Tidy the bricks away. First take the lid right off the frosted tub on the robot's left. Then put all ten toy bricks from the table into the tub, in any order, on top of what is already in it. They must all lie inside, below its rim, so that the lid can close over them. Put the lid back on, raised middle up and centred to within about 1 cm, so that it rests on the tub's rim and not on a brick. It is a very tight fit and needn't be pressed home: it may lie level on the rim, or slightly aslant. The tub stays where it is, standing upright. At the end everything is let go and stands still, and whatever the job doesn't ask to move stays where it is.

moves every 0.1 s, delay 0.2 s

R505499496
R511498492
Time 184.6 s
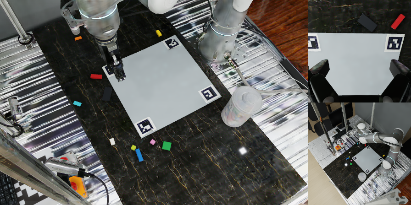C563 R465705390502600501550500413094e553552447

R525496483500502500500
R536495476500503500500
R551494470500502500478
R561493467500503500478
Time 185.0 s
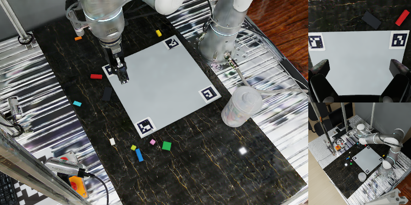C563 R472704385502600501546500411093e556551448

R568492468500504501479
R570491470500504501493
R573491475500504500500
R572491478500505500500
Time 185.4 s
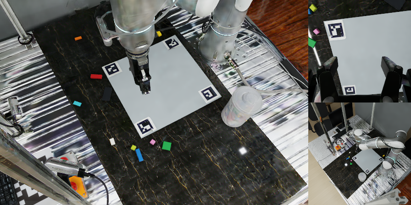C563 R496701373502600501536500407072e565550454

R572491482500505501500
R573491484500505501500
R575492489500504501500
R574492491499504502500
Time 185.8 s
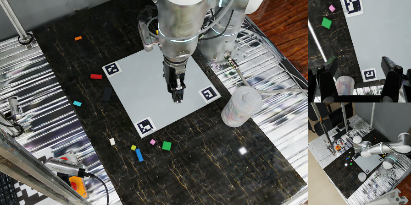C563 R523698366502600501524500403072e574551462

R574493495499504502500
R575494499500504501500
R574495502500503501500
R573496502500502501500
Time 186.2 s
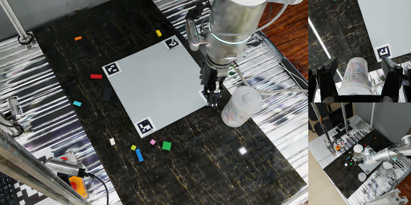C563 R548695363501600500514500401072e579552471

R564499504500501501500
R556501504499500501500
R541504504
R530507504
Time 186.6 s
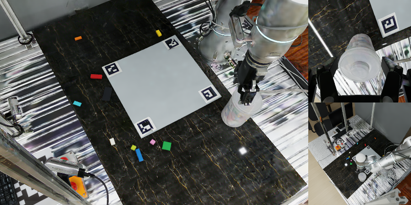C563 R576695365501600500507500400072e582554478

R517510504
R510511504
R504507504
R501504503
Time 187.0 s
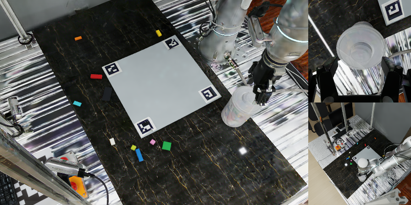C563 R584697365500600499508499400072e581554479

hold
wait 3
R500505501
R500510501
R500515503
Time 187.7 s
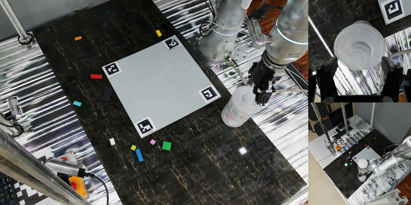C563 R585698365500600499509499400072e580554477

R500518504
R500516504
R499512504
R499507502501501500460
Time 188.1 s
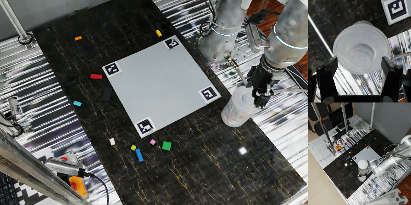C563 R585704365500600499509499400072e578553474

R499503501501501500460
R500501501501500500460
R500500500500500500460
R500500500500500500460
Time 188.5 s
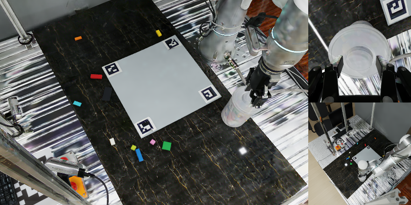C563 R585706366500600500508500400046e577552471

R500500500500500500460
R499500500500500500460
hold
R500498500
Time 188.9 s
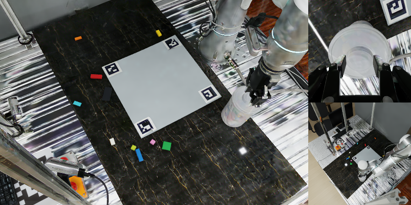C563 R585706366500600500508500400046e577552472

R501495499
R501492498
R502489495
R501486495
R501484496
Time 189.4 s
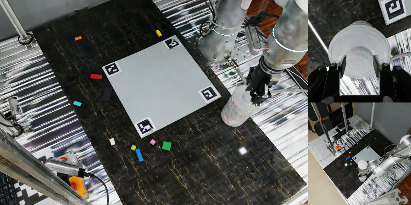C563 R585704367500600501508501400046e578552473

R498480495
R496477493
R487477487
R479478482498501498490
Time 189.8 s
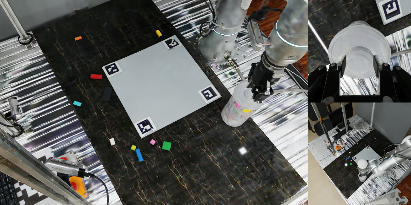C563 R584698367500600502509502400046e580553476

R466485475499502497490
R458491469499502497490
R450498465500502496490
R446501463500502496490
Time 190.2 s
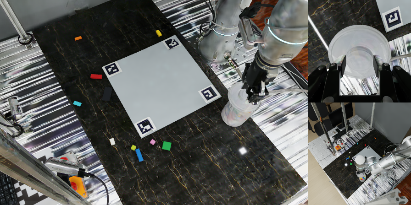C563 R575692360502600500510500400046e579553474

R451514467500503496490
R460526473501502496490
R474549485502501495490
R483564490501501495490
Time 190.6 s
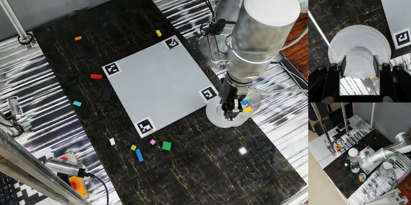C563 R554696346506600500509499400046e567551455

R493575504503501495490
R500580512504500495490
R504571513504500496490
R504563513504500497490
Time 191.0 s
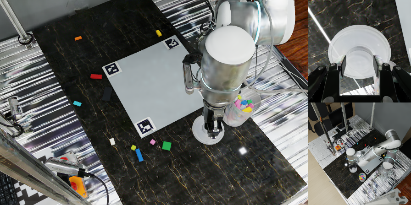C563 R549717340510599498508497400046e555553438

R503546510
R502535509
R501522506
R500516504
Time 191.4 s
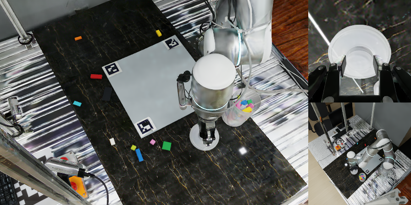C563 R550737342513599500508499400046e545559421

R500509502500500500514
R500504502500500500514
R501502502501500501514
R500501501500500501511
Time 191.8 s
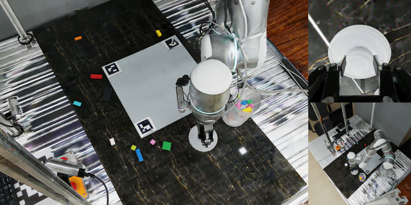C563 R550742343514599501508500400048e543561416

R501500500
hold
hold
hold
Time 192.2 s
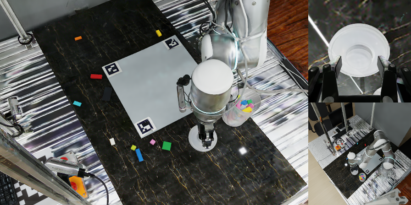C563 R550743343513599501508500400059e544561416

R500497500
R500495500
R499490499
R498485498
R491481493499495500500
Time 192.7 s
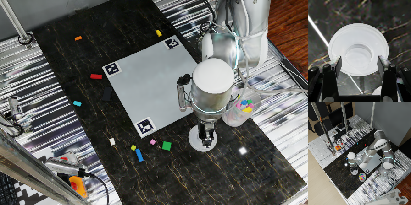C563 R550741344513599501508500400059e544560417

R486479490498490500500
R477480486498485500474
R471483485497481501474
R464487481496475501475
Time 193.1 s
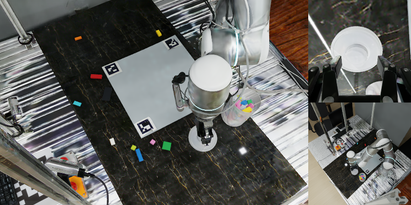C563 R546736344513599503520501402059e544558422

R461492483497471501491
R459496483497469501500
R459498483497466502500
R460499484497465502500
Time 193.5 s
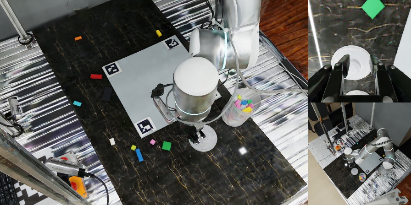C563 R533731339510599504558498419034e540559424

R460499484497465501500
R460499485497466501500
R459500485497466501500
R461500486497467501500
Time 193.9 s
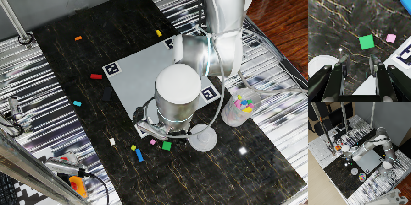C563 R515731333504600504595498468034e532563422

R461501486497470501500
R465502487498476500500
R469503489498480500500
R474503489498485500500
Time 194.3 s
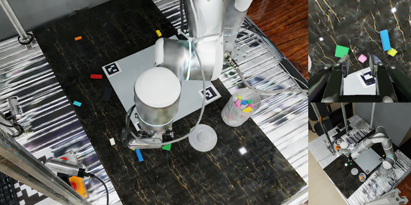C563 R501731329501600502599499510034e525567422

R479504491498489500500
R484505493499491500500
R487506494499494500500
R490506495
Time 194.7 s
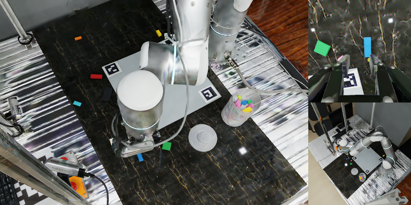C563 R492732326500600501595500532034e520570422

R492507497
R495507499
R497506500
R499504500
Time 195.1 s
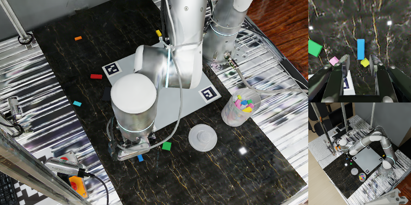C563 R489734325500600500593500536034e517572421

R500502499
hold
hold
hold
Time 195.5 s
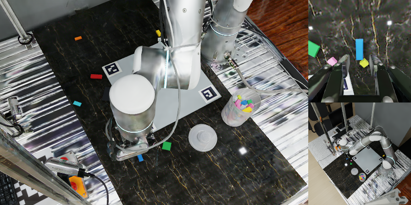C563 R488735325500600500593500536034e517573420

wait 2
R499507500
R499514500
R500522503
R502526504
R502522505
R502516505
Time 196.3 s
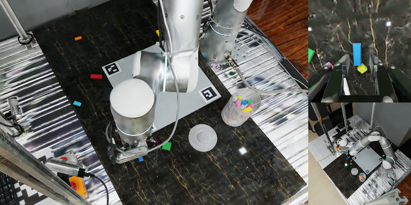C563 R488741323500600499593501536034e515576418

R501508503501500500466
R501504502501500500466
R501502502500499500466
R500501502500500500483
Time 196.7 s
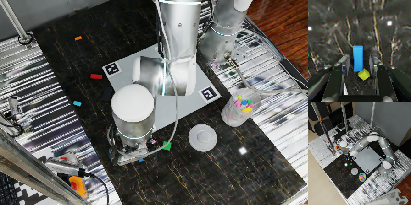C563 R488745324500600500593500536025e514578415

R500501503500500500485
R500501503501500500485
R500501503501500500485
hold
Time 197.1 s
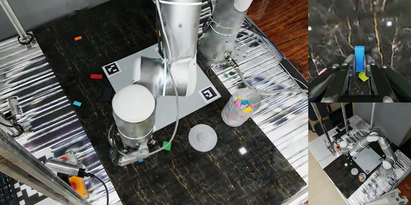C563 R488745324500600500593500536015e514578415

hold
hold
R500494501
R500488501
R505472497499502500490
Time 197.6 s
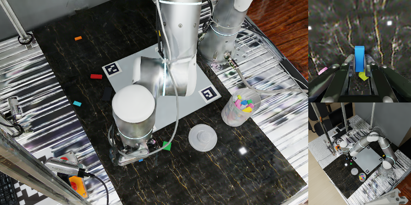C563 R488745325500600501593500536015e514577416

R509459492498503500490
R526451487498506501490
R542450484498510501490
R558454487499511501490
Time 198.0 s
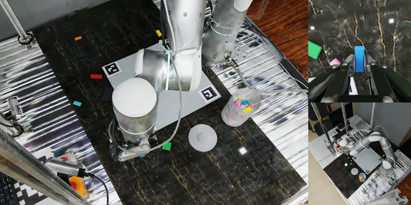C563 R491736326501600501595499531015e518572419

R565460492499511501490
R566464500499512501490
R565465507499513501490
R563466514499514501490
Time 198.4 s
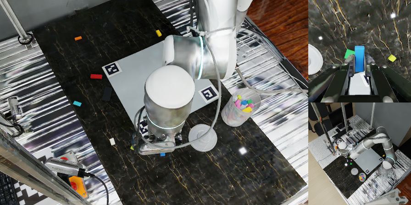C563 R515719324501600501600499508015e533562426

R562466518499515501490
R560466524499514501490
R558466528499514501490
R555468533499514502490
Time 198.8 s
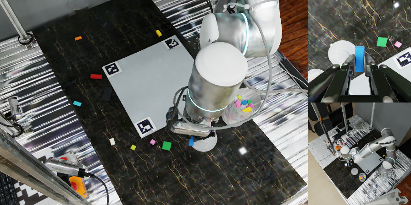C563 R536709331501600501599499486015e547555435

R553470536499514502490
R551475541499513502490
R549479543499512502490
R545488546499511503490
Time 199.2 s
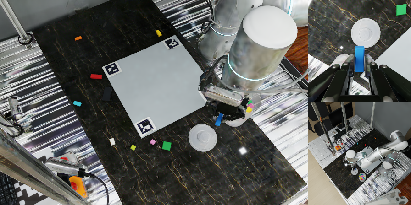C563 R557698345502600501593498462015e565551454

R542496546499510503490
R531509539499506503490
R521519530499503503490
R510531519
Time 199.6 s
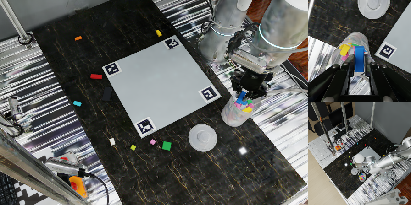C563 R576696363502600500584499446015e584553473

R504539511
R502537509
R503533511503499499490
R503522507
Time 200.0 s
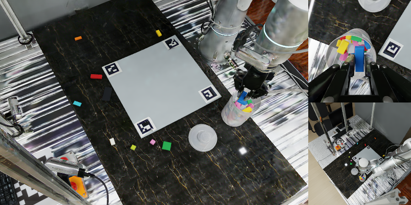C563 R579706367499600498583500444015e585553475

R503515505
R502508502501499500514
R502503501500499500508
R502501500500499499508
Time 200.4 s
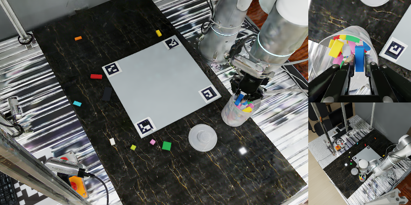C563 R579714369500600500583500445015e578551467

hold
R501499498
R501499498
R501499498
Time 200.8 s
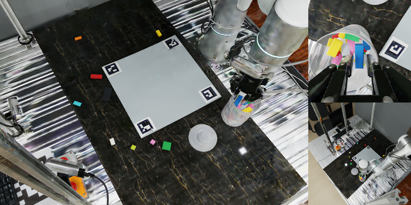C563 R579715370500600501584500445023e577551466

R501499498
hold
hold
hold
hold
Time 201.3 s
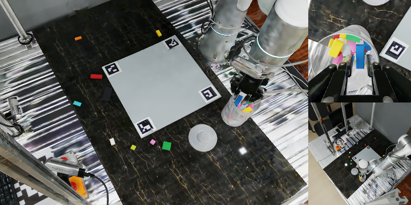C563 R580714369500600500584500445023e578551467

R501493499
R502487498
R501470494499501501500
R500457494
R488452488496503502511
R477453487496506501511
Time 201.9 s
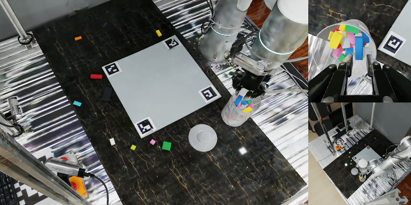C563 R581709372501600504584501445023e583553472

R458469491497509501510
R444482491497510501500
R432498498499512500500
R428508502500514500500
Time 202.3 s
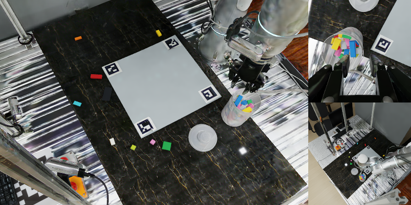C563 R570695369500600500580500440034e592556481

R427516508501515499500
R429519512502515498500
R430522514502516498500
R431523515501516499500
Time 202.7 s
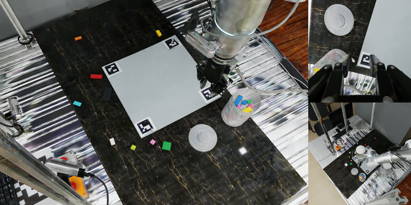C563 R543696368499600499569500428033e588553472

R432525518501516499500
R433525521501517498500
R434525524501517498500
R434524524501517499500
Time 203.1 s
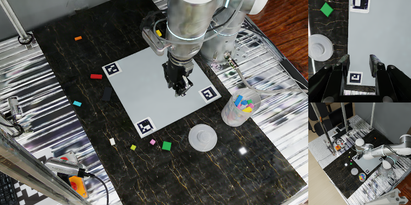C563 R515704371499600499553500415033e575550460

R434523525501517499500
R434523527501517499500
R434523530500516499500
R435523532500515499500
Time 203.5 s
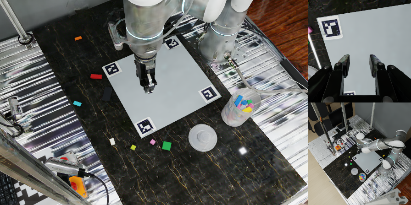C563 R487713381499600500531500405033e557551451

R437522537500515499500
R437521538500515500500
R438521541501514500500
R441522542501513500500
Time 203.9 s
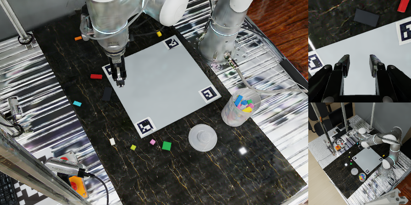C563 R466721391500600499515499401033e543554446

R449521538500510500500
R458521534500508500500
R471519524500506500500
R481517517500504500500
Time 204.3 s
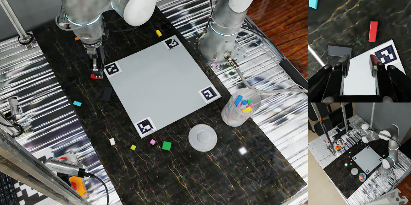C563 R445728405500600500500500400033e530560444

R490513510
R495511506
R498507503
R499503502
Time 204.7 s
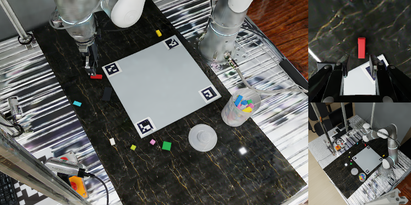C563 R439735411500600499496499400033e523564443

hold
hold
hold
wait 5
R500507500
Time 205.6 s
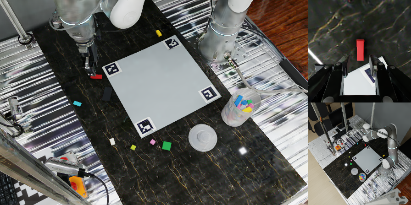C563 R438736412500600500496500400033e521565443

R501513500
R503521501
R504525501
R505522501
R505516501
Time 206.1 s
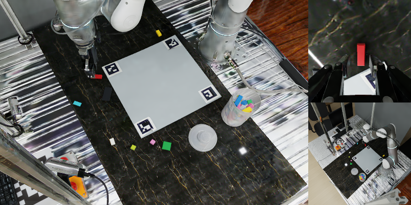C563 R437741411499600499496499400033e518567441

R503508500501500499466
R502504500501500499466
R501501499500500500467
R500500499500500500483
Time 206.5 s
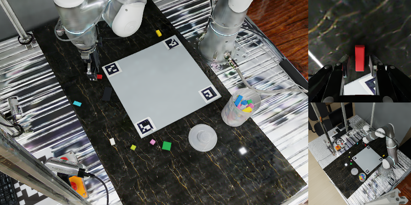C563 R438745412500600500496500400025e515569440

R501500500500500500485
R501500500500500500485
R501500499500500500485
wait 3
R500493500
R500486500
R503471493499499501490
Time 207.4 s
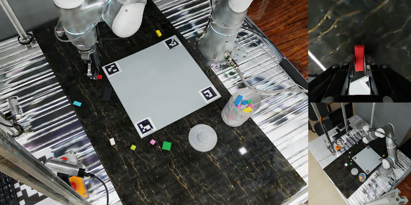C563 R439745412500600500496500400015e516568440

R506460488499497501490
R520457471499494501490
R531460458499492501490
R546468449499489500490
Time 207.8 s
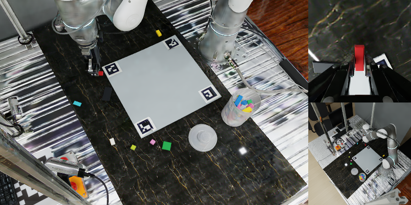C563 R442735410501600501498501400015e523563442

R553474448499488500490
R558478452500487500490
R561479454500486500490
R563478458500485500490
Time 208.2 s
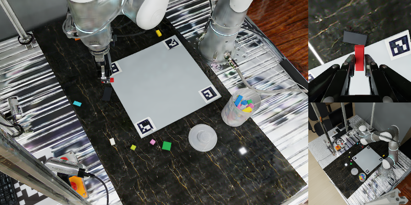C563 R461722390500600500513500401015e539556444

R564478461500485501490
R566478465499484501490
R569479468499484500490
R569478474500484500490
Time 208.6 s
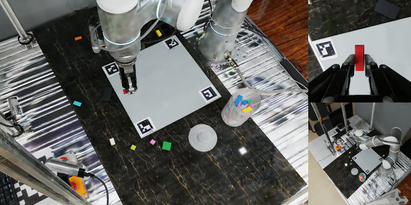C563 R485714375500600500532500405015e552552447

R569477475500484501490
R570477477499484501490
R571478480499484501490
R571478485500484501490
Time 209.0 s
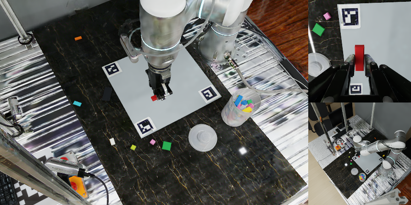C563 R512706366501600500550500414015e566550454

R572478487500484501490
R573479489499484501490
R573480490499484501490
R573483493499485501490
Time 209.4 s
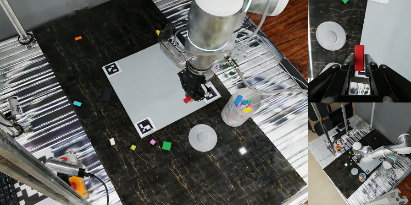C563 R539699363501600501566500425015e577551464

R574485495499487500490
R575491499499488500490
R575496500498488501490
R564508503499490501490
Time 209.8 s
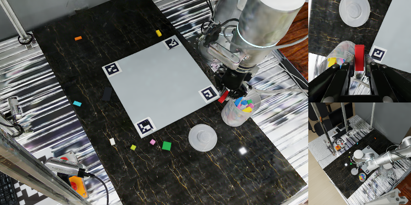C563 R567695362501600501577500437015e582553472

R553518505500492500490
R531533508501495500490
R515542508502497500490
R506541511503499499490
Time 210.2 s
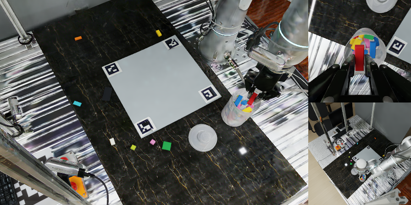C563 R586698361500600498583499444015e580553473

R503536512503499499490
R501525509
R502519510
R502510505501499499514
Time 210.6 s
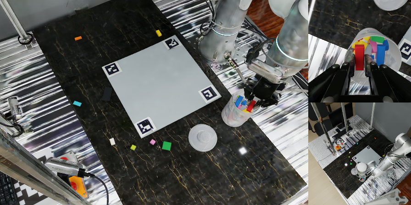C563 R588712362499600499583500445015e571550462

R501504503501500499508
R500501501501500500508
hold
R502500499
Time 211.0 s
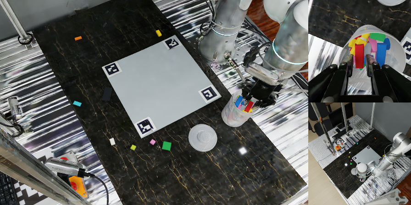C563 R588714364500600500584500445023e569550459

hold
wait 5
R499493500
R498486500
R497469497499501500500
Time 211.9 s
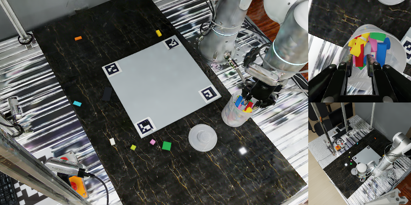C563 R589714364500600501584500445023e570550461

R498457494498502500500
R489452486496506501511
R480455484496509501511
R460470487497512501510
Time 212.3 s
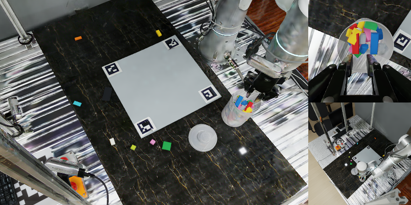C563 R588702366501600502582501443023e579552470

R444482488498515501500
R431495495500519500500
R426501499500521500500
R424508505500523499500
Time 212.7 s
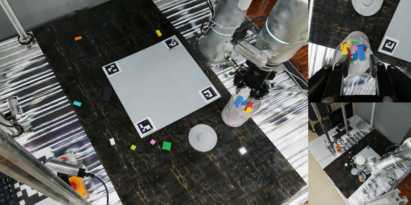C563 R569694362500600500571500429033e584553474

R425512511500524499500
R426516518501525499500
R428518522501525499500
R431520529501526499500
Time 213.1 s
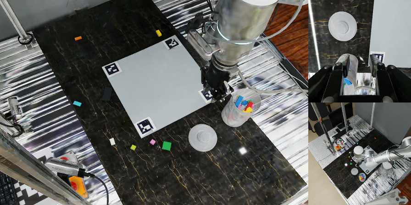C563 R541696363499600499546499411033e582552468

R434521535501527499500
R440522545501527499500
R444522552501527499500
R453522561502528499500
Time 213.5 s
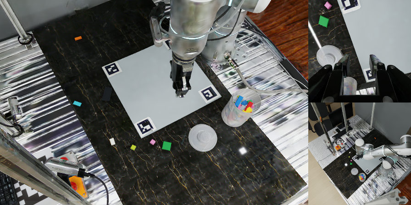C563 R515703373499600498512498401033e578551462

R461522566501528499500
R471521572501527499500
R479521576501527499500
R489520577501526499500
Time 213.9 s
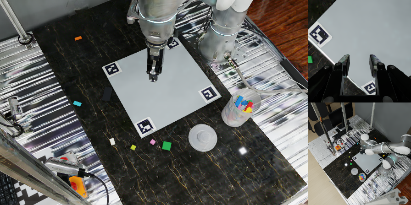C563 R499710395499600499475499403033e577550460

R496520578501526499500
R502520579501526499500
R507520579501525499500
R513521578500524499500
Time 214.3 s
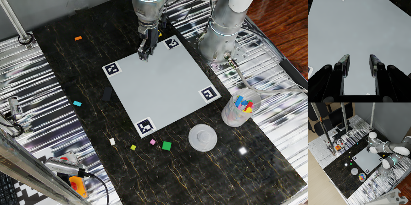C563 R495717423499600499443499418033e581551460

R517521577500523499500
R521521576501522499500
R522521575501521499500
R524523569500519499500e481497486
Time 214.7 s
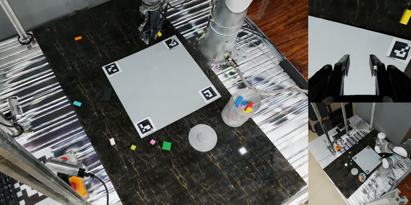C563 R497723446499600499424499435033e584551459

R525525567500518499500e474498503
R524526554499515499500e473499522
R521525544496513496500e474501538
R516520528495511497500e481502536
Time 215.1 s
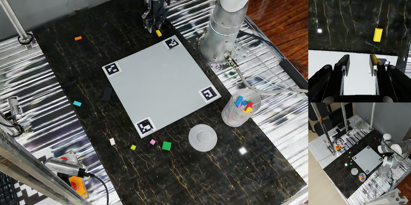C563 R501728465500600502415501447033e581550455

R511513514495508499500e490502528
R507506503497504499500
R502501499
hold
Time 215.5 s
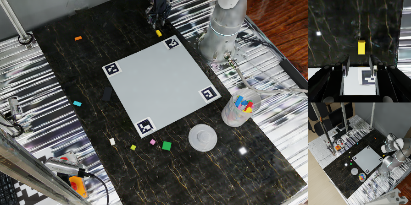C563 R506733474502600498410501456033e575550463

hold
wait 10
R501509501495500499500
R502517502490500497500
R503525502490503497500
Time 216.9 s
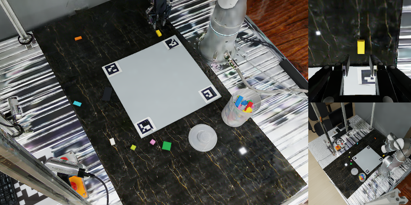C563 R506734474503600497411501454033e573551468

R500529501492503498500
R504525499495501498500
R507519500498501497500
R504510500500501498466
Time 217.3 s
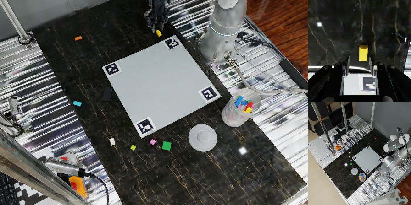C563 R505742475505599487411499455033e565555481

R504505499500501499466
R503502499500500500467
R502501499500500500483
R501499500500500500485
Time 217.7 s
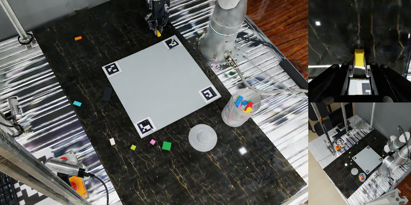C563 R506745475507599486410500456015e561557485

R502499500500500500485
R501499500500500500485e497500498
Re496500498
hold
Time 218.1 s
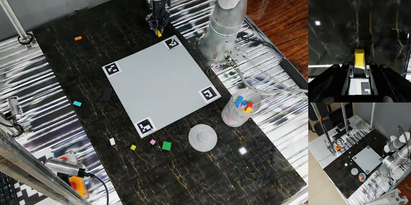C563 R507745475507599485410500456015e561557485

hold
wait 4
R500493500
R500487500
R493473494500497501490
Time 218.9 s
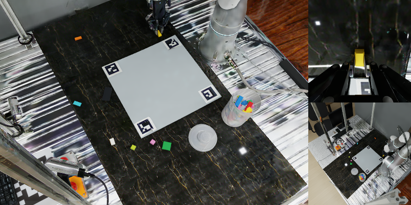C563 R507745475507599486410500456015e562556483

R488462487501494502490
R477459468501489503490
R470461453502484503490
R470468439501480503490
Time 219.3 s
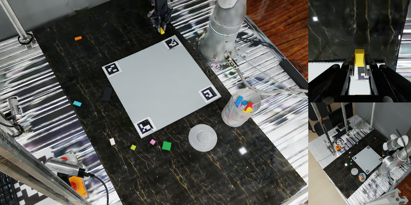C563 R509736470510598485412501452015e571552474

R471474434501478503490e506497480
R478478429500476503490e499498491
R481479429501474502490
R487480427500474502490
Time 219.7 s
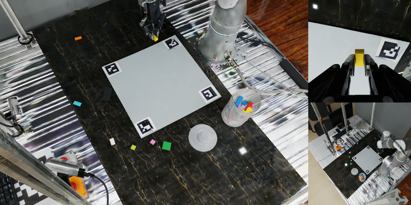C563 R500725448511599488427500432015e576550463

R491480423499473501490e483501511
R499480424499473501490
R501479425499472502490
R510480426499472501490
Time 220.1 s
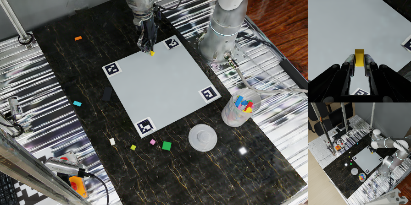C563 R497717418513599494459500409015e570551466

R518481426499471500490
R529480430498471500490
R537480433498471501490e483501496
R546480442499471501490e494499492
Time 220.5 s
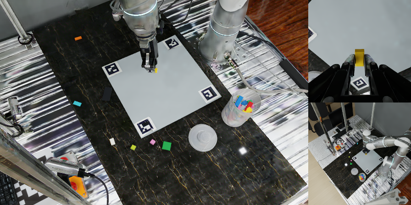C563 R502711396514599499492500400015e562552469

R552480448499472501490
R558480457499473501490
R563480463500473501490
R568481471500474501490
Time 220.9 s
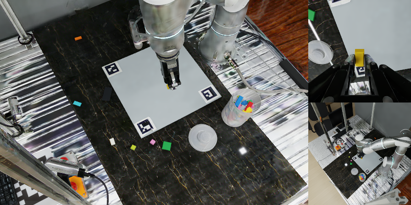C563 R522703374513599504535499406015e559552468

R570481475499474501490e521496498
R572484483499476501490e521497501
R571486487500478502490
R573492492500479501490
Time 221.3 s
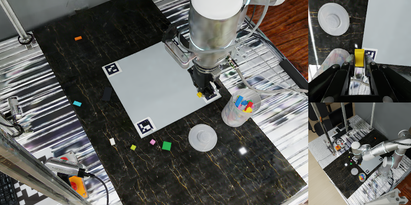C563 R545697366511599508561499421015e563551467

R574497495499480501490
R562508499500485500490
R550519503500489500490
R522528503501495502490e590504481
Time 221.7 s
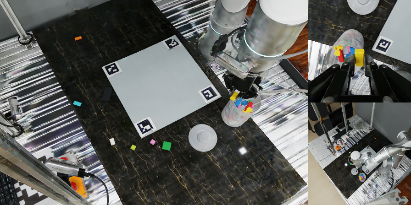C563 R577696363509599510581498442015e572550466

R505522502
R488526497500503506490
R493525494499502503490e560513478
R495528502
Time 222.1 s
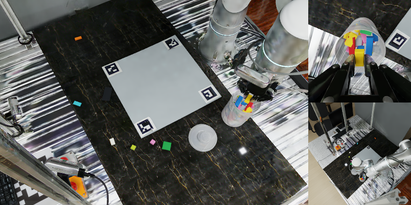C563 R584705363508599510584498446015e595552459

R496520501
R497513501
R498507501500500501514
R499503501500500500508
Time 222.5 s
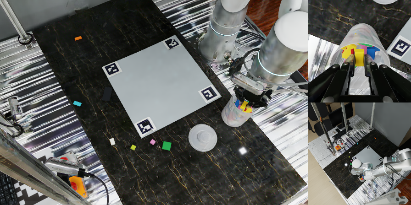C563 R583713363506599510584500445015e609555453

R500502501500500500508
hold
hold
hold
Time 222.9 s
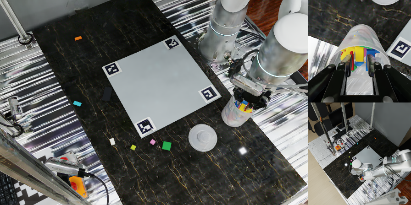C563 R582714363506599510584500445023e610556452

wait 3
R500493501
R501486501
R502471500
R502459499499498499500
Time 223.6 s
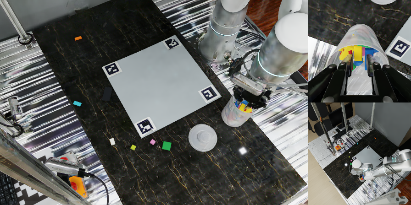C563 R582713364505599510583501445023e606555454

R493458494498495497511
R488465495499493495511e389495519
R471480495500492494510e438502509
R456489489499490497500
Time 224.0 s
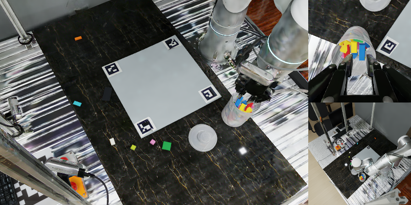C563 R577698362502600510585504448028e577550463

R436500484498490499500
R430507483498489499500
R429516486498489499500
R430521487498488499500
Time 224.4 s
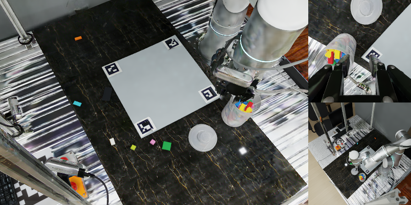C563 R556695357502600508594500466033e557551463

R433525490499487499500
R435528491500486498500
R435529489499486498500
R434530487498486498500e456519483
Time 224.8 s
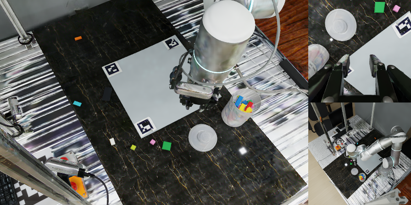C563 R529703352500600506599501489033e539556457

R434530488499486499500e460520483
R432529489499487500500
R433529487498488499500
R433530488499488499500
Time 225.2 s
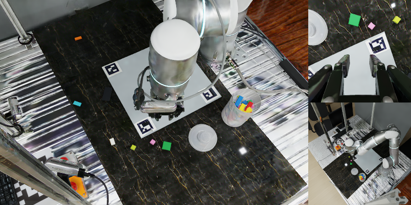C563 R506712347499600504600500509033e524563453

R433530487499489499500
R433529486498490499500
R441527488498493499500e470528485
R450526490499495499500e476525484
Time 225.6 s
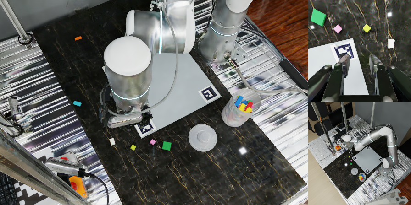C563 R481722342499600502596500530033e509573448

R465522492500497500500
R475519494500498500500
R486516496
R492513497
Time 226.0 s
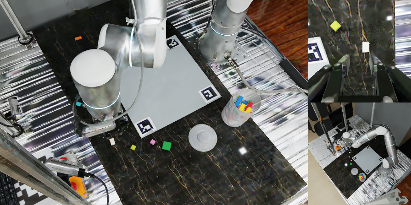C563 R464732339500600500593500537033e500583444

R497508499
R499503499
hold
hold
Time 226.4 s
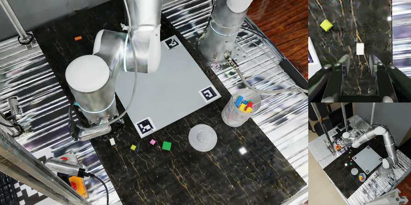C563 R462735338500600500593500537033e497585442

R500508499
R500515498
R501522501
R501526502
R502522503
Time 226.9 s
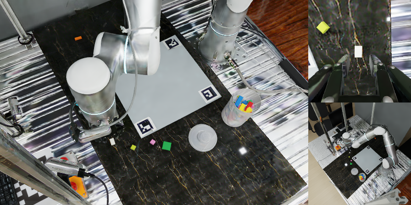C563 R461738337499600500593501537033e496587441

R503517503
R502510502500500500466
R501505501500500500466
R501503502500500500467
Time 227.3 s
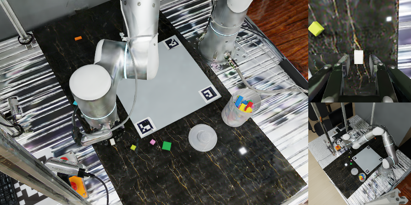C563 R461744338500600500593500537033e494590439

R501502501500500500483
R501502501501500500485
R501502502501500500485
R500502501500500500485
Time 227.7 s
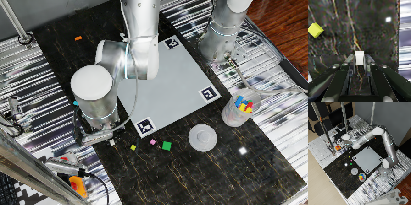C563 R462745337499600499593501537015e494590439

R500502501
R501502502
R501501502
R501501502
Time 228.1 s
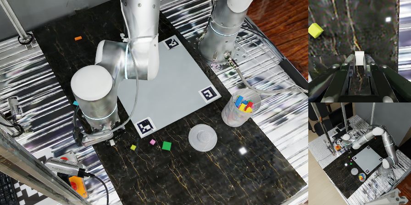C563 R462745337499600499593501537015e494590439

R501502502
R501502502
R501501502
R501501502
R501494502
R501487502
R506471498500501500490
R512457492500503500490
R531452483499506501490
R548453477498508502490
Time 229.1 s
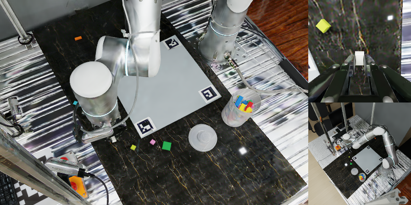C563 R465738339501600502594498534015e498585441

R565461480499508501490
R572467484500509501490
R572470490500510501490e539468496
R573471493500511501490e541468498
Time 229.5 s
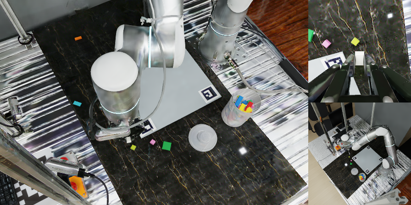C563 R482724333500600500598500519015e507576441

R571471499500512501490
R571471503500512501490
R570471509500512501490
R571471512499512502490
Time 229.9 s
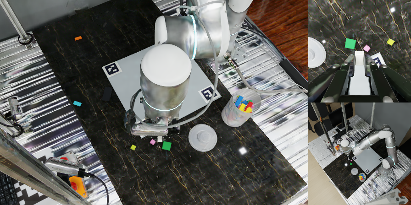C563 R510714332501600501600499498015e521565441

R569471518499512502490e558473521
R568472522500512502490
R564473526500512502490
R564475528499511502490
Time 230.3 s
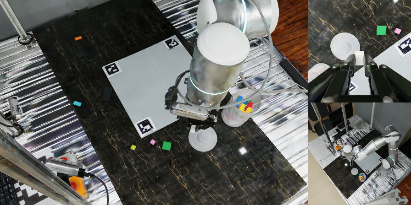C563 R540703339501600501596499473015e544555449

R561480534499511503490
R556483535500510504490
R532489522500505505490
R527492519498506506490
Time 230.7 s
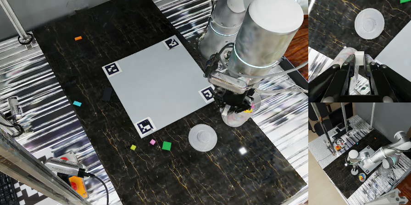C563 R564697351505600501590496457015e571551460

R541495531498509503490e580533547
R536503533499507505490e558533550
R529511528498504504490
R515527520499502502490
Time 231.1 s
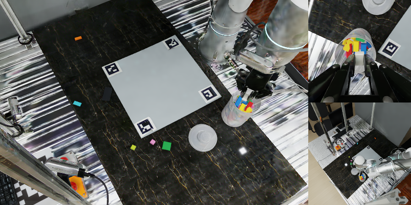C563 R582696365501600501585499447015e608559474

R505538512
R501538509
R503534510
R503523506e497493482
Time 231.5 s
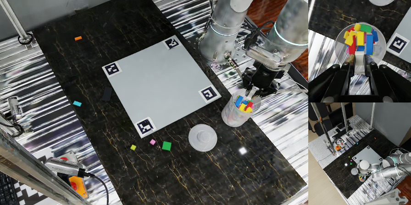C563 R586707368499600498583500445015e614563478

R503516505e498495486
R503509503501500500514
R502504502501500500509
R502501500500499500509
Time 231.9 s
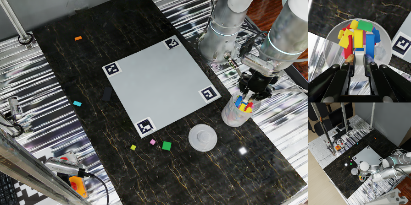C563 R586713370500600499583500445015e614561473

hold
hold
hold
hold
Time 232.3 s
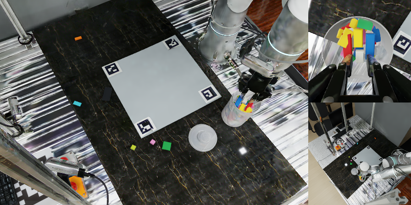C563 R586714370500600500583500445023e614561472

R501493498
R500486497
R498470495500500500532
R497457494499500500532
R488454489497499500532
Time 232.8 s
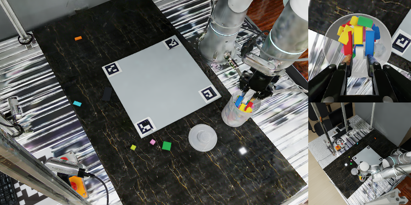C563 R587711371500600502584501446024e613561475

R478457488497499500518
R458471489498499500505
R444483488498498500500
R434497492499498499500
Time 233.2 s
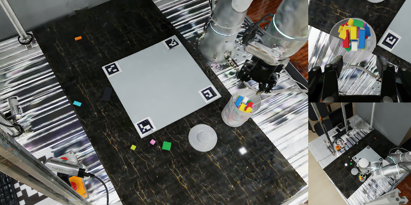C563 R581697370499600501586501449056e610562481

R429506497500497499500
R429515502501497498500e453478468
R430519504501497498500e445479468
R432524508502497497500
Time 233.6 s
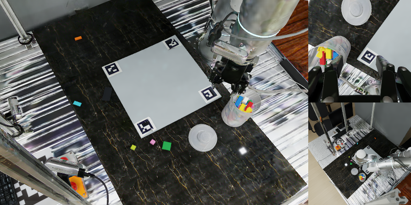C563 R551695365497600499590502457055e599556471

R432526510502496498500
R433528512501496498500
R434529514501496497500
R434530517501496497500
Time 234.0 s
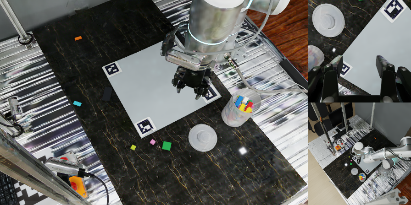C563 R527701366497600499594502465055e580551462

R433529517501496498500
R433527519501497498500
R433527521500497498500
R432526523500497499500
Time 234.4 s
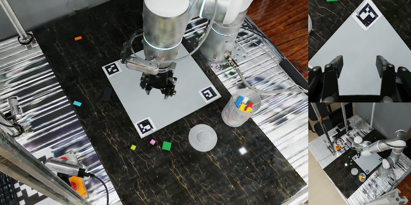C563 R498713372499600500597501477055e556552454

R432526526500497499500
R434526528500498499500
R434526529500498499500
R443525527
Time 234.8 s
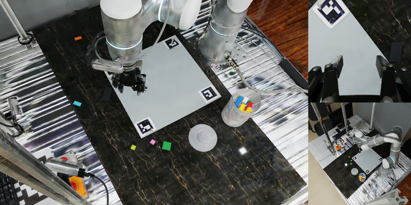C563 R476721379499600500599501484056e540555451

R451523525500500500500
R465520519
R476518514
R487514508
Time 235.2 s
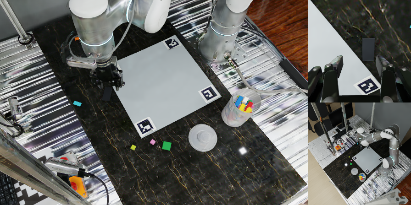C563 R454731389499600500599501488056e525562450

R492512505
R496506503
R498502501
hold
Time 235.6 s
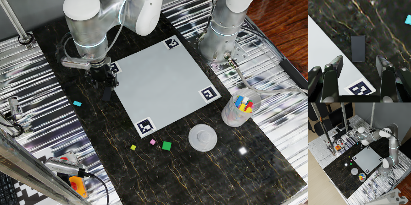C563 R451736391500600500599500488056e521565449

hold
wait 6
R500508501
R499515501
R502524503
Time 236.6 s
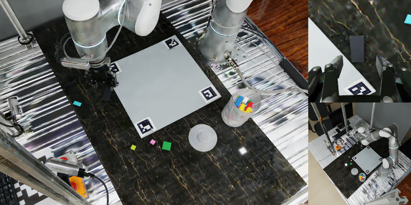C563 R450736390499600500599501487056e519566449

R504529504
R505524504
R505518505
R502509503500499499460
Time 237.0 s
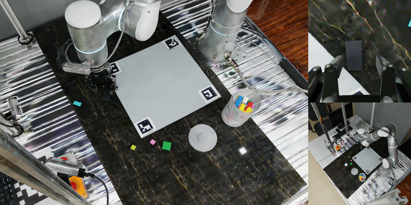C563 R450744391499600500599501487056e515569447

R502505502500499500460
R501502501500500500460
R500500500500500500461
R500500500500500500474
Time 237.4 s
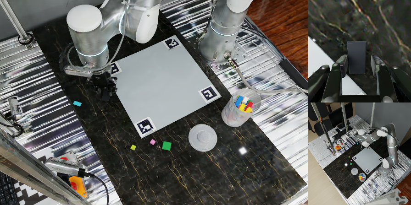C563 R450746391499600500599501488032e513570446

R502495502500500500485
R502495502
R501496501e503498502
hold
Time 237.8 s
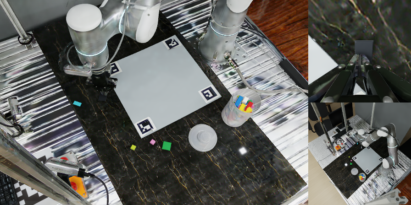C563 R450745390499600500599501488000e514569446

hold
hold
hold
hold
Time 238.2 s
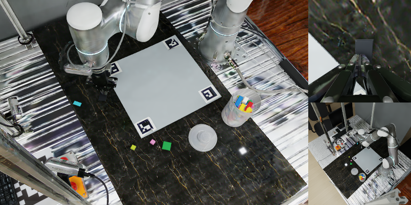C563 R450744391499600500599501488000e515569447

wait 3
R499493499501500499540
R498486499501501499540
R491483494499501500540
R487484494499500500540
R491491497500501500529
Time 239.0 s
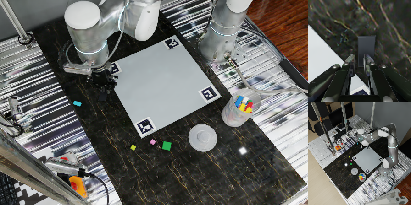C563 R451741391501600501599499488027e516568447

R493495496499501501515
R498499498
hold
hold
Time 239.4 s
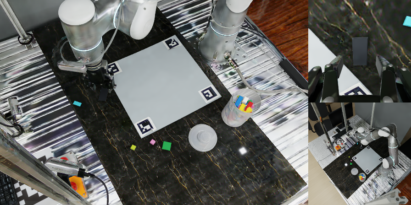C563 R448739390500600500599500487056e516567448

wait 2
R500505499
R500511499
R502517501
R503521502
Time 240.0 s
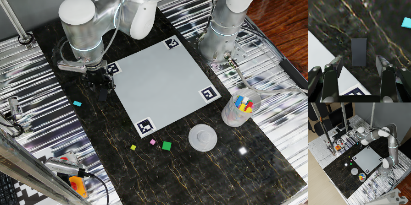C563 R448739390500600500599500487056e516568448

R503518502
R503513502
R502507501
R501504500
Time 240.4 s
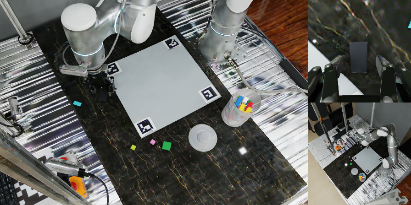C563 R448745390500600500599500487056e513570446

R501503499501500500460
R501503499501500500460
R501502499500499500460
R501502500500500500461
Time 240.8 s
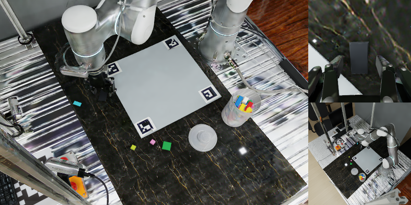C563 R448746390500600500599500487038e512571446

R501502501500500499471
R502502502500500499471
R502502501500500499472
R502503502500500500474
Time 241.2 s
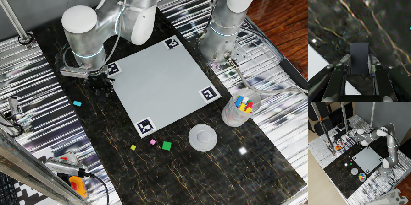C563 R448746390500600500599500487027e512571446

R502503502501500500474
R500500500500500500474
R500500500500500500483
R501500501500500500494
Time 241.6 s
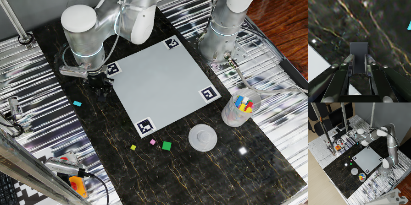C563 R447745389499600500599501488006e512571446

hold
hold
hold
hold
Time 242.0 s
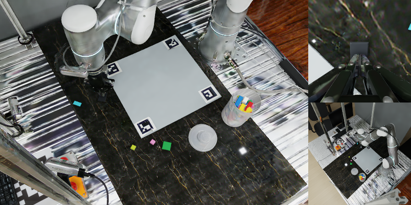C563 R447745389500600500599500488000e512571446

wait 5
R501500500500500500540
R502499500500500500540
R502499501500500500540
R503500501500500500531
R502502500500500499518
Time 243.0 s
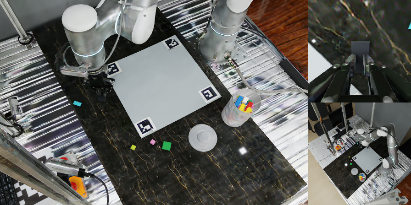C563 R448745390499600500599501487020e512570446

R501503500500500499505
R500505499
R500506499
R500506501
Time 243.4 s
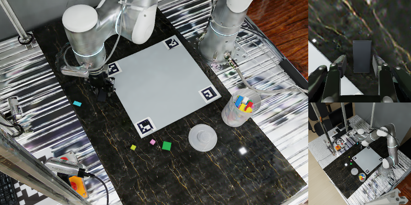C563 R448746390500600500599500488044e512571446

R501505500
R501503499
R502503499
R501502499
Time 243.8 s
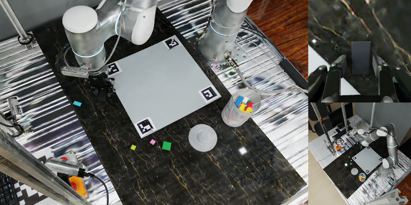C563 R448747390500600500599500487044e511571446

R502502500
R502502500
R502502500
R502502500
R501502500
R501502500
R502502500
R502502500
R502502500
R502502500
R502502500
R502502500
R502501500
R502500500
R502500500500501500493
R501500500501501500493
R502500500501500499485
R501498501500499499491
R500498500500500500462
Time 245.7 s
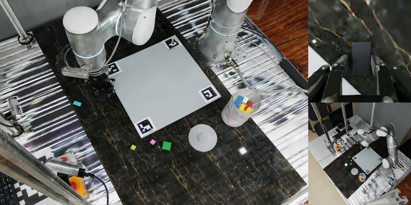C563 R448747390500600500599500487038e512571445

R501499500500501500469
R500500500500500500469
R500500500500500500469
hold
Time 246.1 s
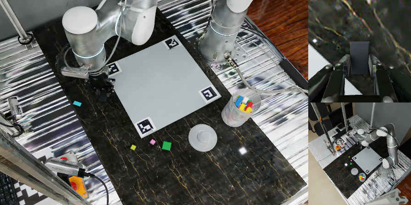C563 R448747390500600500599500487031e512571445

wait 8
R500493500
R500486500
R501471494
R502460490
R513455472498502502490
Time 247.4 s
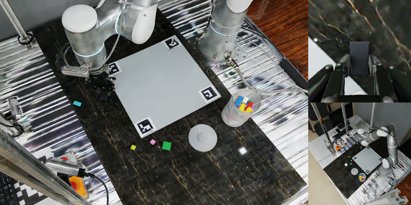C563 R450744391501600501599499486031e514569446

R524455459498503502490
R539464450499502501490
R546471446500502501490
R552475448500502501490
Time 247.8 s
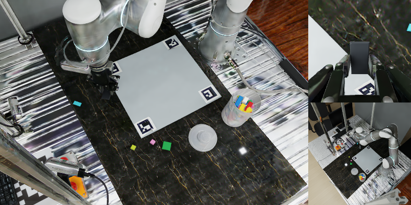C563 R459727379501600500598499480031e525562447

R555476450499503501490
R558477455499503500490
R560477459500503500490
R561477463500503501490
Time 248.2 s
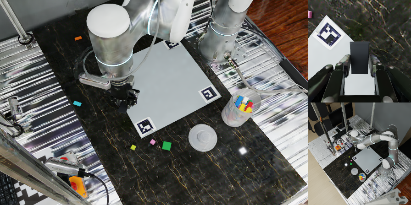C563 R479719361501600500596499472031e535558444

R563476465499503501490
R567477472500503500490
R568477477500504500490
R570476483499504501490
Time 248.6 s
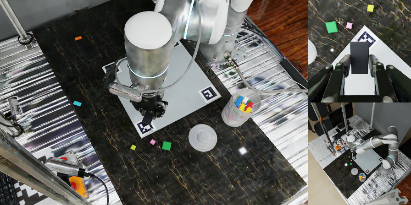C563 R503711349501600501593499464031e545554444

R571476489499503501490
R571478497500503501490
R571478501500503501490
R570479508500503501490
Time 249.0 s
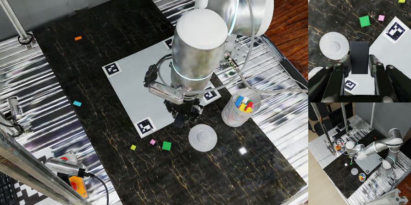C563 R530703345501600500590499455031e557551449

R570480513499503501490
R568484519499502502490
R566486524499502502490
R564493528500502502490
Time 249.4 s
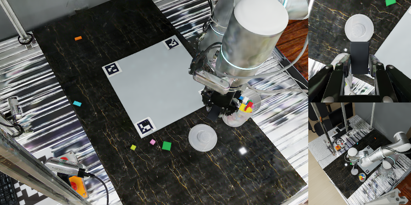C563 R554697349502600500586498449031e570550458

R560498530500502502490e535511541
R549510527
R536519524499500502490
R519532517
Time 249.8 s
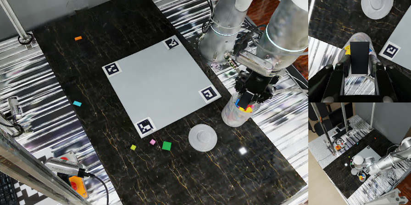C563 R579695359502600500583499445031e584552471

R508541511
R503540511503499500490
R503535514504499499490
R503524510502499499490
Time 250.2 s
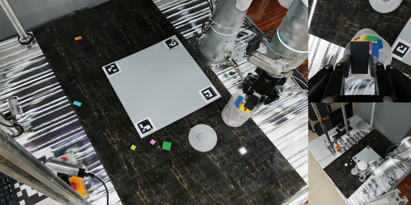C563 R586707362499600498583500444031e580552469

R503517507
R501510505502499499514
R501505504501499499509
R500501501500500500509
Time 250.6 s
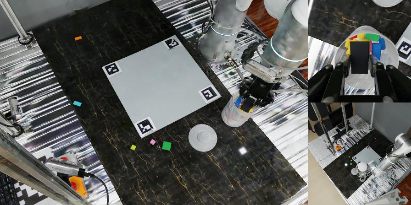C563 R587714365500600500583500445031e572550461

R500500500500500500505
hold
hold
hold
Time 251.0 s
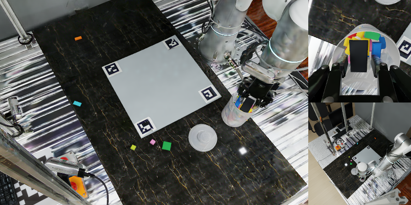C563 R587714365500600500583500445039e571550461

R500493499
R500486499
R498468495499500501516
R498455492498500501516
R488451480496500501516
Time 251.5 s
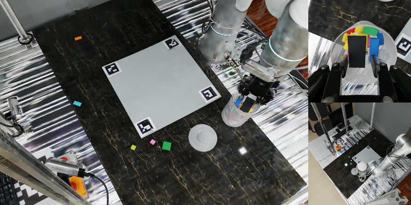C563 R587712368501600503584500446040e576551465

R478454475496498501500
R460471473497497500500
R446484470497496500500
R437503472499496499500
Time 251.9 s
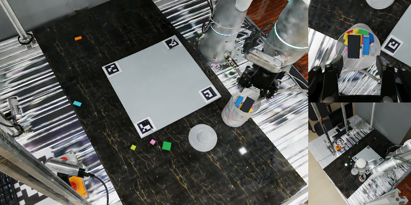C563 R581697364500600501587501450055e587553474

R435515474501495499500
R438529478502494498500
R442537479501494497500
R444545483502494497500
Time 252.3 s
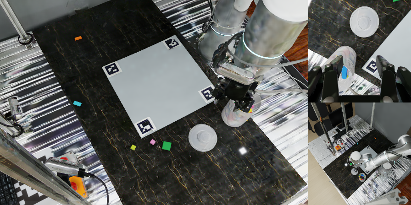C563 R557697351498600499592502460055e575551462

R446550486502494498500
R448553486502494498500
R450553486502495498500
R456549488502496498500
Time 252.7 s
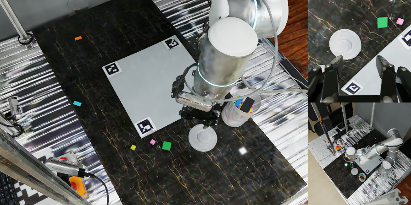C563 R534711341498600498596501471055e551553444

R462544489502497498500
R474534493
R482527494500500499500
R490518497
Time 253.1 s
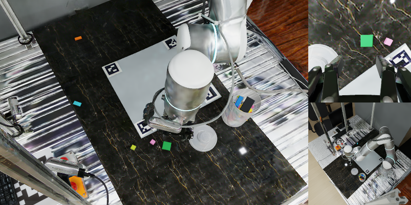C563 R518728336500600500598500478055e534560429

R495515500
R498508500
R500504501
hold
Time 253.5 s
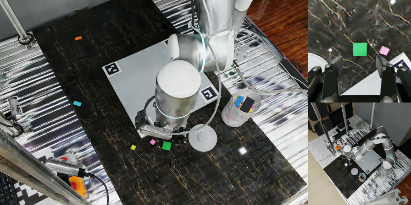C563 R514735334500600499598499478055e529564424

hold
hold
R500508500501500500489
R500515501501500500489
R500523501500500500489
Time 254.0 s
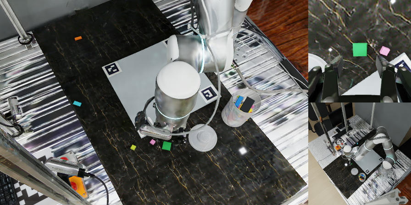C563 R514736334500600500598500478055e529565423

R500527503
R501525507
R501519507
R500509504
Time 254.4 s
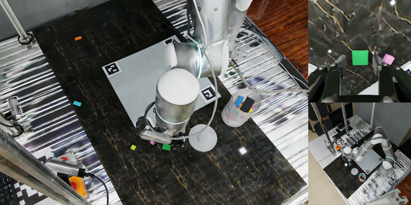C563 R514744334500600499598500479044e526568418

R500504502
hold
hold
hold
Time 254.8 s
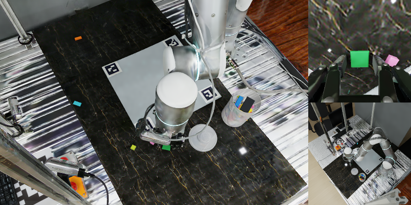C563 R514747334500600500598500478044e525569416

hold
R500500500500500500493
R500500500500500500493
R500500500500500500493
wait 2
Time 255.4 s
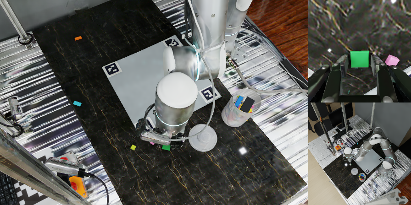C563 R514747334500600500598500478038e525569416

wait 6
R500500500500500500492
R500500500500500500492
R500500500500500500492
hold
hold
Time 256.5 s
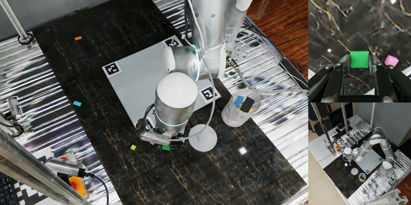C563 R514746334500600500598500478031e525569416

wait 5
R501500501501500500469
R501500501501500500469
R501500501500500500469
hold
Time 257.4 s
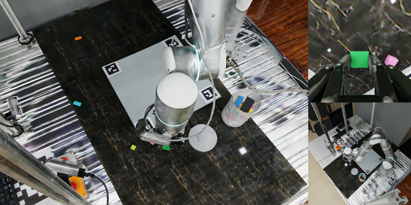C563 R514746334500600500598500479031e525569416

hold
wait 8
R500493500
R500486500
R504468494
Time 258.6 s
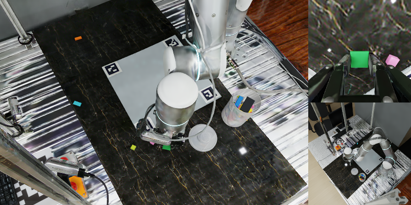C563 R515746335500600500598500478031e526569416

R508455489499502500490
R525443479497504501490
R540439473496504501490
R556442477497504501490
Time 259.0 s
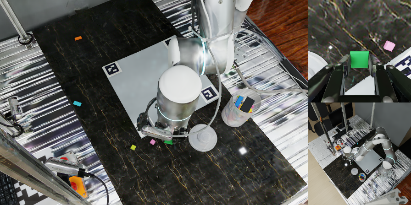C563 R518734336501600503596500473031e532563424

R562446480497505501490
R565449490497505501490
R564451498498505500490
R563454511498505501490
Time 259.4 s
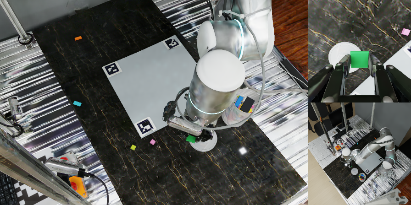C563 R540715333501600502593500463031e545556434

R562456517498506501490
R560462529498505501490
R557468536498505501490
R552480545498505502490
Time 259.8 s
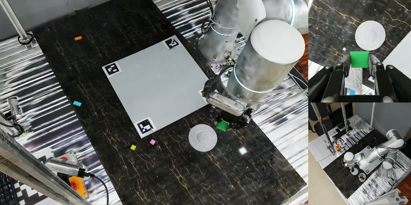C563 R561701340502600502589499454031e559551447

R548488549498504503490
R537503549499503503490
R530512542499502503490
R517526528
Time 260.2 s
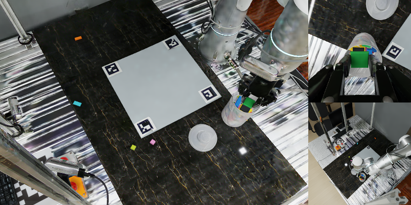C563 R584695360502600501584499445031e580552469

R508536515
R504537511
R503535512
R503524507
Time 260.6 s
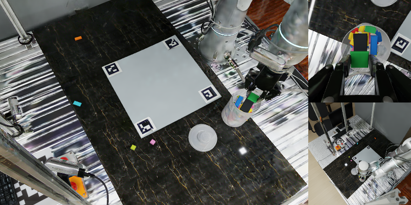C563 R588706366499600499583500444031e583553473

R504517507
R503509503501499499514
R502504501500499499509
R502501500500500499509
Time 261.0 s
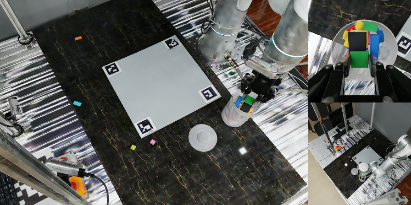C563 R588713368500600500583501445031e577551466

R502499499500500500505
R502499498
R502499497
R502499498
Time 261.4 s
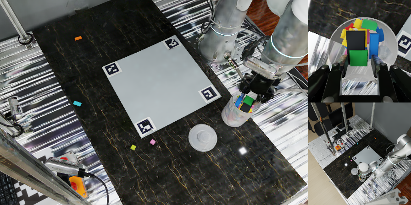C563 R588713369500600501583501445039e576551465

R501499499
hold
hold
hold
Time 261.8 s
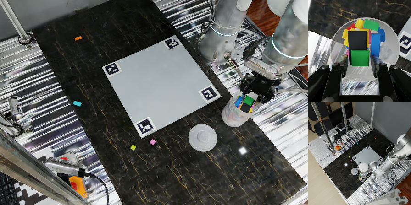C563 R588713368500600501583500445039e576551466

R499493499
R498486498
R497470494
R497458492498502500500
R488454486496504501513
R479457485496506501513
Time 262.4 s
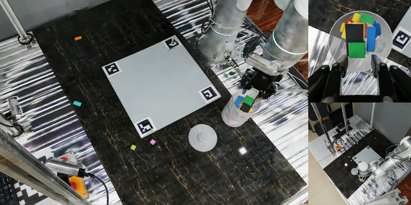C563 R588706371501600504583501445039e584553473

R459472487497509501512
R445485486498511500500
R432497491500514500500
R428504494500515499500
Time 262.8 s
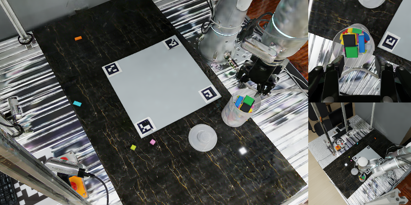C563 R575694366499600500578500438052e592556479

R428510497500516499500
R427515500501518499500
R430519502502518498500
R431521503501518498500
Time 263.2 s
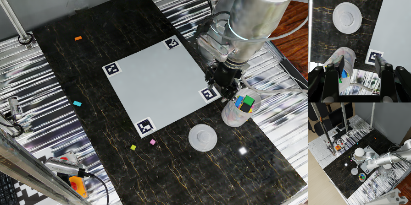C563 R546695362498600499564500423052e585553469

R431522503501519498500
R431523505501519498500
R431524505500519498500
R431523506500519498500
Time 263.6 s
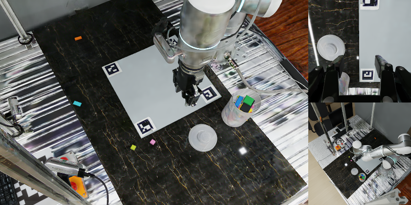C563 R522701362498600500546500411052e572550459

R431523508501519498500
R429523508501519499500
R429522508500519499500
R429522510500518499500
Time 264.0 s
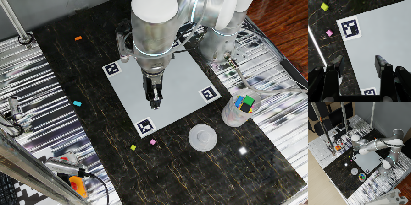C563 R492710364499600500519500402052e552552448

R428522512500518499500
R427522512500518500500
R427521514500517500500
R427521515500515500500
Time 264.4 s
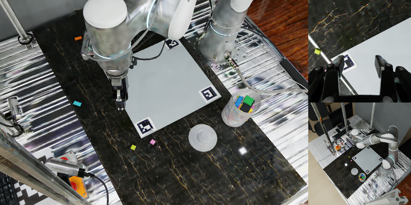C563 R466718368500600500495500400052e535558441

R427521517500515500500
R428521518500514500500e462526482
R438521517500511500500e467525484
R446520515500509501500
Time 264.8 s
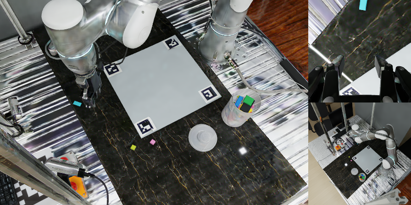C563 R440726374501600500476500403052e521566436

R463518510500506500500
R474517508500505500500
R485514505
R493512502
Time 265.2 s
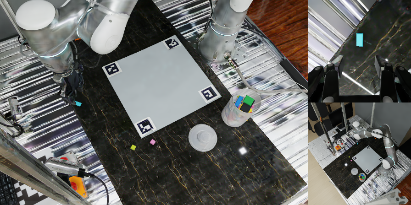C563 R424732378500600500467500406052e512573432

R498508502
R499504501
R500502501
hold
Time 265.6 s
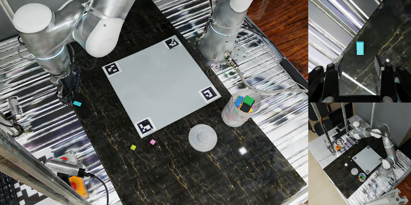C563 R422735378500600500466500406052e509575431

hold
R500502501
hold
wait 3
R500507500500499500477
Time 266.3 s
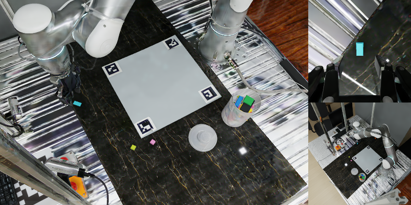C563 R422735379500600500466500406052e509576431

R500514500500499500477
R502522501501500499477
R504527501501500499494
R503522500
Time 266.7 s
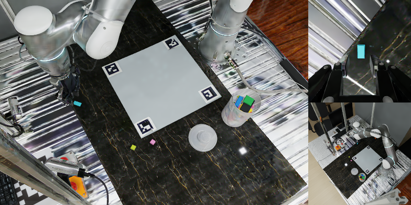C563 R422739379500600500466500406028e507577430

R503516501
R501508501
R501503501
hold
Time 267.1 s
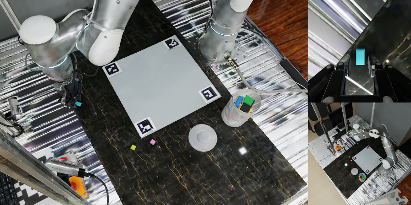C563 R422746379500600500466500406028e505580428

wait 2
R500500500500500500493
R500501500500500500493
R500501500500500500486
R500501500500500500492
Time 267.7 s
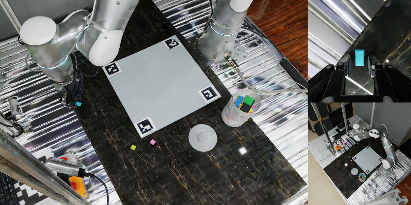C563 R422746379500600500466500406025e504581428

R500501500500500500479
R501501500500500500485
R501501500500500500485
R501502500500500500486
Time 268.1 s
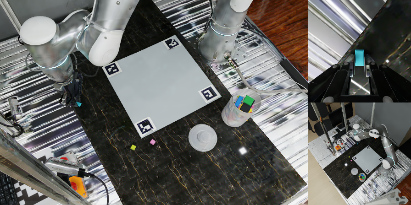C563 R422746379500600500466500406014e505581428

R501502501500500500487
R500500500500500500489
R500500500
hold
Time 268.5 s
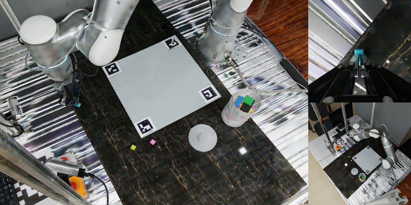C563 R422745378499600500466500406001e505580428

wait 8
R500499500
R500498500
R501498499500500500529
R501498498500500501529
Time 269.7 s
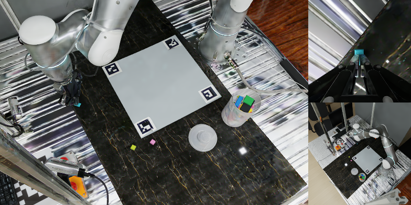C563 R422745378500600500466500406000e505580428

R500500499500500501528
R501502501500500500515
R499503502
R499505502
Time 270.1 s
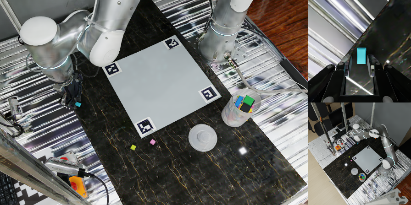C563 R422745378500600500467500406029e505580427

R498504502
R498503502
R498502502
R499502503
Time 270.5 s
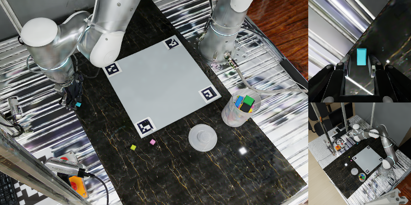C563 R422747377500600500466499406029e504581427

R500502503
R500502503
R500502503
R500502503
R500502503
R500502503
R500502503
R500502503
R500502503
R500502503
R500502503
R500502504500500500493
R500501505500500500493
R500501505501500500485
R501502504501500500491
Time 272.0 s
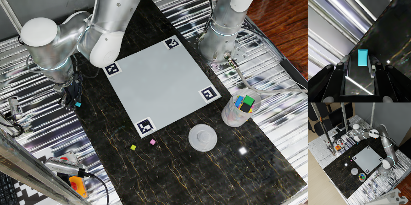C563 R422746377499600499467499406026e504581427

R501501504501500500492
R502501502
R502501502
R502501502
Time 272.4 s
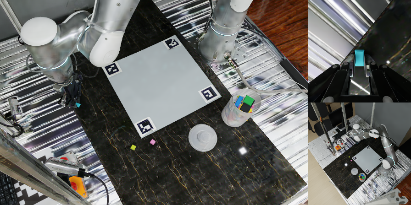C563 R421746378499600500467499406015e504581427

R502501502
R502501502
R502501502
R502501502
R502501502500500499485
R502501502500500499485
R501501502500500500485
R501501502
R500500500
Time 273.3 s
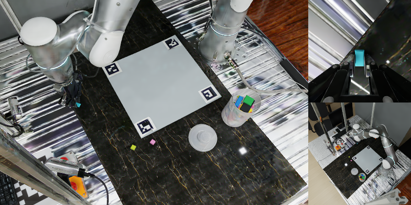C563 R422746378499600500467499406015e504581427

hold
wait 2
R500493500
R500486500
R503471497499498500490
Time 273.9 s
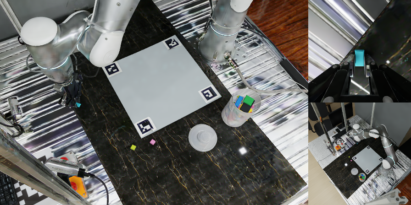C563 R422746378500600500467500406015e505580428

R506458495499497501490
R524454489499493502490
R542456485499490501490
R562466483500487500490
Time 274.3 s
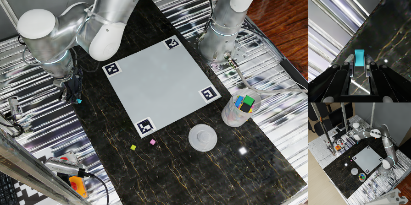C563 R425737378500600500469500405015e510575430

R570473482500485500490
R575478484500483500490
R575479486500482500490
R574479488500482500490
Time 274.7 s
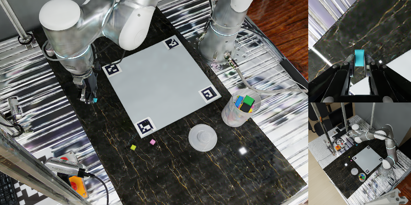C563 R450723371499600500489500401015e527563436

R574478488500482500490
R574478489500481500490
R573478489500480500490
R572478490500480501490
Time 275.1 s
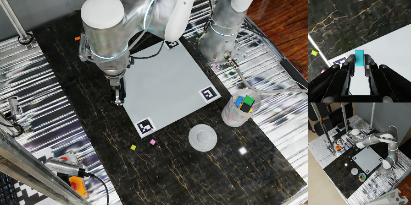C563 R474717367500600500510500401015e541556442

R572478491500480501490
R573478492500480501490
R571478493499480501490
R571477493499480501490
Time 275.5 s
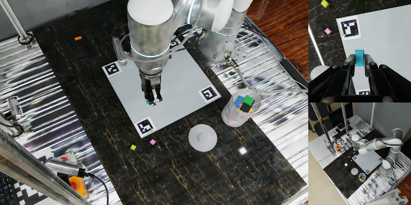C563 R502709364501600500536500407015e557551450

R570477494500481502490
R570477494499481502490
R570478494499481501490
R569481496499482502490
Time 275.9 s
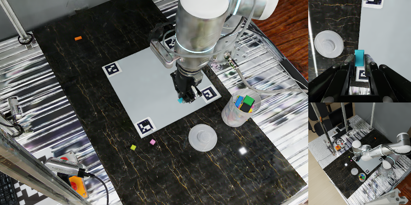C563 R533701362501600500561499421015e575551461

R571482495499483502490
R572486495499484502490
R572490495499485501490
R563502497499489501490
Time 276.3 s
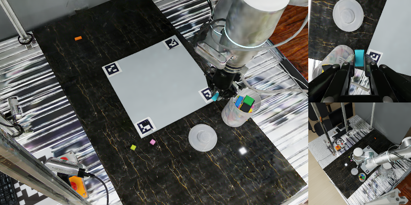C563 R557696362501600501575500434015e584552469

R553512499499492501490
R533528503500494500490
R518539506501496500490
R507539509
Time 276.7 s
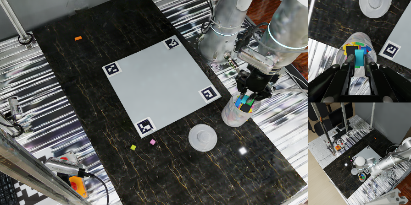C563 R579697360500600499583500444015e583553472

R504534511503499499490
R502523508
R502516507
R501508504500499500514
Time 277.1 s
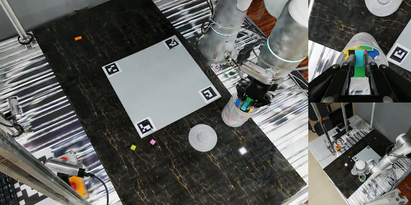C563 R582709360500600499583500445015e573550462

R501504502500499500509
R500501501500500500509
hold
hold
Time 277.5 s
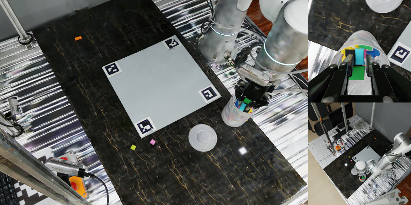C563 R582713362500600500584500445023e570550460

hold
hold
R501492499
R501485500
R499468496499500501510
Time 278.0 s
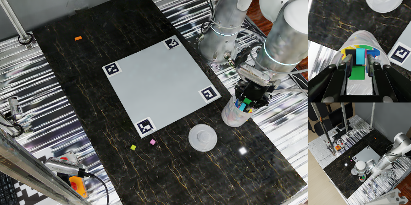C563 R582713363500600501584500445023e571550461

R497455493498500501510
R483453482496500501510
R469459476496501501500
R449478476498503500500
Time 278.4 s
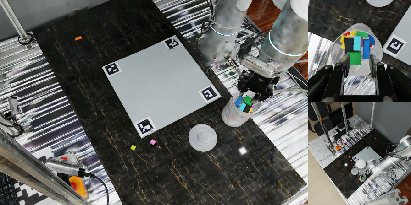C563 R581700364500600502585501447034e581552469

R436493475
R431512479
R431524482
R434534486502502498500
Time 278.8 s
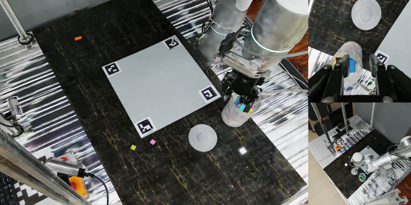C563 R559695353498600498585501447034e577551465

R436540488502502498500
R439544489502502498500
R440546490502502498500
R440546489502502498500
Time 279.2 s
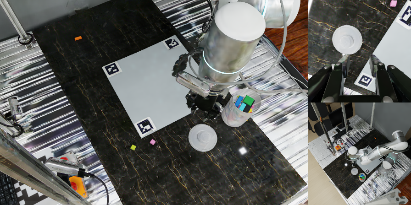C563 R536705346498600498585501447034e561551450

R439546488501502498500
R446543489
R453540492
R467532495
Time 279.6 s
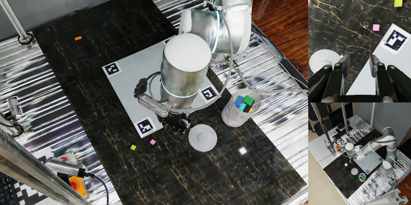C563 R511723340499600499584500446034e540557434

R477526495
R488518497
R494514499
R497508500
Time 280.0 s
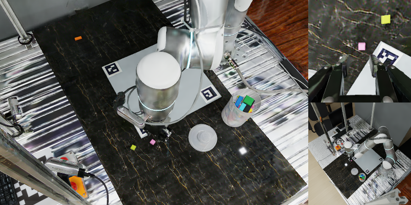C563 R502733338500600499584500445034e530563426

R499504500
hold
hold
hold
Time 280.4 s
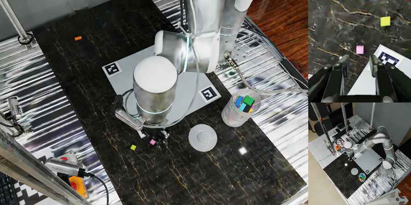C563 R501735338500600500584500445034e528564424

hold
R499507500
R500514500
R501521503
R502526505
R502522506
R502517506
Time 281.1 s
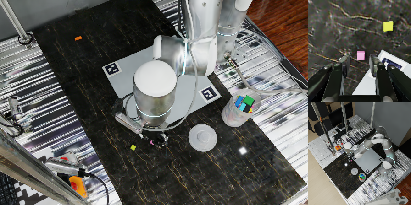C563 R500741336499600499584500445034e526567420

R501509504501500500466
R501504503501500500466
R501501502501500500467
R501501501500500500483
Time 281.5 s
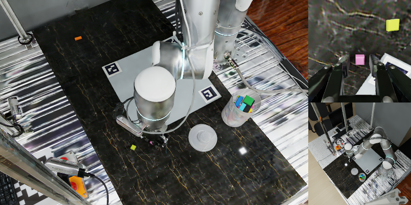C563 R501745337500600500584500445017e524569417

R501501501500500500485
R500501502500500500485
R500501502500500500485
R501501502
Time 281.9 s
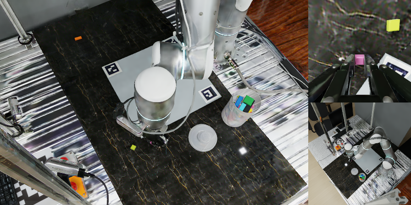C563 R501745337500600500584500445015e525569417

R501501502
R500501502
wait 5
R500494502
R500487502
R506470499
R510456495
R527447491
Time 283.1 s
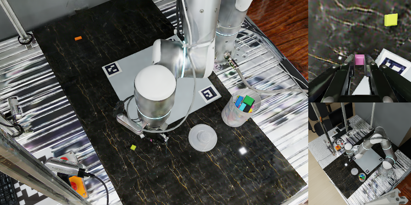C563 R501743340500600501583501445015e526567420

R541444491
R555447497
R560451502
R561455508
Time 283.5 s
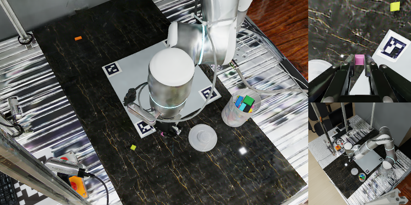C563 R516723340501600501583500444015e539558432

R561456510
R561457514
R560458517499498501490
R559462522499498502490
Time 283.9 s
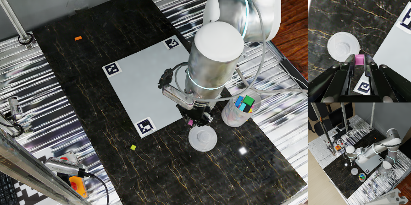C563 R536710345501600501583500444015e555552445

R558465524498498502490
R558475530498497502490
R557483534498498503490
R549498534499498503490
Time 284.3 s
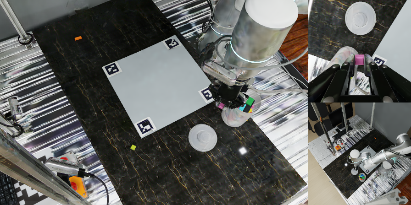C563 R564696357503600501583499444015e578552466

R541508531498498503490e527517543
R526524523
R512534515
R504535511
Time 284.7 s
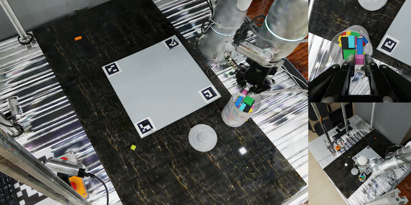C563 R580697367501600499583499444015e590556479

R502532511503499500490
R501522507
R502516506
R501509503501500499514
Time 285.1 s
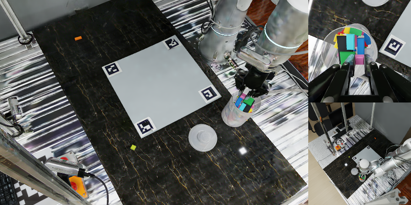C563 R581709370500600500583500445015e585553475

R501504502500500499509
R501501500500500500509
hold
R501499498
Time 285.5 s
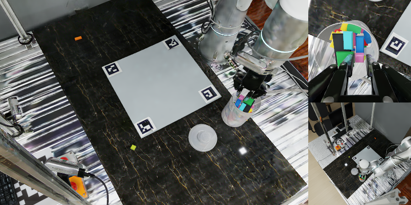C563 R581712371500600500583500445025e583552472

R500499498
R500499498
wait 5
R501494499
R501488497
R500472494
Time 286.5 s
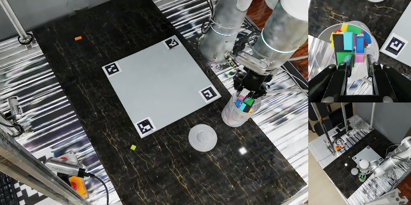C563 R581711371500600501584500445023e583553473

R499460493
R486458486497500501510
R475461482496499501510
R458477480498500500510
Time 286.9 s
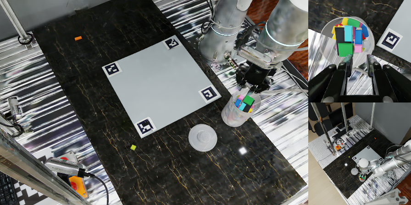C563 R580700371500600502585501447023e589555478

R447489476
R440504477500501498500
R437514478500499498500
R437522479
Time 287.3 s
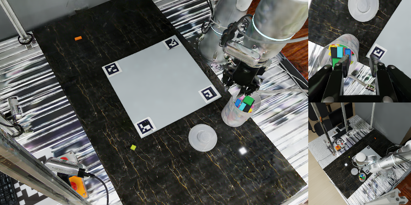C563 R564694363498600499586501449034e588554475

R439527481502500498500
R441531482502499498500
R442533481501499498500
R442534482501499498500
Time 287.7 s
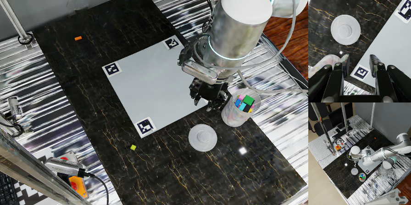C563 R536702352498600499588501453034e568551456

R442535482501499498500
R441535481501499498500
R440535481501499498500
R439534480
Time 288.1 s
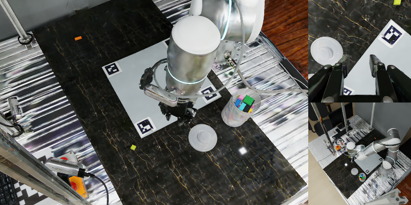C563 R514714343499600499591501458034e547554440

R439533479500500499500
R447531481
R456528484500501500500
R470523489
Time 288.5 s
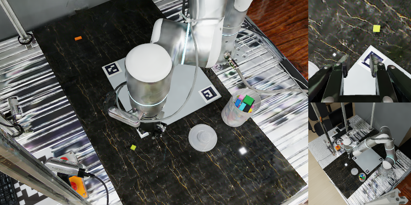C563 R494725336500600500592500460034e532561428

R481520492501500500500
R490515496
R495512497
R498507499
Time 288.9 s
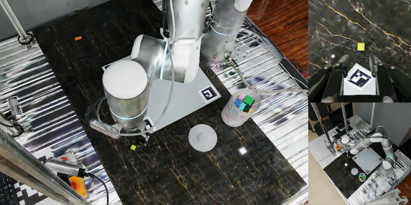C563 R483734332500600500591500459034e523568421

R500503500
hold
hold
hold
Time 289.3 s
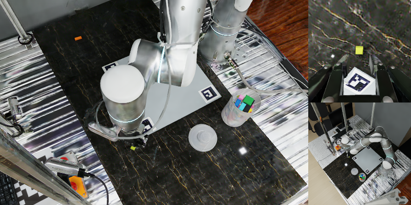C563 R482736332500600500591500460034e522570419

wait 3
R500507500
R500513500
R502522503
R503526505
R503523505
R502517505
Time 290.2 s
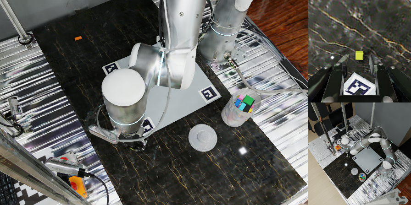C563 R482740331499600499591501459034e521572417

R501509503500500499466
R501504502500500499466
R501502502500500500467
R501501502500500500483
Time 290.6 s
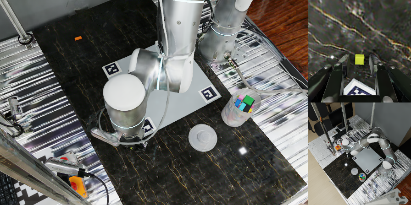C563 R482745332500600500591500460025e519574414

R502501502500500500485
R502501502501500499485
R501501502501500499485
hold
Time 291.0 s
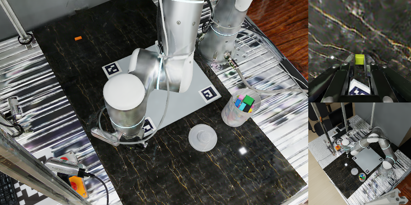C563 R482745332500600500592500460015e519574414

hold
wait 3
R500494501
R500488501
R505472501
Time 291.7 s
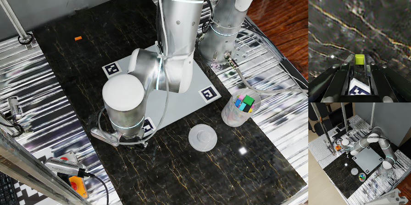C563 R482745332501600501591500460015e519573416

R509458500
R526450504498501501490
R542449509
R556456517500501501490
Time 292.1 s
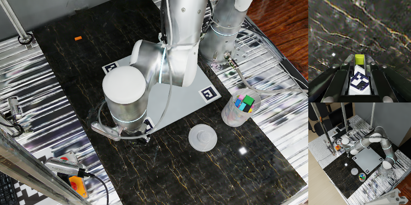C563 R486735334501600501591499458015e524569420

R562461520500501501490
R564465522500501501490
R564465522500501501490
R563465522500501501490
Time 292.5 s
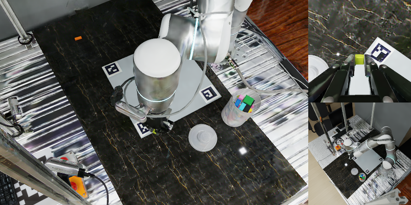C563 R506720341501600500589499454015e540557433

R562465520499501502490
R562465520499501502490
R563466520500501502490
R562468519499501502490
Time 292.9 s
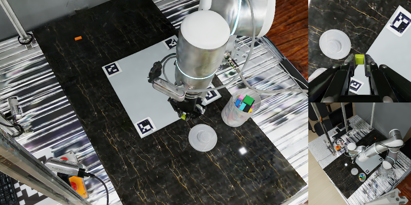C563 R530707350502600500586499449015e559551449

R563470518499500502490
R563478520499500503490
R565483519499500503490
R557498519
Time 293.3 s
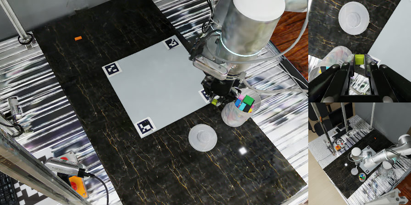C563 R559696359502600501584499445015e580552467

R549509515499499502490
R531525513
R517535510
R507536510
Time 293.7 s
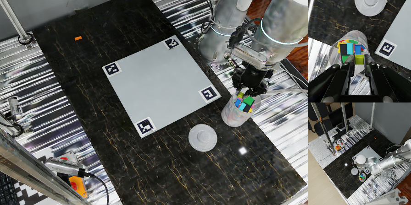C563 R576697364500600499583499444015e587554476

R503532511503498499490
R501522508
R501516506
R501509504500500500514
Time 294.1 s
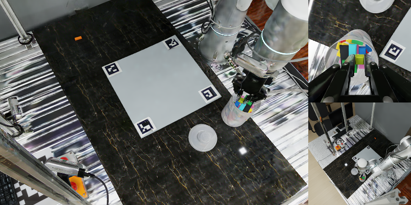C563 R579709366500600500584499445015e580552469

R501504503500500500509
R500501502501500501509
hold
hold
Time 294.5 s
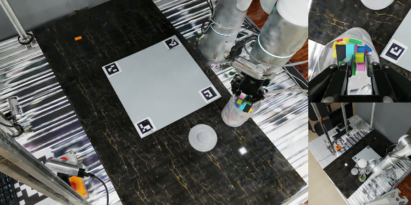C563 R579712367500600500584500445023e577551467

hold
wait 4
R501493500
R502486499
R499470495498500500506
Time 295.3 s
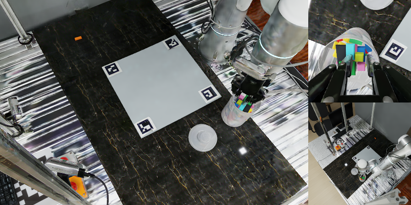C563 R579711367500600501584501445023e578551467

R497457493498501500506
R479456490497503501506
R466462488496503501500
R445480494498505500500
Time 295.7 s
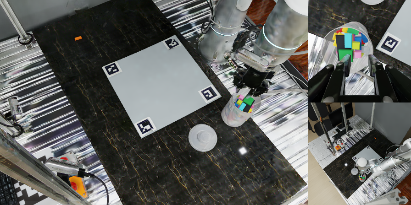C563 R578701369501600503584501446029e587554475

R432493498499506500500
R425504504500508500500
R424511509500508499500
R425516514501508498500
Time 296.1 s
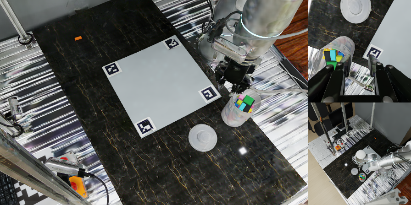C563 R554694366499600499581501442030e589554475

R425517516501508499500
R427518518501508499500
R429519520501508498500
R429520523501509498500
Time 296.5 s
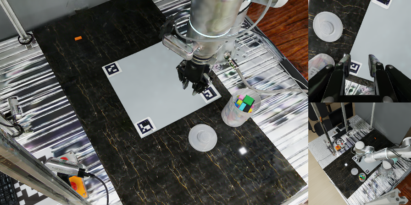C563 R528698369498600499578501437030e583552466

R429519523500509499500
R430518526500509499500
R431518529501509498500
R431517532500509499500
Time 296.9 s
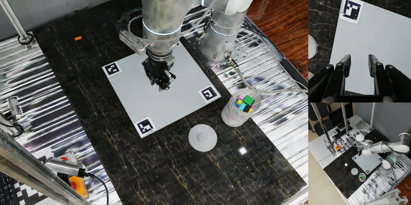C563 R501704376499600499572501430030e570550457

R430516533500509499500
R433517538500509499500
R434517539500509499500
R437517544500509500500
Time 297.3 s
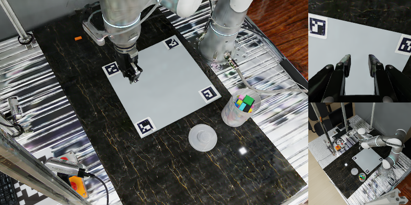C563 R472711389500600500564500423030e553552451

R438516547500508500500
R441516552500508500500
R442516554500508500500
R446516557500508500500
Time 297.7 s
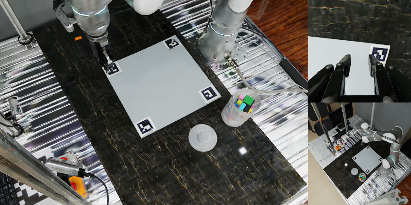C563 R449717406500600500557500418030e539556449

R449516559500508500500
R453516562500507500500
R456516565500507500500
R461516567500507500500
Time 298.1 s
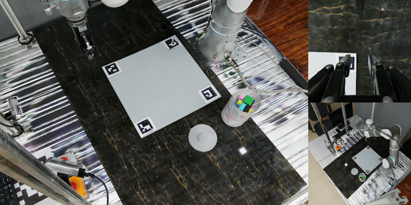C563 R430722428500600500550500414030e527561451

R463516569500507500500
R470517562500506500500
R475517555500505500500e477517508
R484516538500503500500e481514505
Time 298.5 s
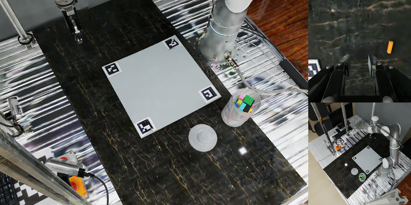C563 R418728450500600500545500411030e518567454

R488515529
R494514516
R498513509
R500508503
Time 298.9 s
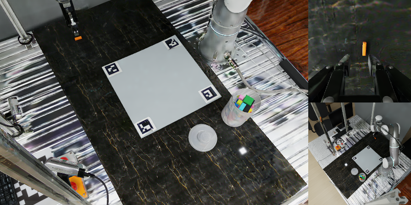C563 R411734464500600500542500409030e511572457

R500503501
hold
hold
hold
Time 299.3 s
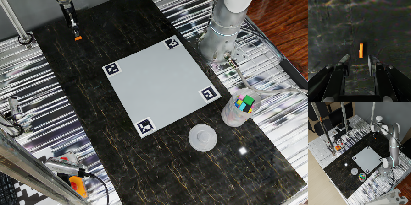C563 R411736465500600500542500409030e509573457

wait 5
R501507501
R501514501
R503522501
R504526501
R504521500
R504515499
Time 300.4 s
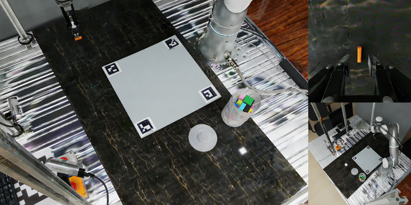C563 R410742465499600499541500409030e506576457

R502508499501500500470
R502504499500501500470
R503502498500500499470
R502501499500500499487
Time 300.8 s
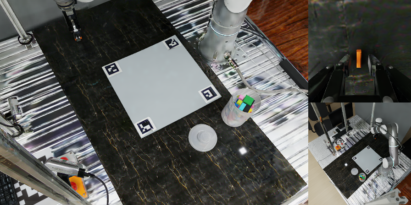C563 R411746465499600500541500409013e504578457

R501501499500500500493
R501501499500500500493
R502501499500500500493
R502501499
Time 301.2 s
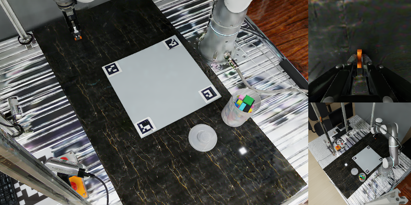C563 R411746465500600500541500409007e504578457

R502501499
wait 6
R501493499
R501486499
R500471492
R499459485500499501493
R505458463500497501493
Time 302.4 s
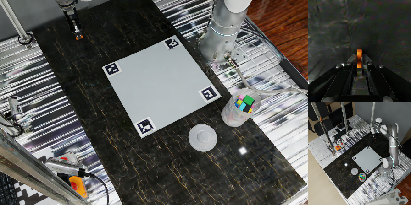C563 R413743465501600500541500409007e506576457

R511462445500496502493
R522472432499494501493
R530479429499493500493
R535483432500493500493
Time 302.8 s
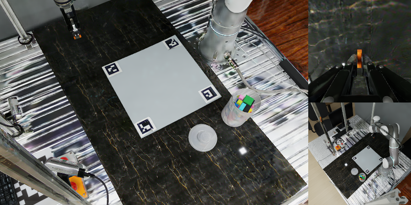C563 R416730451500600500543500410007e515568453

R537484433500493501493
R541483434500493501493
R544483437500493500493
R548483440500492500493
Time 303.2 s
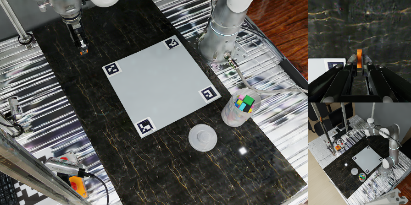C563 R429723425500600500549500413007e526562448

R549483443499492500493
R554483446499492500493
R556483449500492501493
R560483452500492501493
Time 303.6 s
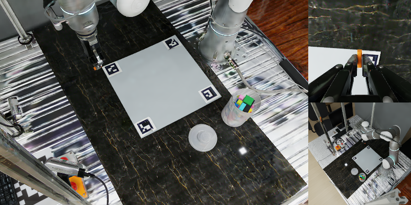C563 R448718403501600500556500417007e537556446

R563483455500491500493
R565483460500491500493
R565483461499492501493
R568483465499492501493
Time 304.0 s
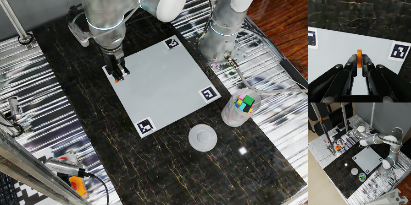C563 R474711384501600501564500423007e552552448

R570483469500491501493
R570483472500491501493
R571482474499492501493
R571482478499492501493
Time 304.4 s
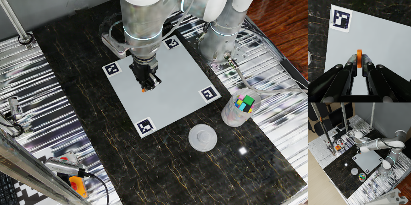C563 R500706372501600501571500429007e565550454

R572482480499492501493
R572482482499492501493
R573483483499492501493
R573484486499492501493
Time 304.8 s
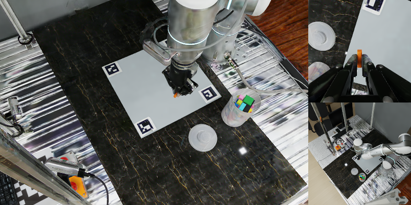C563 R528700366501600501576499435007e576551462

R574485487499492501493
R575487488499493501493
R576489490499493501493
R571498493499494501493
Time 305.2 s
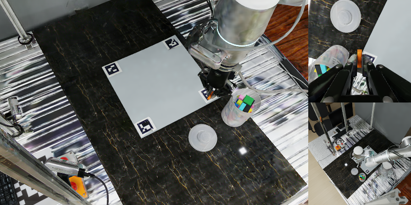C563 R557696363501600501580500440007e582552470

R565505495498494501493
R546521498499495500493
R528533502e472493476
R513537507
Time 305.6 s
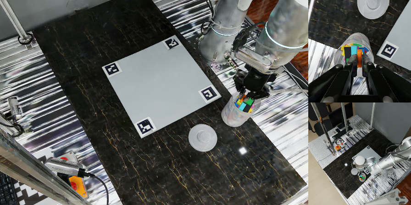C563 R578696360500600499583500444007e582553472

R505534509
R501524506
R501516506
R501508503501500500514
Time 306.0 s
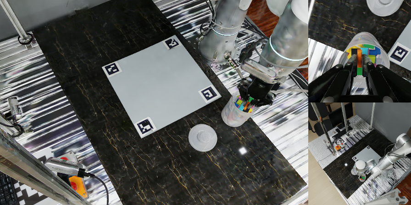C563 R583708360500600499584500445007e573551464

R501503500500500500509
R502500498500500500509
R502499499
R502499499
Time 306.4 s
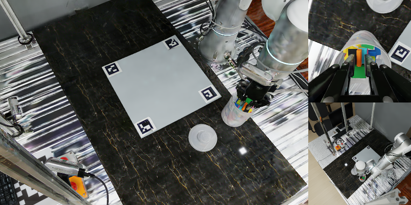C563 R583711361500600500584500445016e571550460

R502499497
R501499497
hold
hold
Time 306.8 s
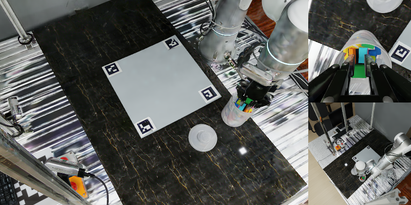C563 R583711361500600500584500445016e570550460

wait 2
R500493501
R501487502
R499472497
R497460494
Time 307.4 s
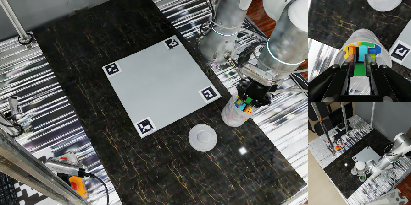C563 R583710362500600501584501445016e572550462

R484459482497501500540
R473463474496501500540
R455478470498502500540
R444489467499502500540
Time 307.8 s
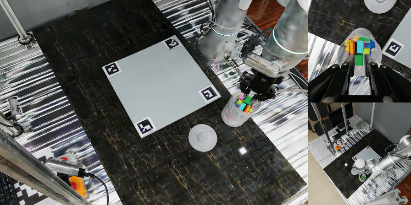C563 R580698361500600501585501447023e578552469

R444503469500503499527
R448511473500503498514
R461530482
R469545487
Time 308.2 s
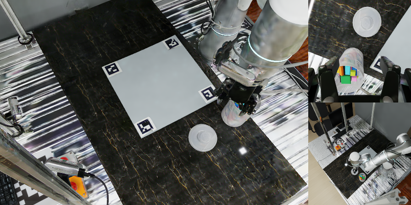C563 R560694348499600499584501446069e572550460

R484564500503501499500
R493575508504500499500
R501571514504499498500
R502562518504500498500
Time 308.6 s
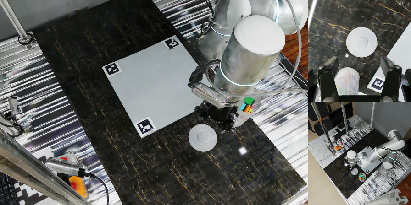C563 R549713339498600496584499445070e556552442

R500545515503501499500
R500535513
R499523508
R499517507
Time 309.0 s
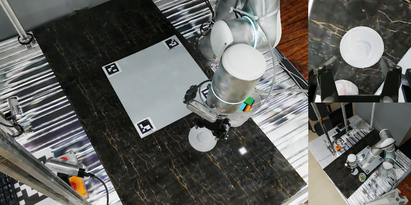C563 R550730341500600498584499445070e548556429

R499509505
R499504504
R499502503
R500501502
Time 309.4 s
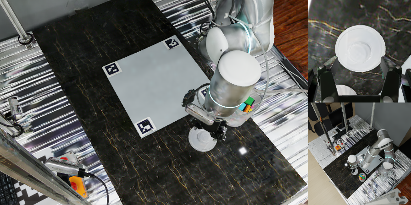C563 R550735343500600500584500445070e546557424

R500501502
R500501502
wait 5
R500505500
R500510500
R500516502
R500519503
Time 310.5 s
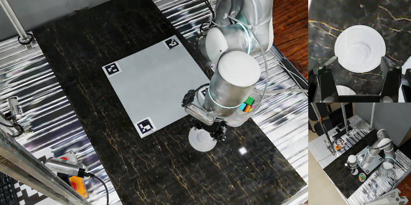C563 R550736343500600499584500445070e545558423

R499516504
R499512504
R499507502501500500460
R499503501500500500460
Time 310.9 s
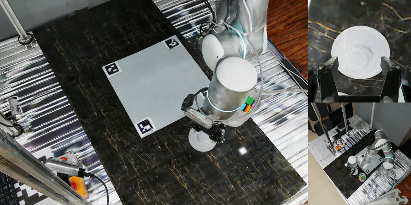C563 R550742343500600500583500445070e544560417

R499501499500500500460
R500500500500500500460
R500500500500500500460
R500500500500500500460
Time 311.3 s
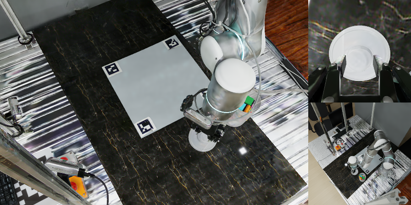C563 R550743343500600500584500445046e543561416

R500500500500500500460
R500493500
R500487500
R500470497
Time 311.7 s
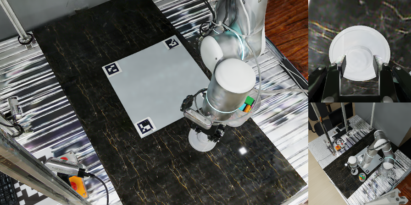C563 R550743344500600501584500445046e544560418

R500456493
R501438488
R502428486497499501490
R504421485496499501490
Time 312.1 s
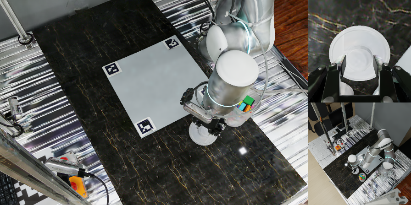C563 R549733347501600503583501445046e547556428

R506418485495499501490
R514428492495500502490
R521439499496500502490
R535462514497499502490
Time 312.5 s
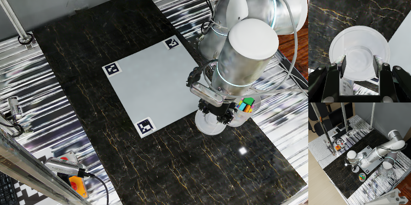C563 R552707348502600503584500445045e561551448

R543477521497500502490
R551491532
R553498536
R543508530
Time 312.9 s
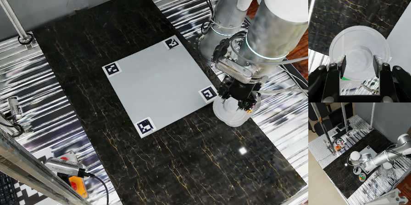C563 R569694356501600500583499444045e578551467

R533516524
R518522516
R507524510
R502520505
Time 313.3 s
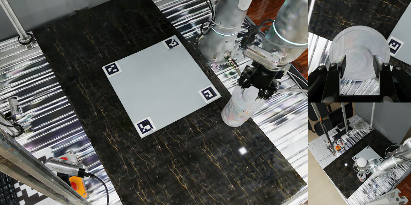C563 R583698364500600499583499445045e584554476

R501516506
R500508503501499500524
R499504502501500500524
R499501500500500500524
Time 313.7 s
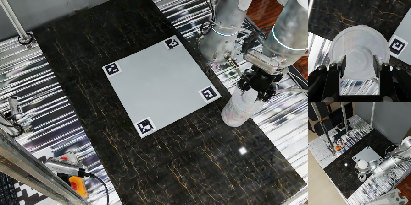C563 R584704366500600500584500445045e582553473

R500500500500500500520
R500500500500500500506
hold
hold
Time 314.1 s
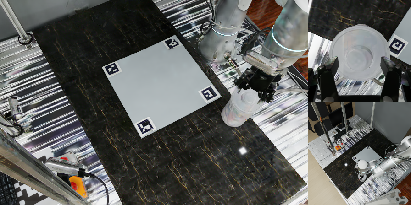C563 R584704366500600500584500445069e581553473

R500493499500500500523
R500486499500500500523
R498469495499500500523
R497456493498500500510
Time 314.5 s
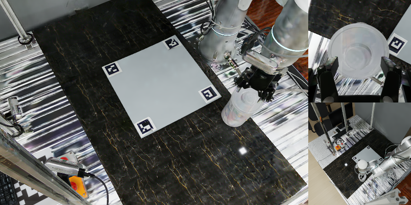C563 R584703367500600502584501445083e583553475

R490450483497501500500
R483450478496501500500
R482462480497501500500
R482472484
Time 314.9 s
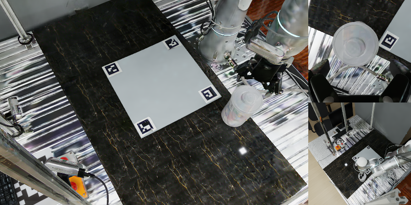C563 R581690367500600502584501446093e588556481

R488483490
R491488492
R495494495
R498497497
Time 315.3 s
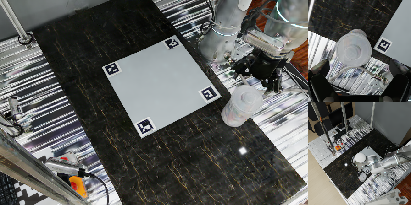C563 R576680362500600500584500445093e589556482

hold
hold
hold
hold
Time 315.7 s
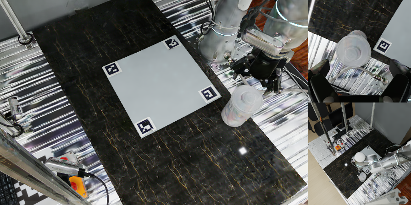C563 R575680361500600500584500445093e589556481

hold
hold
hold
hold
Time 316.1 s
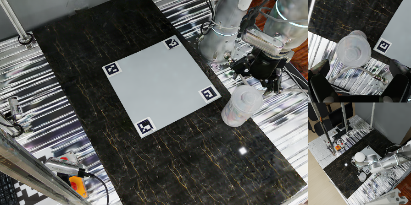C563 R575679361500600500584500445093e589556481

hold
hold
hold
hold
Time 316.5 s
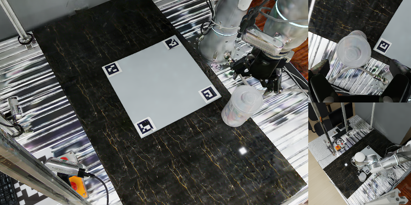C563 R575679361500600500584500445093e589556481

hold
hold
hold
hold
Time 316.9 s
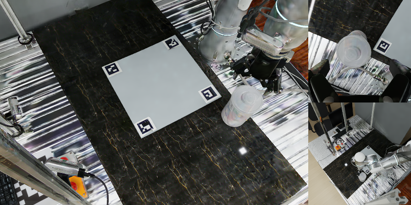C563 R575679361500600500584500445093e589556481

done
